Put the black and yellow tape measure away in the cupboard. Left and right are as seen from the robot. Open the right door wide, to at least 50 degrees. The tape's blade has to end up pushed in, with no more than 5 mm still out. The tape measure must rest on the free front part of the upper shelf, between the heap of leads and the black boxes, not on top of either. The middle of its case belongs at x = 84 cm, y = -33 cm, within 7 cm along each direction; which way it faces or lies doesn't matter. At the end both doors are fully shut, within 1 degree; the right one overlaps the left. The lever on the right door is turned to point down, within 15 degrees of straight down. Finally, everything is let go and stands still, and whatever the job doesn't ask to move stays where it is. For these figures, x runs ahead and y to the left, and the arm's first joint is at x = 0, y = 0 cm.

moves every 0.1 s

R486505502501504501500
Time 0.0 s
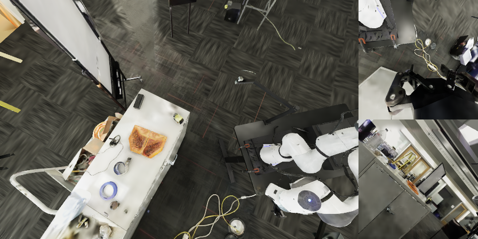C573 R637732200512596476506475403087e729652281

R472510504502507502500
R458514507503511503500
R461513507503510503500
R458514507504511503500
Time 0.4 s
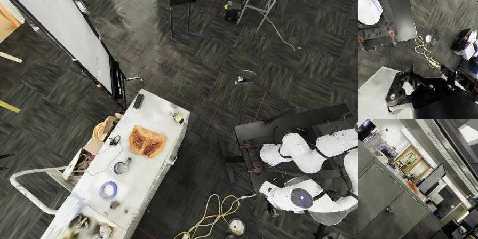C573 R630735201508597476500476403087e726650278

R455513506504511504500
R450513506505512504500
R459509505504510503500
R457510505504510503500
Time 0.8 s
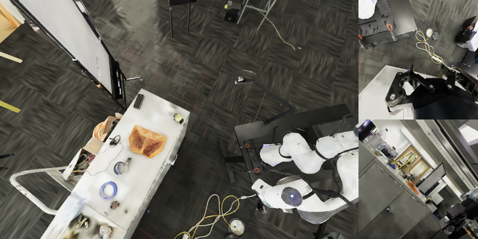C573 R617740203503597478490478403087e719647273

R454511505505511504500
R449513506505513504500
R458510504504510503500
R458512505504510503500
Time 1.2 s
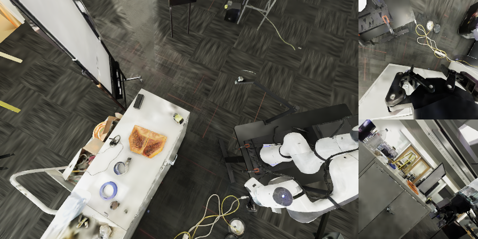C573 R606744205498598480481480404087e711646269

R455514506504511503500
R451516508504513504500
R460513506504510503500
R459516507504510503500
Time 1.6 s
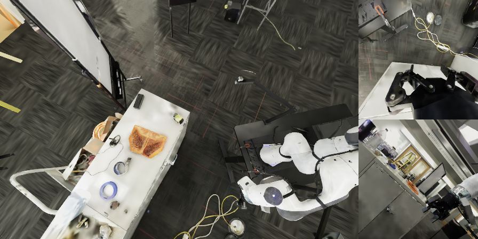C573 R595748207493598484471482406087e702645266

R458517508504511504500
R454520509504513504500
R462516507503510503500
R461519508501511503500
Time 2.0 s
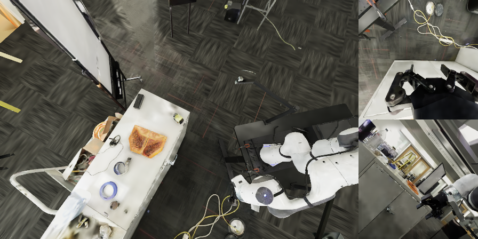C573 R586753210489599487463484408087e695644264

R460521510500513504500
R458523512500514505500
R457526514498516506500
R457528514496517506500
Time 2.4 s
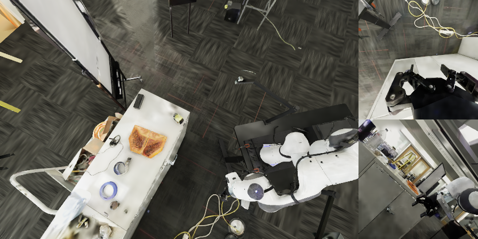C573 R575761214482598488450481415087e684645263

R460527514495517506500
R461529516495517506500
R462531517495518506500
R464531518495517506500
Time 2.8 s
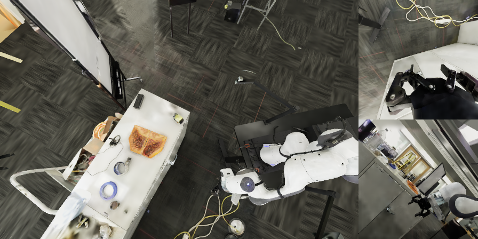C573 R565769218475596486438473426087e674647263

R465533519495517506500
R465534520495517506500
R465535520495517506500
R465535520495518506500
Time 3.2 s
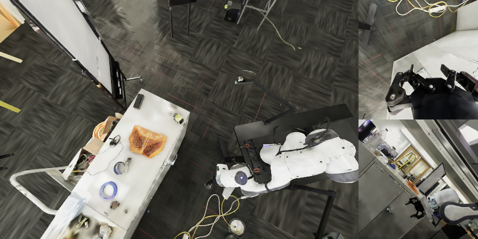C573 R556779225467593487428466439087e663651263

R465536519494517506500
R465536516494517506500
R473526509496512505500
R473526509496512505500
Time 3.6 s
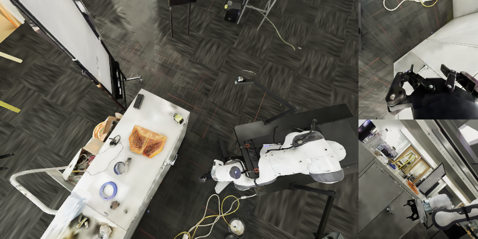C573 R548790231460591488421460453087e653657262

R471526510496513506500
R468530514495515506500
R474524511496511505500
R472527512496512505500
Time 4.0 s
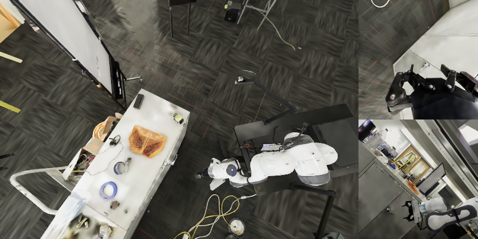C573 R542797235455589489418454464087e645663259

R470528514495514506500
R466531516494517506500
R473525511496513505500
R472527512496513505500
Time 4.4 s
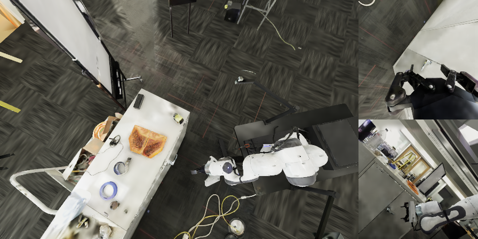C573 R536804239451587491417450476087e638669257

R469528513496514506500
R466531516495516507500
R472524512496512506500
R471527513496513506500
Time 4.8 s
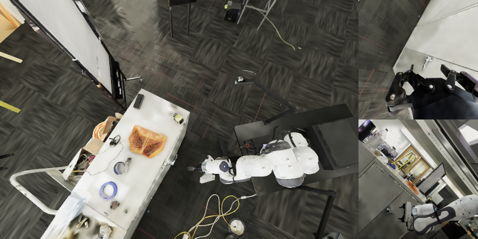C573 R529813244446584495417445490087e631679254

R469529515495514506500
R466532518495517507500
R472525514496513506500
R471527514496513507500
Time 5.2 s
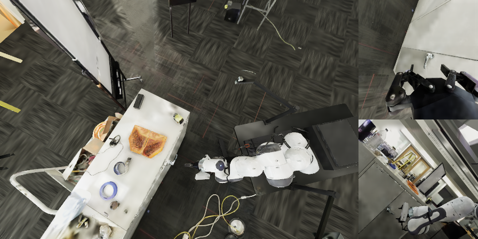C573 R523821249442581499419442504087e625689253

R469528515495514507500
R467529517495515507500
R471524514496512506500
R473522513497511506500
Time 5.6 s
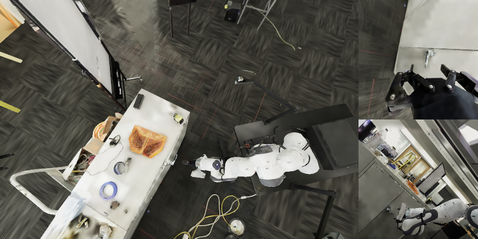C573 R517829253439579503422439516087e621699252

R476519511497510506500
R477516510497510506500
R480514508498509505500
R482512506498507505500
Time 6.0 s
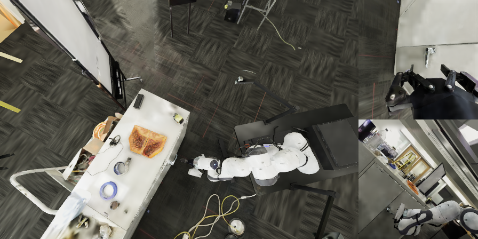C573 R513834256437577506426437524087e619706251

R484509505498506504500
R486508504498506504500
R487506506499506504500
R488506505499505504500
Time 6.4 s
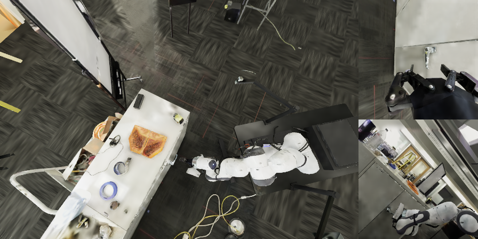C573 R510837257436576508428437528087e618711251

R489506504499505503500
R491504503499504503500
R492502502500503503500
R494500502500502502500
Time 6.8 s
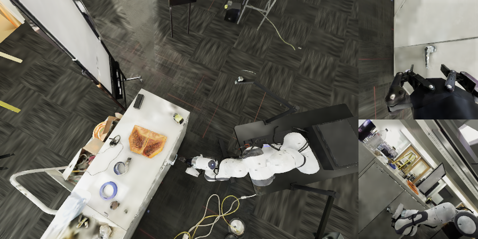C573 R509839258435576508429436530087e618713250

R495499501
R495499501
R496499501
R497500501
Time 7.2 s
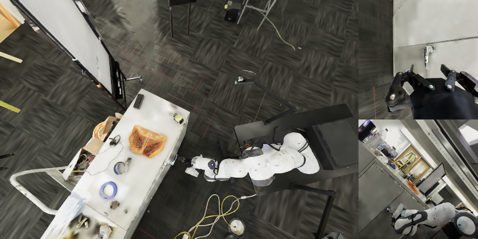C573 R508838258435575509430435530087e618714250

R498500500
hold
hold
hold
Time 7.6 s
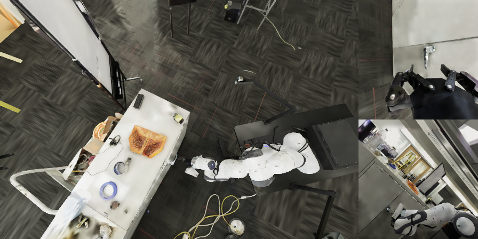C573 R507838258434575509431435531087e618715249

hold
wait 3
R492506501500500500460
R484513502500500500460
R477521503500500500460
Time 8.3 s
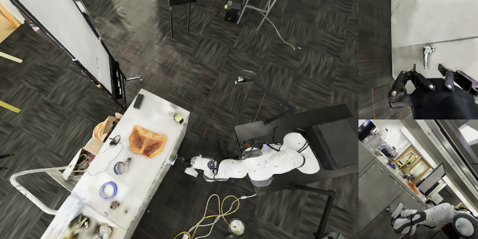C573 R505839258433574510431434531070e617717249

R474528503500500499460
R472532503499500499470
R471534503499500499480
R473531502499500499490
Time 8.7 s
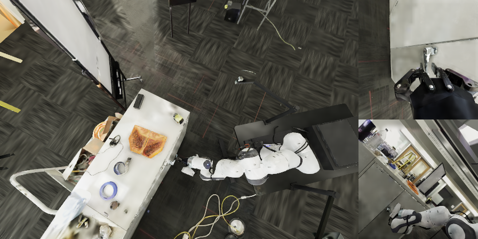C573 R499846259433574510431434531034e617727250

R475528502
R481520501499500499466
R487513500499500499466
R492507500499500498468
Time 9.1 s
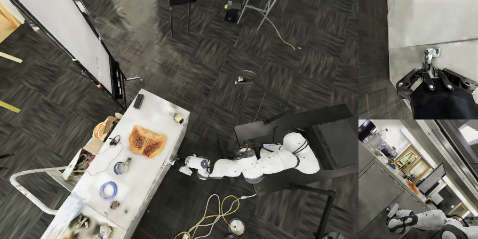C573 R494851260432573510432433531019e617736250

R496506500499500498478
R498506499499500497483
R499506499500499497483
R500506499500499497483
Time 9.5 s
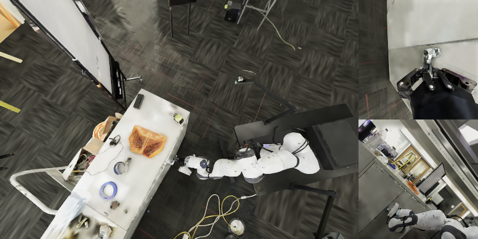C573 R493851260432573510432433531017e617737250

R501506498
R502506498
R503506497
R503506497
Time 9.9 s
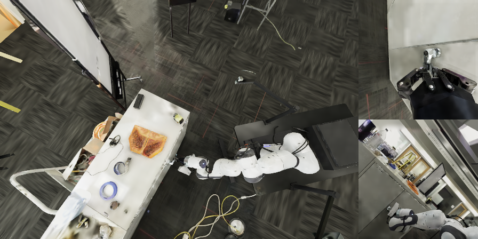C573 R493851261433574510432434531017e617737251

R518506493500494497490
R533506488499490496490
R535506488499489496490
R547506486500486494490
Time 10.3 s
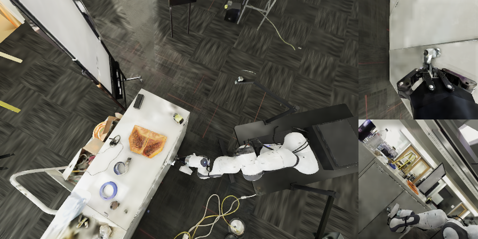C573 R495851260432574506431434529017e616734255

R557505484501484492490
R554505486501486492490
R561505486501485492490
R567505487501483491490
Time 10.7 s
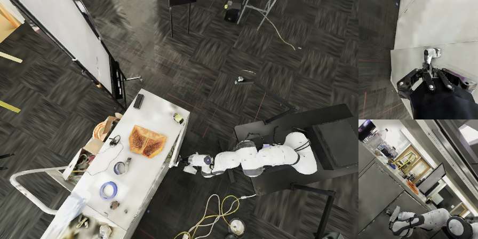C573 R502851258434575499427436522017e615728261

R560505489501485492490
R565505491501484491490
R569505492502483491490
R562505494502486492490
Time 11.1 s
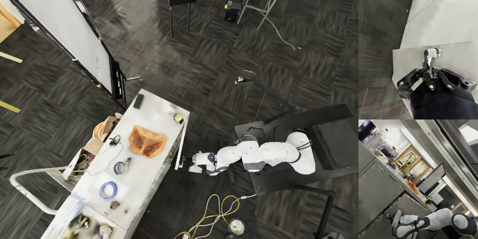C573 R513851256438578492422439513016e614721269

R551505495502489494516
R539505496501493495516
R531504497501495496516
R522500497501496498509
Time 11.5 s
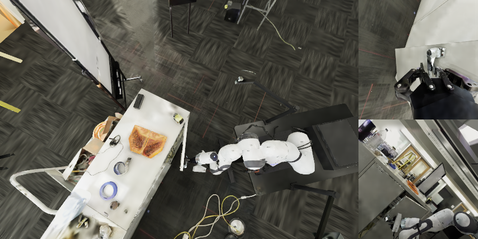C573 R523854255442581489418443508032e615718272

R514494497500496499500
R509491498500496500500
R507490499
R505490500
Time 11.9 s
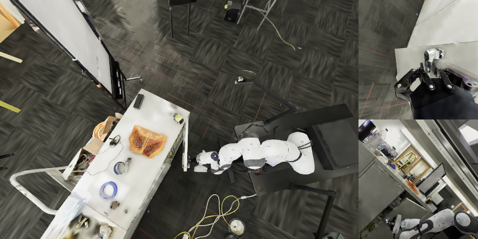C573 R525854255444582487417444505032e615717273

R503490500
R502493499
R501497499
R512486501
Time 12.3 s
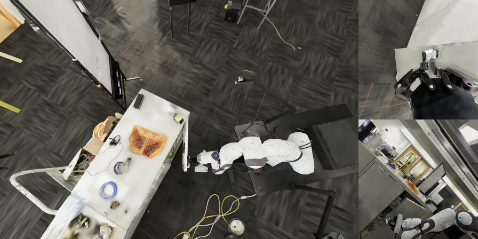C573 R526852254443581487418443505032e615713274

R523473504
R528457504502501497509
R529445503503502493509
R523433499506504488513
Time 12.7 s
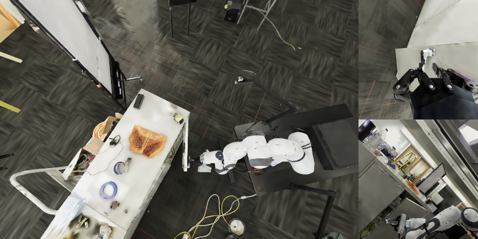C573 R531841255444582487417444504042e618702273

R520427496509506482506
R516423492510507479511
R513419488510507479506
R510418489507507481513
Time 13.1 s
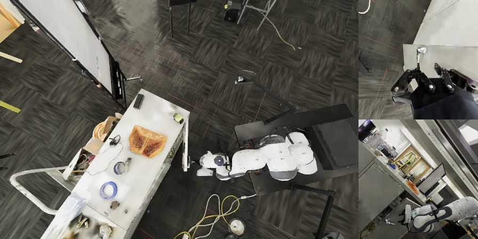C573 R534823254457590496409458502053e628681262

R508420491504507483508
R505423495501506485514
R502425498500505486507
R498425497499504486513
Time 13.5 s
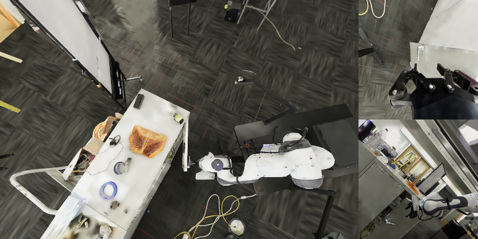C573 R537798252474597501403474503069e644664256

R494424495499504487507
R491423493499503487514
R490423492500503488508
R490446492500503492506
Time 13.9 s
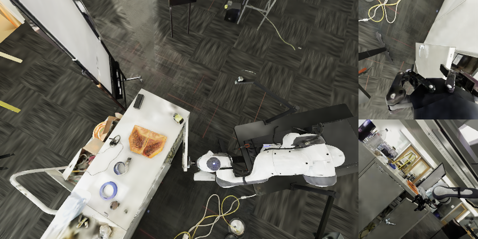C573 R537776252487599499401487504084e652658259

R490468493501503495500
R491488493501503497500
R492498493502502498500
R491499493502502499500
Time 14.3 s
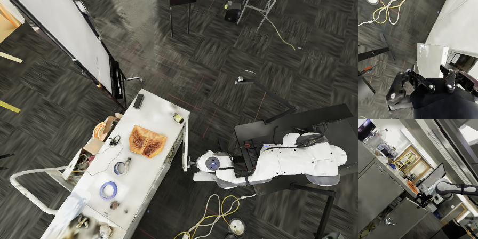C573 R538770252489599499401489504084e653657259

R490499493
R490499494
R490498496
R493498498
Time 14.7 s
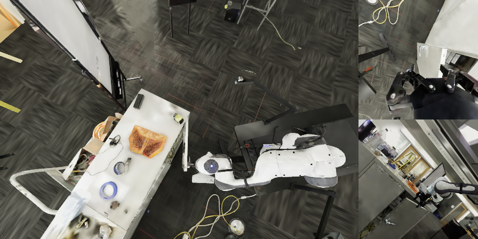C573 R536770250490599501401490505084e652658258

R496499500
R499499501
hold
hold
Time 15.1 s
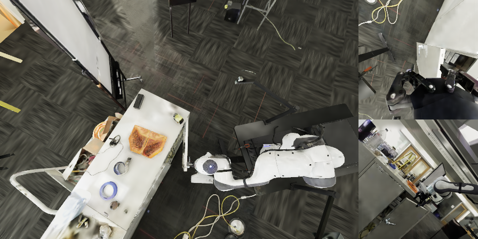C573 R535770251490599501401490506084e651659257

hold
R502499500
R502499500
R502499500
R502499500
R502499500
R502499500
R487499501
R472499502499499499500
R463499502
R452505503499498498500
R446513501499497498500
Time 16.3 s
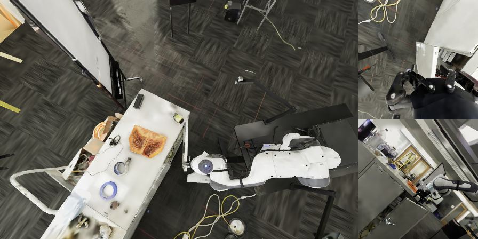C573 R527768252490599503401490506084e647662257

R451516498498497498500
R460530496497498499500
R471540495497498499500
R480548494496498499500
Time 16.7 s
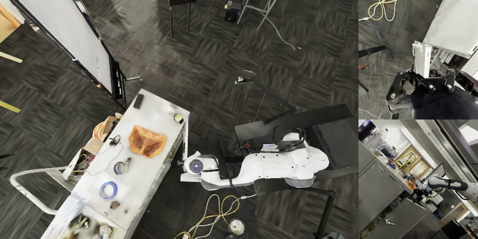C573 R519775253492600504400492504084e638670255

R484551494496498500500
R494538494496497502490
R504524494496495503490
R515512494496494503482
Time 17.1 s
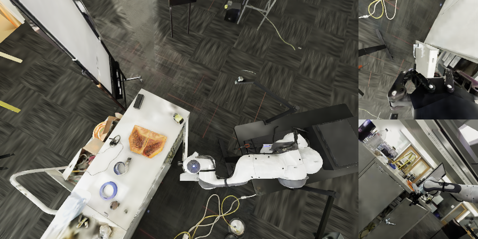C573 R519785253494600504400494503073e634674254

R523504494495493503491
R534500495495492502484
R542497495496491502492
R551497497496490502485
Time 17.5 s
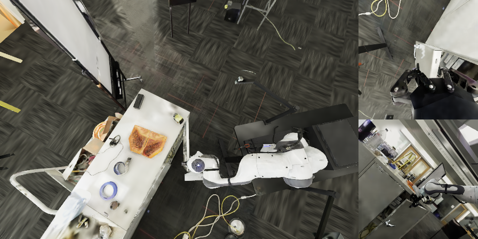C573 R527786253494600502400494495055e639669255

R556498499497489502492
R548498500497490502493
R549498504498489502500
R548498507498488503500
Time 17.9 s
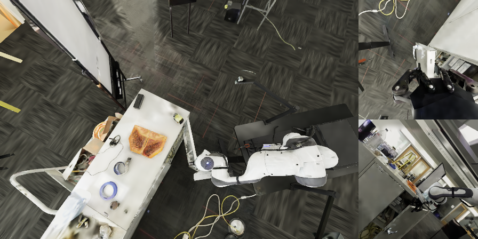C573 R540786254495600500401495486048e647662258

R548498508499488503500
R550497511499488503500
R551496513499487503500
R551496515498487504500
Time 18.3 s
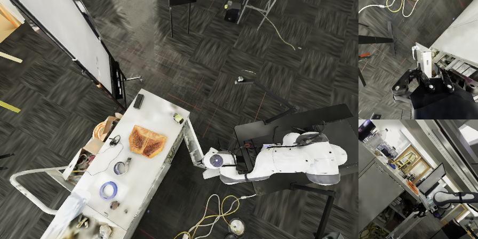C573 R554787257495600499403495475048e655656261

R550495519498487504500
R550495523499487504500
R548494525499487504500
R547494527499487504500
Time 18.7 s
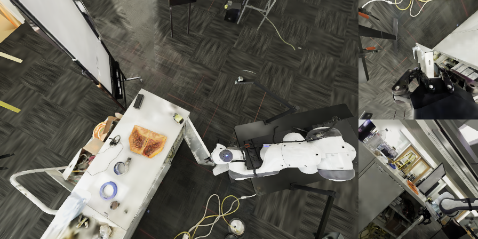C573 R566787262495600498406495465048e663651265

R545494528499487504500
R544494529499487504500
R542495531499487504500
R541495533499487504500
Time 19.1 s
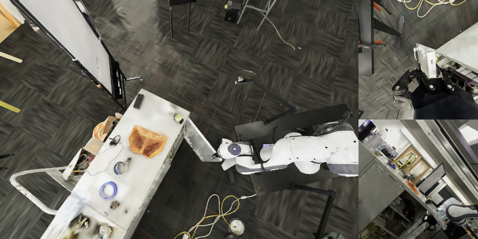C573 R580787271496600497412495453048e673647270

R539495534499487504500
R537494536499487505500
R535494537499486505500
R533494536499487505500
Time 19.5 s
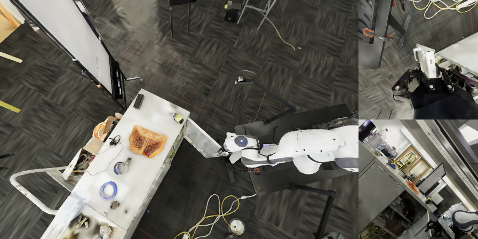C573 R592787281497600495419495442048e682645274

R531494537499486505500
R529494538499486505500
R523495533500488505500
R521495534500487504500
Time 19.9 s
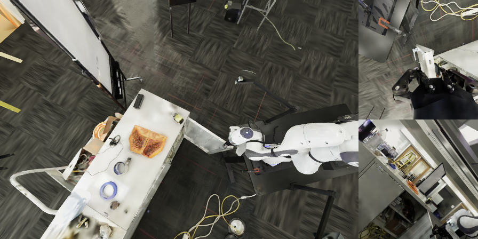C573 R601787292497600494426494433048e689645278

R521495535500486504500
R519495536500486504500
R519495536499486503500
R516495532499488503500
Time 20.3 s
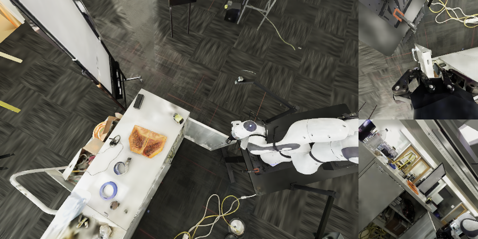C573 R606787302497600494436493424048e694645280

R513495528499489503500
R500475522500493502500
R487454518500495502500
R468440518501497504500
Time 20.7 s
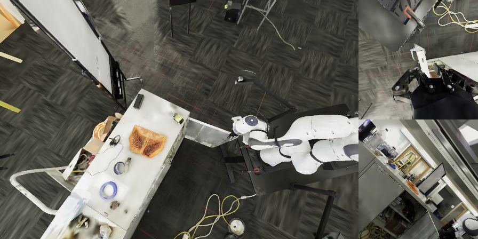C573 R608784307498600493441493420048e697645281

R454434518502497506500
R450446517503496506491
R450462516504496506491
R450475514504496506493
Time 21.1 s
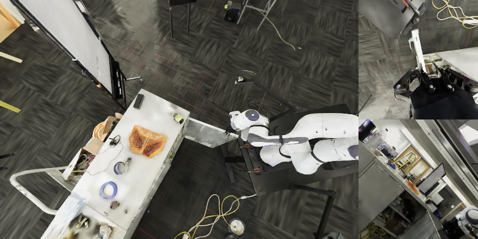C573 R594766312490599496444491418038e700645281

R460486510503496504500
R457489510503496504495
R453489511503496505495
R446486512503496506495
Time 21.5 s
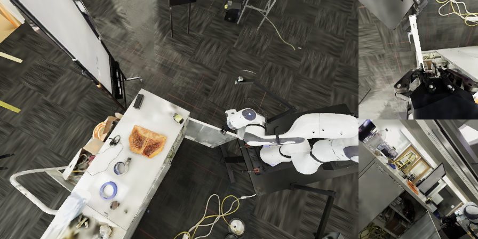C573 R585761315487599499447493416034e695645280

R452489511503497506500
R450489512503497506495
R448489513504496507495
R443486514504496508495
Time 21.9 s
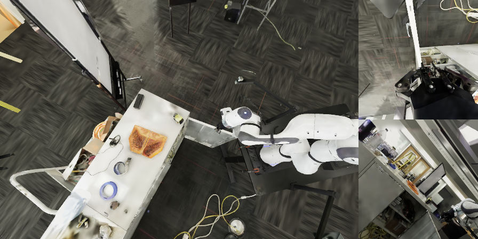C573 R574757318483599502450493414028e688645279

R451489512503497507500
R450489512503497507500
R447488513504496508500
R442486514504496508500
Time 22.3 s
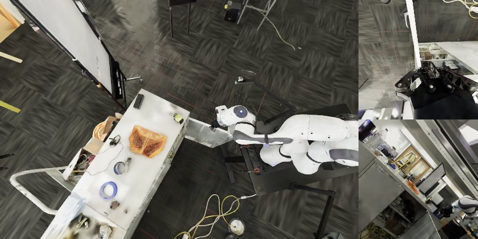C573 R563753320478598504452493412028e681646278

R450489511504496507500
R449489512504496507491
R447489512504496508491
R442486514505496509492
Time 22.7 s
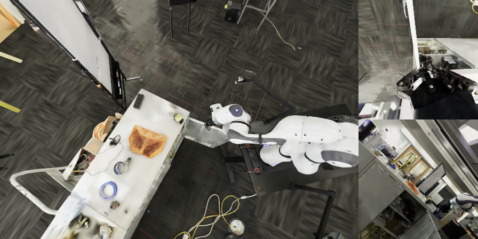C573 R553749323474596506455494411019e674647277

R450489512504497507500
R449489513504496507495
R447489514504496508495
R443487516505496508495
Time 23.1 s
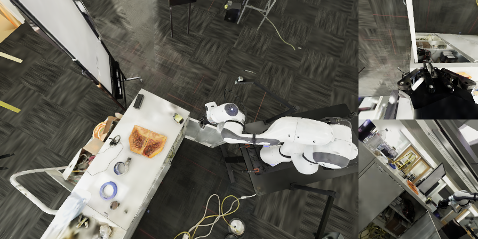C573 R540745325468594509458495409014e667650276

R451490515504496507500
R449490515504496507495
R447489516504496508495
R443487518505496509500
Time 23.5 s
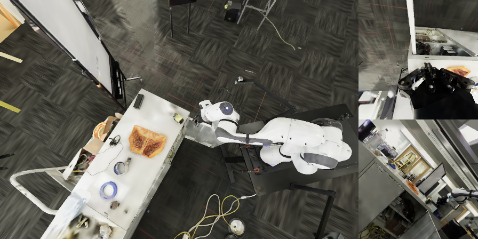C573 R529740328464592511461496408009e659653275

R451490516504497508500
R449490516504496508496
R447489516504496508500
R443487517505496508500
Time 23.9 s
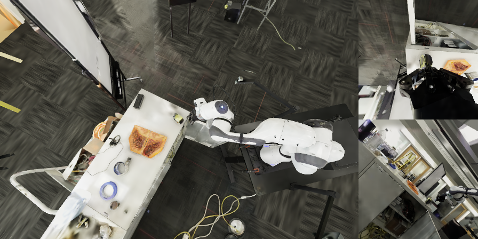C573 R518736331459590514464497407005e653657275

R450490515504496508500
R453492514504496507495
R458494512503496506495
R461494512503497506500
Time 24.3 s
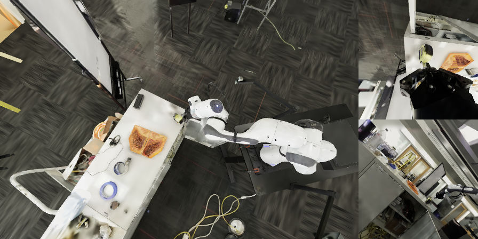C573 R509733333455588516466500406000e647661276

R465495510502497506500
R469497509501497505500
R472498508501497505500
R475498507501497504500
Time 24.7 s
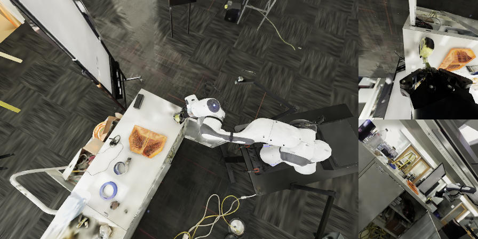C573 R503731335452586517467500406000e643664277

R477499506501497504500
R478499505500498504500
R479500505500498504500
R481500505500498503500
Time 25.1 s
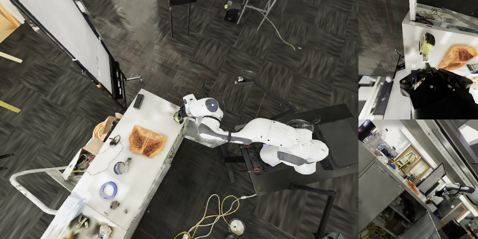C573 R500730336451585518467501406000e641666277

R484501504500498503500
R487502503499498502500
R489503502499498502500
R490503502499498502500
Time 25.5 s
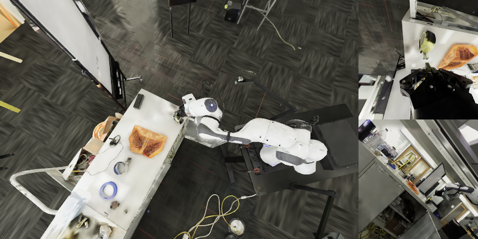C573 R498729336450585519467502405000e640667278

R490504501499498502500
R492503502
R494502502
R496501501
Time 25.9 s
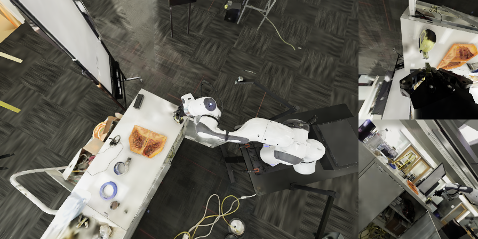C573 R497731337449584517469500405000e639668279

R497499500
hold
hold
hold
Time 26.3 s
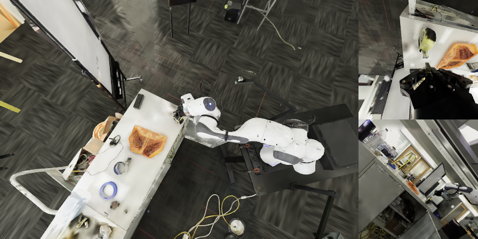C573 R496730337449584517469500405000e638669279

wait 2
R502509502
R502517503
R502526503
R502531502
R502530501
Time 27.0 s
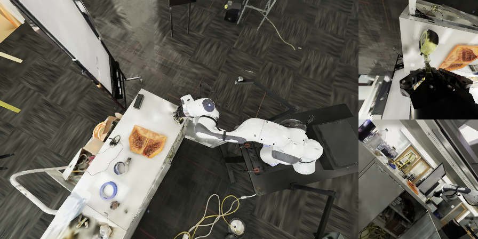C573 R496737338449584517469500405000e637670279

R503521500
R503516499
R504513499
R504512498
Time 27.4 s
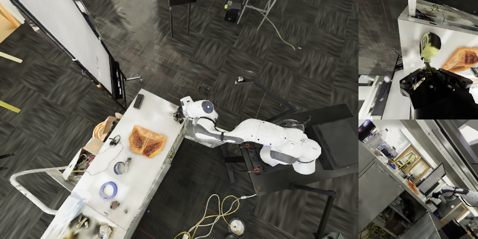C573 R495741338448584517469500405000e636671279

R504513499
R503513499
R503513499
R503513499
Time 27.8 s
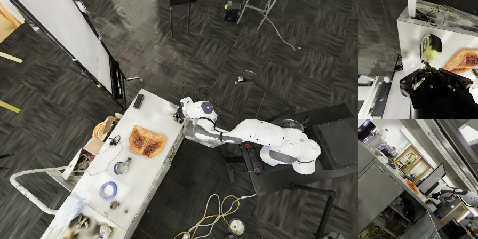C573 R495744338448584517469500405000e635672279

R503511498
R504509498
R505509498
R505509498
R505509498
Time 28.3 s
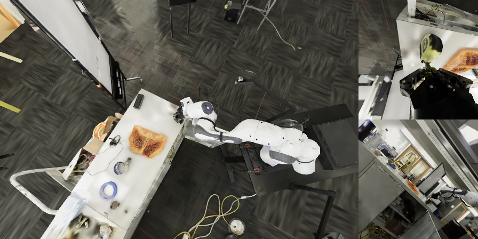C573 R495744338448583518469500405000e635672279

R505509498
R505509498
R505509498
R506509498
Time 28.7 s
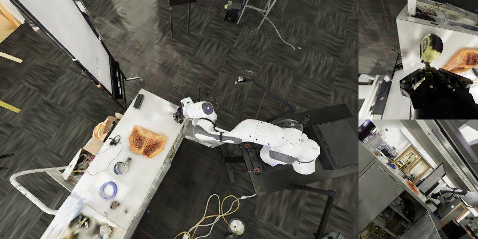C573 R495744338447583518469501405000e635672279

R506509498
R506509498
R506509498
R506509498
R506509498
R506503498499500498540
R506496498499500498540
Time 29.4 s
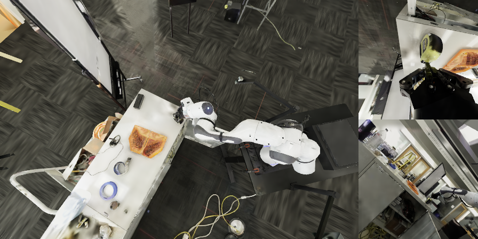C573 R495744338447583518469500405007e635672279

R506490498499500498540
R507484500499500498540
R511484497500506500540
R515483493502511503540
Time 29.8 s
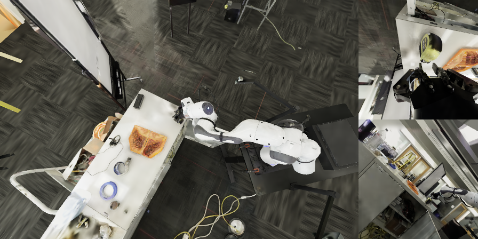C573 R495744338447583518467500405045e636671278

R519484490503517505540
R521485487505520507538
R523486485505521508528
R524486486505521509519
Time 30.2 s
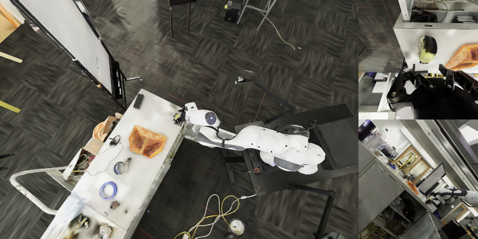C573 R498743336446579530454501411078e637669272

R524485488505521510509
R524485489505521510500
R517496493503515508500
R508506498503509505500
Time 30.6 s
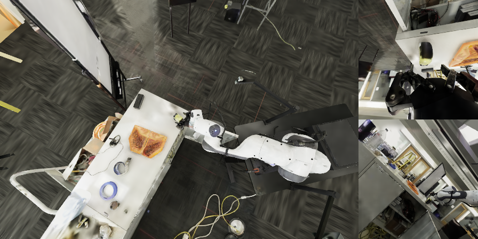C573 R505743331447573543437500422087e640667260

R502512504502505503500
R498511508503504503500
R496507508502503503500
R494503506502502503500
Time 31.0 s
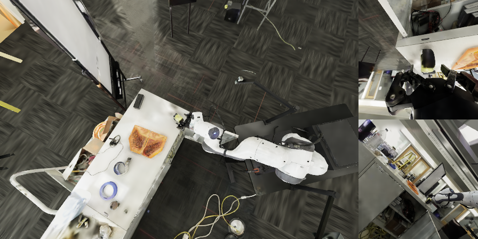C573 R506750332448572545435501424087e638669258

R494497504501501503500
R493495502
R493495501
R494496500
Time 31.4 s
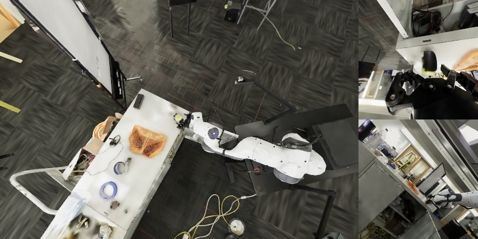C573 R506752333448572546435501424087e637671258

R494498500
R494498500
R494495500500501502460
R494492500500501503460
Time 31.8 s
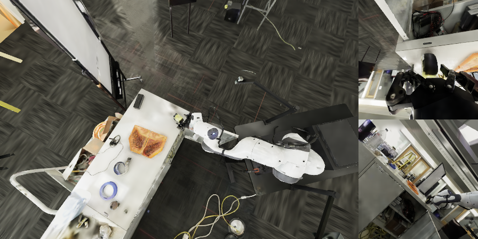C573 R506755333448572546435502424080e636671258

R493489499500501503460
R493489499500501503460
R493489499500502503460
R494490500500501502460
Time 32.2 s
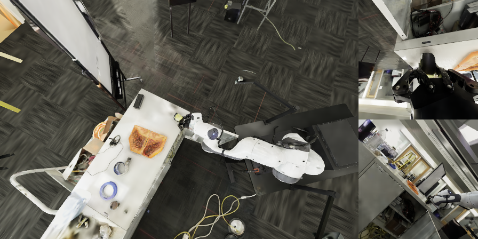C573 R505754333447571546435500424045e636672258

R496492501500501501460
R496492501501500500460
R497492501501500500460
R497493501
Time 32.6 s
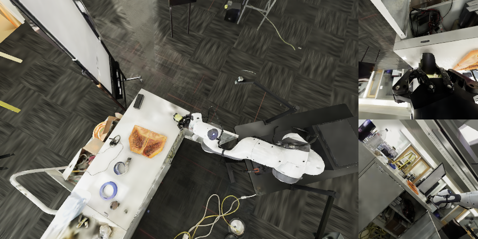C573 R504753332447571546435500424045e636672258

R499495502
R501497502
R501499502
hold
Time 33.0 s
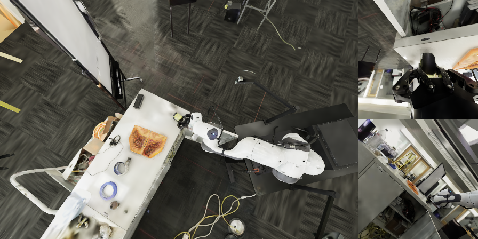C573 R504752333447571546435500424045e636672258

hold
hold
hold
R501484499
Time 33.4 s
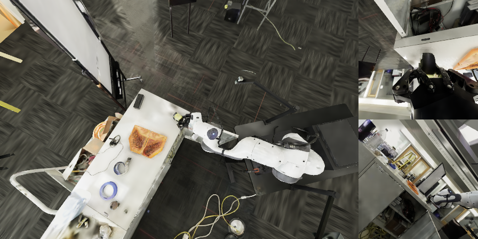C573 R504752333447571546434500425045e636672258

R501468498
R507466484498497498490
R515471468496494496490
R519481462495492495490
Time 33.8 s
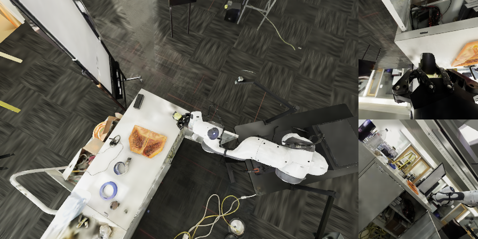C573 R504744331447571546436501424045e639668258

R525494455494490493490
R529504453494489492490
R532510450493488491490
R527509460494490493490
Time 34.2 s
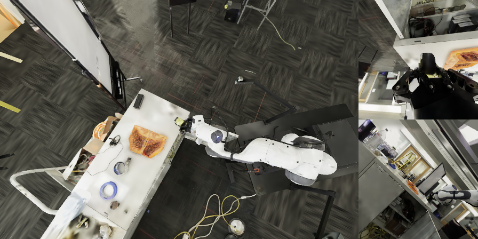C573 R508743320449576539441502419045e645663257

R526509457494489493490
R527510455494488493490
R528512449493487492490
R524509458494489494490
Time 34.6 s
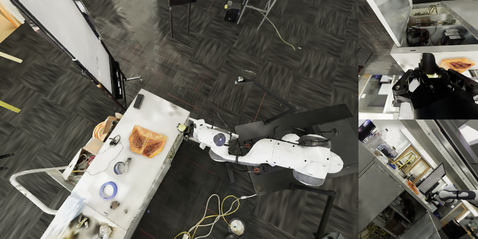C573 R513746310451581532448503415045e650659258

R521514459494489495490
R518520459495489496490
R517528456495488496490
R512535458496488498490
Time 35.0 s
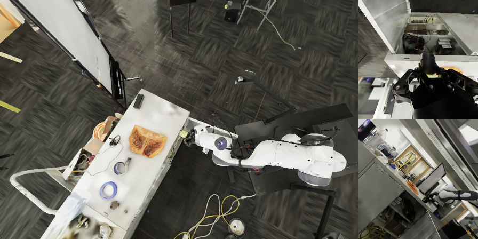C573 R516752299453585526456503410045e652658258

R506539463497489501490
R500541470498490503490
R499531482499493504490
R495534485499494504490
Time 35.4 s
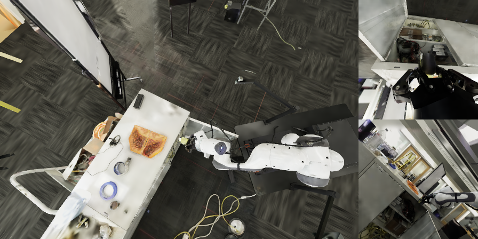C573 R517763290452585521463502407045e650660258

R493536485500494504490
R491542482500493505490
R493533487500495504490
R492536487500495504490
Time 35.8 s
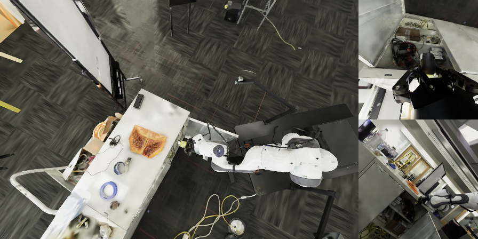C573 R515773286449584519467501405045e644664257

R491537488500495505490
R489541486500494505490
R491532491500495505490
R490535493501495505490
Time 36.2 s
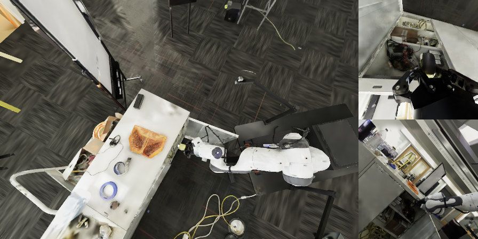C573 R514783282447583516471501404045e639668257

R489537495501495505490
R488542494501495506490
R490533496500496505490
R491536498500496505490
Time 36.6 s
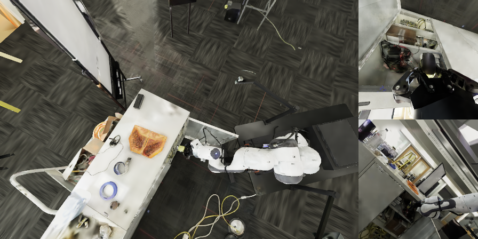C573 R512795280445582514476500403045e632676258

R491538501501496505490
R490543502501495506490
R492533502501496505490
R491536504501496506490
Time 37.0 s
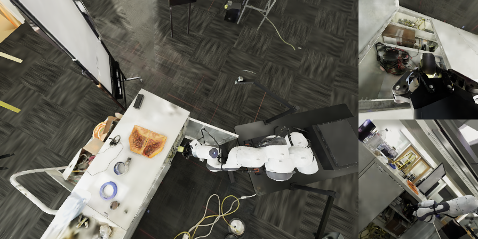C573 R511806280442581513478500402045e626684261

R489537506501495506490
R487542508502495507490
R489533507501496506490
R483530513502497507490
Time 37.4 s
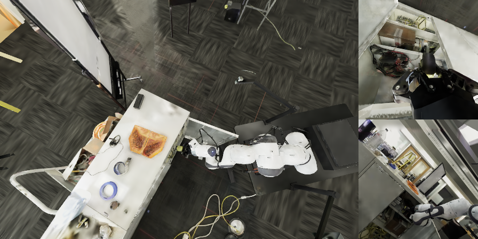C573 R508817283440579511481500402045e621693265

R477527517502497507490
R473525520502497508490
R477520517501497507490
R478516517501498507490
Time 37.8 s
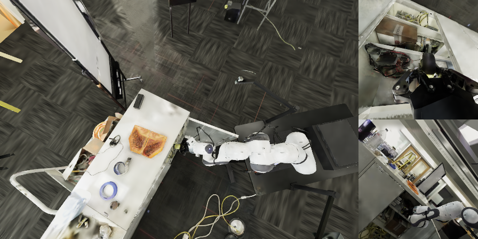C573 R503823288437577512482500402045e618701269

R480511515501498507490
R480508513501498507490
R482506510501498507490
R485506508501498506490
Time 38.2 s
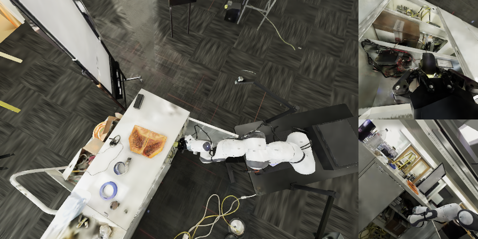C573 R498826293435575512482500402045e616708273

R488505506501498505490
R490505505501498505490
R491505504500498505490
R492505504500498505490
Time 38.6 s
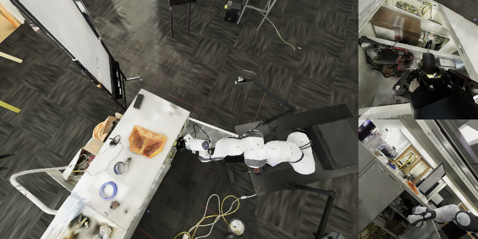C573 R495827295433573512483500402045e615712275

R493505504500498504490
R495504503501499504490
R497503501501499504490
R498502498501498503490
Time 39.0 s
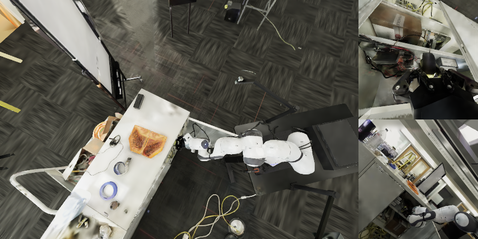C573 R493828297432573512483500402045e615714276

R499501497501498503490
R500501497501499503490
R501501498501499503490
R501502498
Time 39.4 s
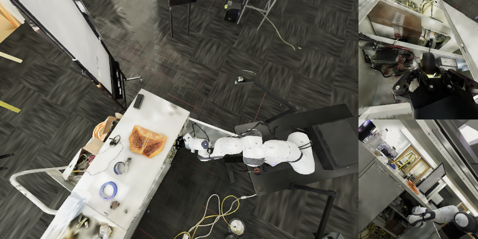C573 R493828297431572512484500401045e615714276

R501502498
hold
hold
R500498501
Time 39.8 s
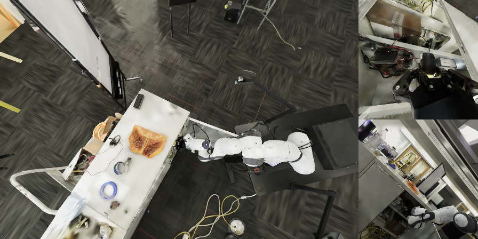C573 R493829296430571511484500401045e615715276

R500498501
hold
hold
hold
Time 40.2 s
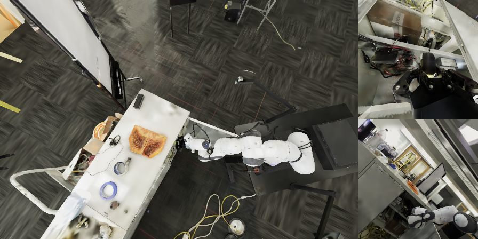C573 R493828296430571512484500401045e615716276

hold
R486504502
R472509504
R467512506
R459518508
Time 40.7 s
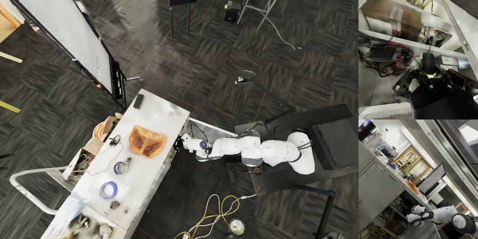C573 R487828297430571512484500401045e615720277

R455522510
R457522510
R468522507
R479522505
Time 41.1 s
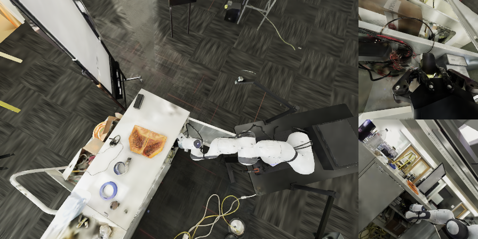C573 R478832299430571512483500401045e615733278

R488522503
R493522501
R495516501
R496511501
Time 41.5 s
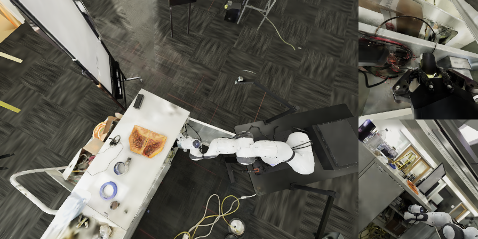C573 R476836299429570512484500401045e616741278

R498509501499500498523
R500509500499500498523
R501509500500500498523
R502511500500500497516
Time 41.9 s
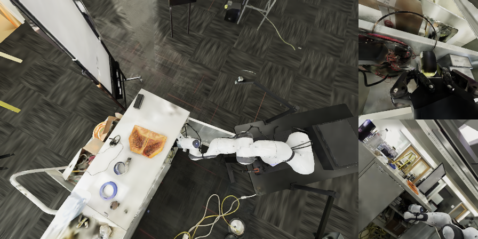C573 R474835299428569512483500401060e616742279

R504513500500500497507
R504512500
R503508500
R501503500
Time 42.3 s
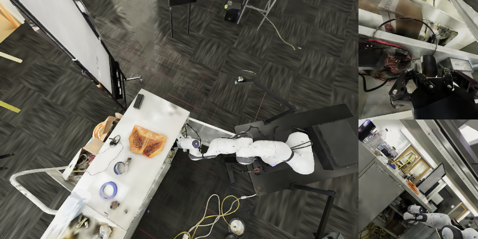C573 R476839299430571512483500401067e617744279

hold
R499498501
hold
hold
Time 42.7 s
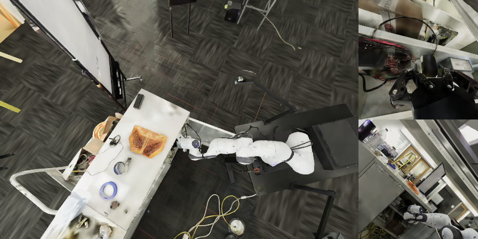C573 R475839299430571512483500401067e617745279

R514492498
R527485496
R530483495
R541475491
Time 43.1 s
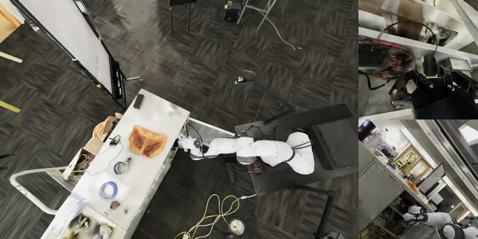C573 R478837300429569512483500401067e616738279

R550469487
R559463478500499496500
R566459471499498493500
R570455463499498490500
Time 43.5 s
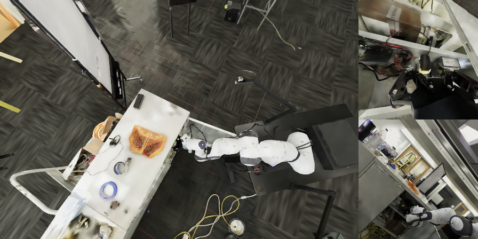C573 R488830295430571511484500401067e615721276

R558462471499498492500
R559460468499498491500
R561455471499499491500
R564448472499499490500
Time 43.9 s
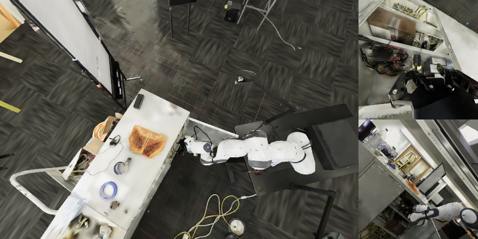C573 R499820286435575508487500401067e618702272

R553457480499500491500
R553450487499501490500
R552444492499502488500
R553435497499503488500
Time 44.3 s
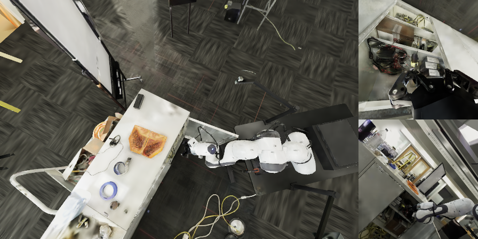C573 R508808282441580507488500401067e625685270

R553428499498503487500
R545444499498502490500
R546444500498502490500
R546445501498502490500
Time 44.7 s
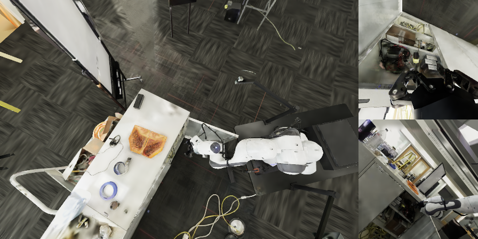C573 R515790283449586507486500401067e637669269

R547439501498502489500
R548432500498502489500
R540447498498501492500
R533467497499501496500
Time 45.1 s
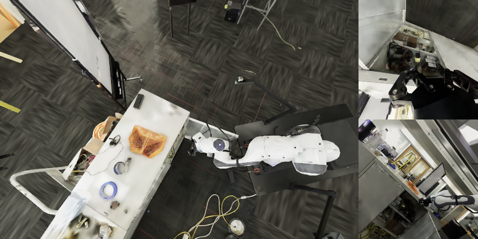C573 R523773284457590507484500401067e649659269

R525488497
R520501497
R516504497
R513501498
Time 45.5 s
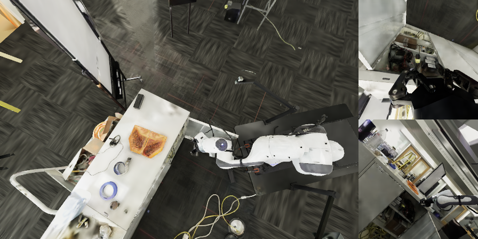C573 R526772283458591507484500401067e652657269

R510498498
R506495499
R503495499
R501496500
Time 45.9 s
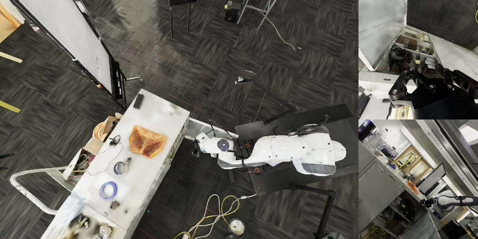C573 R529772283459591507485500401067e654656269

hold
R498501500
R497502500
R497502500
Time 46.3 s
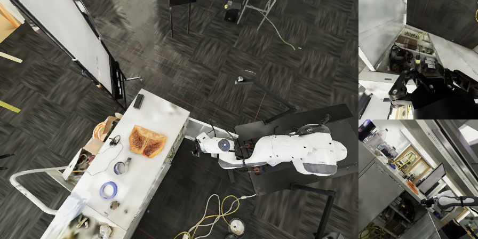C573 R529771283458591507484500401067e655655269

R497502500
R497502500
R497502500
R497502500
R497502500
R511501506500500498488
R526499512499500496488
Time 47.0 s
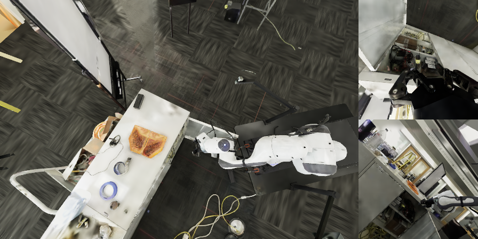C573 R529772283459591507483500401060e655655269

R539497517499501494490
R536495514499500495500
R543491515499500494489
R549490515498499493489
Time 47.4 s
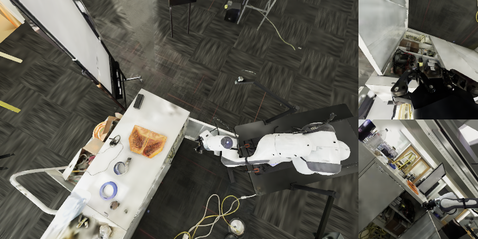C573 R537772288461592508481500402049e659653270

R556489517498499492490
R546490513499498493500
R548489513498498493488
R550490513498498492488
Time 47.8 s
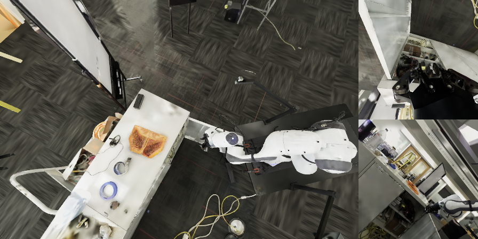C573 R547771292466594507480500402039e666650272

R555491516498498492489
R545491513499498494500
R547490513499498494488
R550490513498498493488
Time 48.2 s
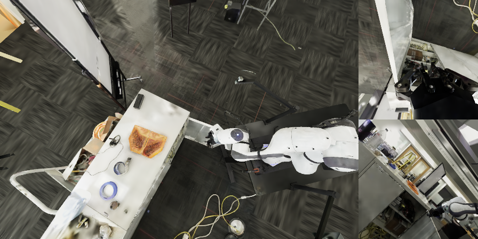C573 R558770296471595506479500402025e674647274

R555490515498499492490
R545490512498498494500
R546490513498498494488
R549490513498498493488
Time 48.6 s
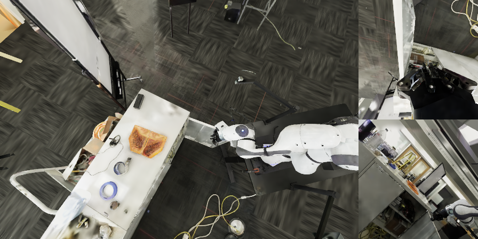C573 R569769301476597506478500402013e681646275

R554491516498498492490
R557491520498499492491
R557491522498500493491
R557491522498501493493
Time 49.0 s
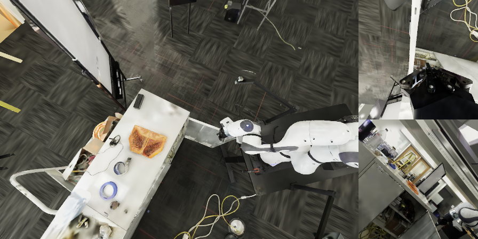C573 R581769307483598505476501403000e690645277

R555492524497503493500
R553494526497505494500
R551495528497506494500
R549497529497507494500
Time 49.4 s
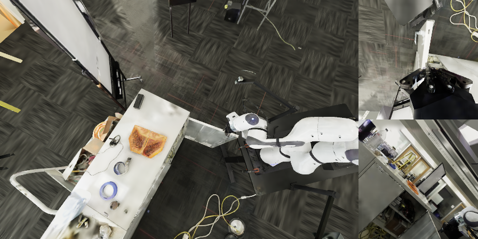C573 R594769316488599504468501405000e697644277

R548499529497507494500
R547500529497507494500
R537513519497505495500
R527526508498503496500
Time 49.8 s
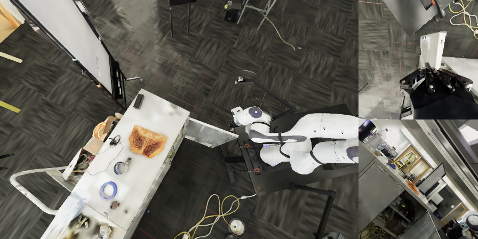C573 R605772325493600503460500408000e700645278

R518527500498501497500
R508535496
R502541495
R500537495
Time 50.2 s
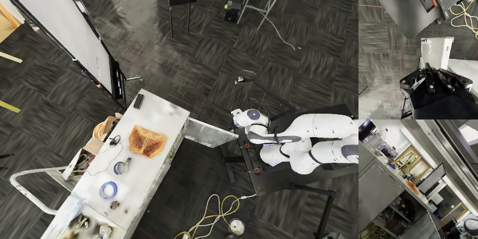C573 R608781324495600503459501409000e695645279

R495526486499498500500
R491514479499497501500
R487504472499497502500
R487499468498498503500
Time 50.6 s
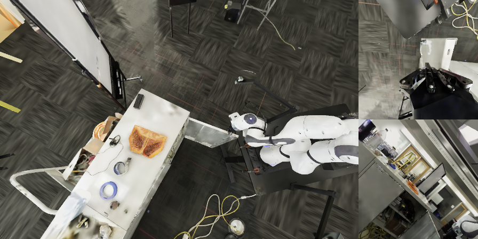C573 R606787320496600504463502407000e689645279

R487498465498498503500
R488499463498497503500
R486498460499495505500
R485498458499493506500
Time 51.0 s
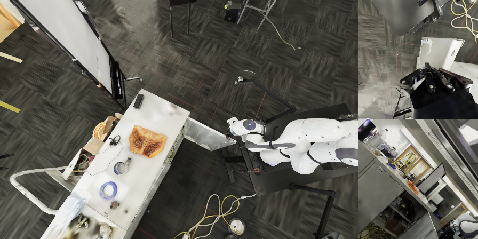C573 R601787311492600505467502406000e688645278

R482497454499491507500
R481498452499490507500
R486497461499492506500
R483498463499493506500
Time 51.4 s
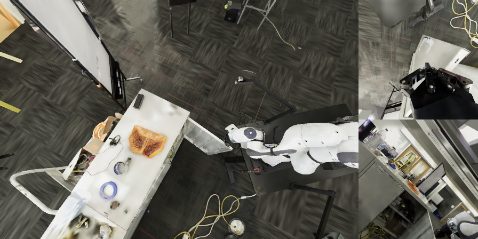C573 R595787299486599505477502403000e687645276

R479498465499493506500
R478498467499494506500
R473500465499494506500
R470502465499494506500
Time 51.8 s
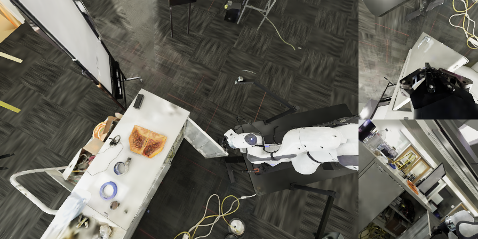C573 R589786289479598504485501401000e685645275

R468503467498495506500
R463503468498495506500
R460503469499495506500
R460503472499495506500
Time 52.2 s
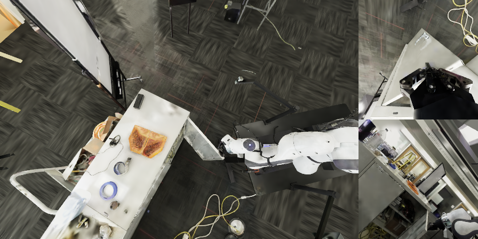C573 R580787279472596501489498401000e678646272

R457503472499496506500
R455504473499497506500
R456504476499497506500
R454505478499498506500
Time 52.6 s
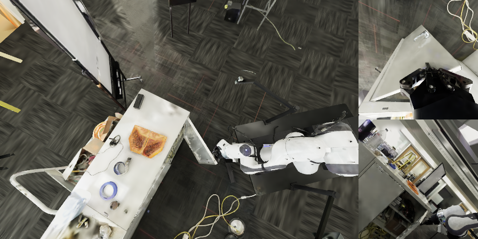C573 R570787271466594500492497400000e671648269

R452505479498499506500
R453505481498500506500
R450506483498501506500
R449506486498501507500
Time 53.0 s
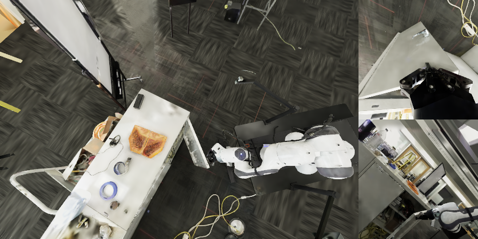C573 R556787264459591498492494400000e661652266

R450506489498502506500
R448506491497504506500
R446506492496505506500
R447506493496506506500
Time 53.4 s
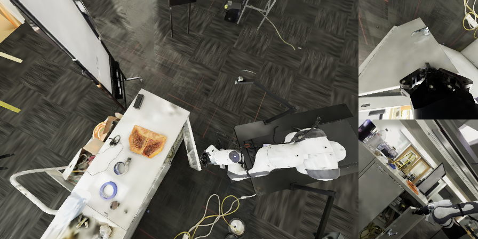C573 R543788260453588497490492401000e652657265

R446506494495507507500
R445506496495508507500
R447507497495508506500
R445507500495508506500
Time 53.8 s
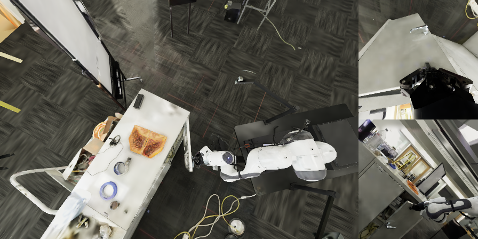C573 R529789259447585497485488402000e644663263

R444506501494509507500
R445506502494509507500
R444507505494510507500
R444507508493510507500
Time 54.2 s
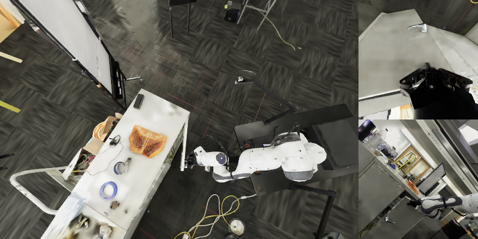C573 R515790258442581498479482404000e637670262

R445507510493510506500
R445507514495509505500
R446507515496508504500
R449507515496506503500
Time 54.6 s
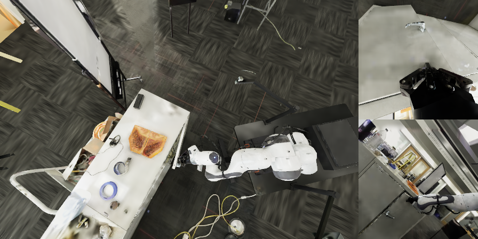C573 R503791261437578499473478406000e630677262

R461507511497505501500
R466507510497504499500
R471506509497503499500
R474504508497503499500
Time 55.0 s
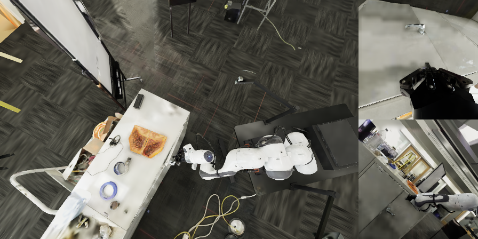C573 R492792264435576501471476407000e626685262

R477504507497503498500
R481505507497503498500
R483505507497503498500
R485504505497502498500
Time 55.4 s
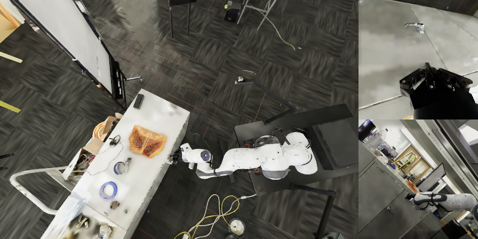C573 R487792266435576501469475408000e624688262

R486505505498502498500
R487504505498502498500
R489504505498502498500
R491504504498502498500
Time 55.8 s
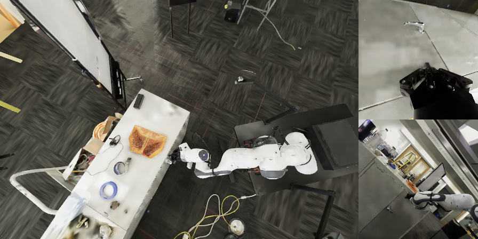C573 R485793267434575502469475408000e622691262

R494504502498501498500
R495503502498501498500
R496502502498501498500
R496502503498501498500
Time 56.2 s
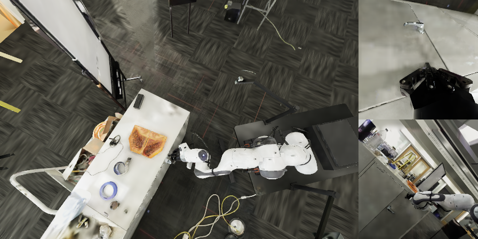C573 R484793267434575502469475408000e622691262

R496501503498501498500
R496501503
R496500503
R496500503
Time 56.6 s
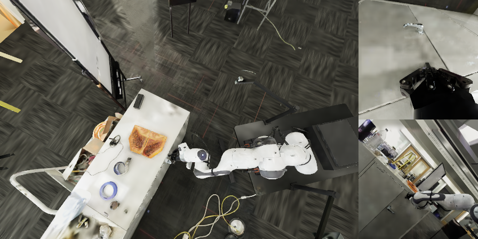C573 R484793266436577501467474409000e622691262

R496500504
R497500504
R497500504
R497499504
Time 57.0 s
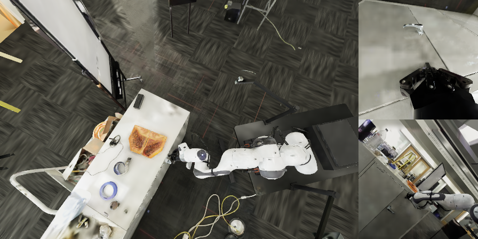C573 R484794266436577501467474409000e622692262

R507508498
R518517493
R525523489
R527533487499501501500
R526540486497502501500
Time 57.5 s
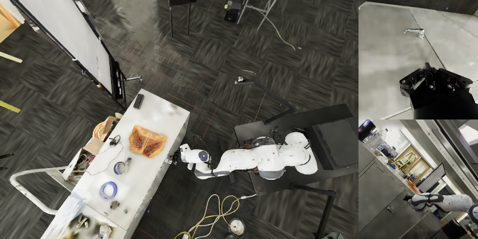C573 R488801265436577501466473410000e621694261

R522538488496503501500
R516541492495504501500
R510542496493505501500
R506540498493505501500
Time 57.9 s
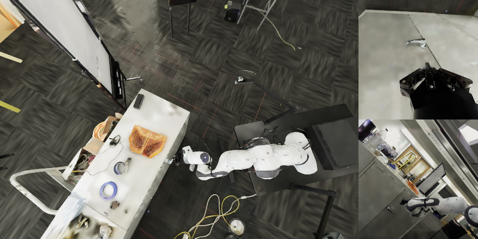C573 R493814263437578500463471412000e619700262

R502541498492506502500
R499542497492507502500
R498540496492506503500
R496541496494505503500
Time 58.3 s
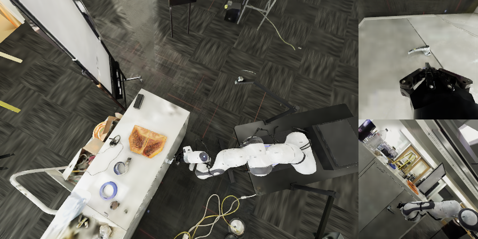C573 R494828263438579499459466416000e616710264

R494543496495503503500
R494533497497502503500
R492530497497502503500
R492527497498501503500
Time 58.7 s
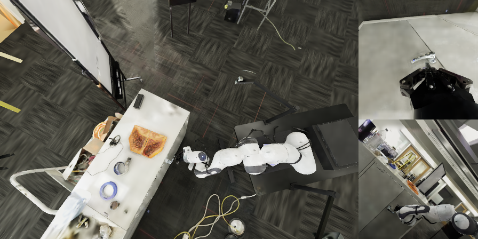C573 R493839264438579498457464417000e614721265

R492525497498501503500
R493525497498501503500
R494529496498500503500
R494533494498500503500
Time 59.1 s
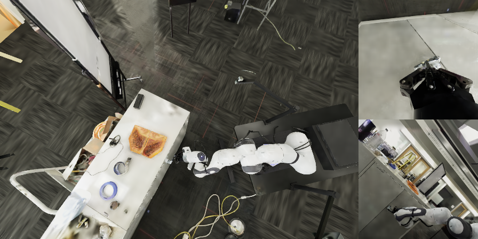C573 R492847264438578499457464417000e614729265

R495525494
R494523491
R493521489
R491518485
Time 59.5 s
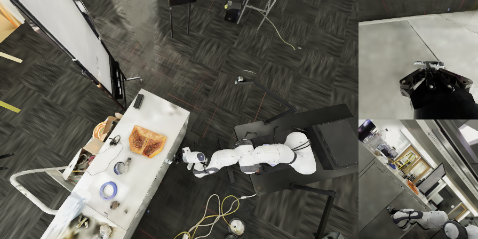C573 R492854263437577498457463418000e615738265

R490516483
R489513482
R489509482
R490505483
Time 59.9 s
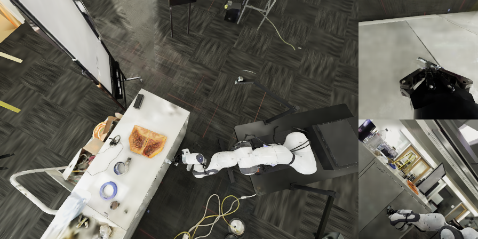C573 R490859260436577498458463417000e617745262

R490503484
R490501484
R490501483
R491500484
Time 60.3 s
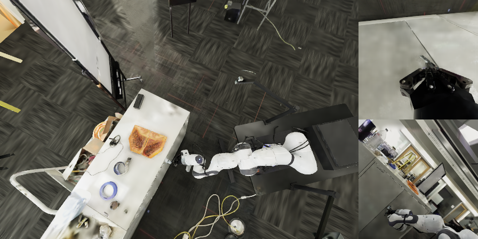C573 R489861258437577498458463417000e618750261

R493498486
R494497488
R495496490
R496496490
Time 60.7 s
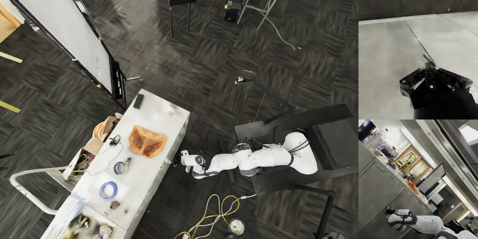C573 R488861257436577498458463417000e619752260

R496496490
R497496490
R497495491
R498496492
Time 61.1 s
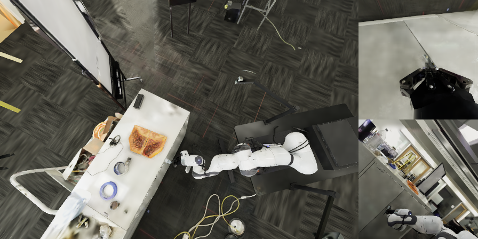C573 R487861256436577498457462418000e619752260

R498496494
R498496494
R498496494
R498496494
R498496494
R498496494
R498496494
R498496494
R498496494
R498496494
R504492506
R510488519
R529474518
R548462516
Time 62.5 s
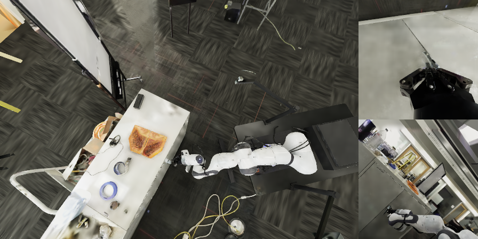C573 R488858259433574498457459420000e618748262

R561448509502498497540
R557457500502496495540
R570458493502495491540
R565474494503495492540
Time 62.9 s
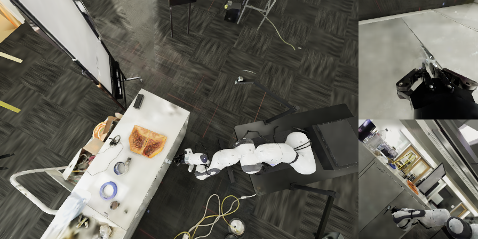C573 R494845260432574498456458421026e614729266

R565461496503495494540
R564448498503495495540
R555455501503496496540
R545466502502496496538
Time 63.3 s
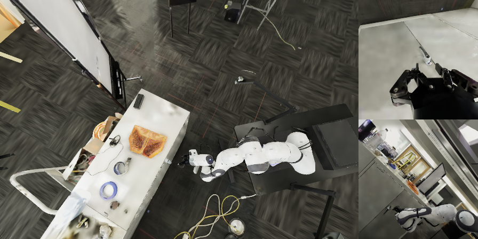C573 R504835257434575498456459420064e615713267

R537480504502496496528
R531490505502497497519
R526495505502497498509
R523496505502497498500
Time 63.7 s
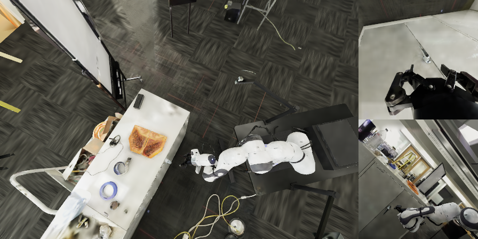C573 R507831258434575498456460420087e616707268

R521499503502497498500
R521504501501497497500
R520509499501498497500
R517512498501498497500
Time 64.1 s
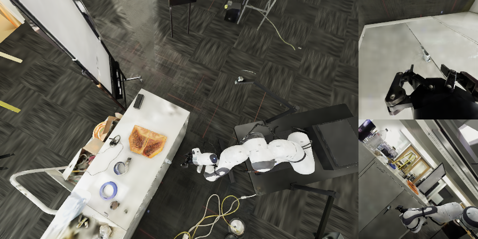C573 R510829259435576498458461418087e617704270

R511511498
R504507498
R499503500
R496501500
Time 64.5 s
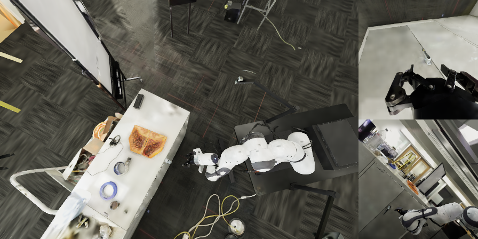C573 R513831259436577497458462418087e617703270

R496501500
R496501500
R496501500
R496501500
R497501500
R498502500
R499503500
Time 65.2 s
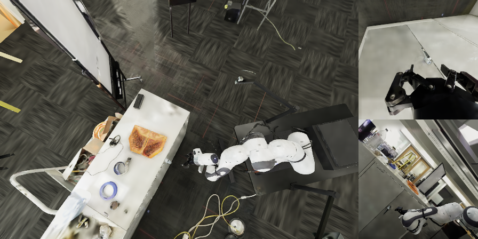C573 R512830259436577497458462418087e617704270

R499503500
R499503500
R499502500
hold
hold
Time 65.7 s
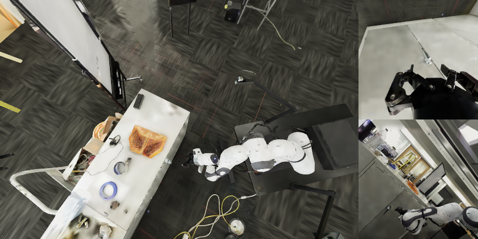C573 R512831259436577497458462418087e617704270

hold
hold
hold
hold
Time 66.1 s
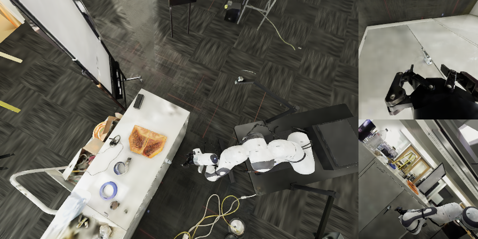C573 R512831259436576498458462418087e617704270

hold
hold
hold
hold
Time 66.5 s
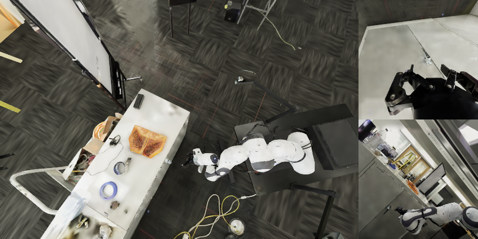C573 R512831259436576498458462418087e617704270

hold
hold
hold
hold
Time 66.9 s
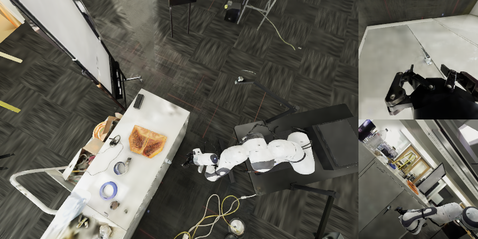C573 R512831259436576498458462418087e617704270

done
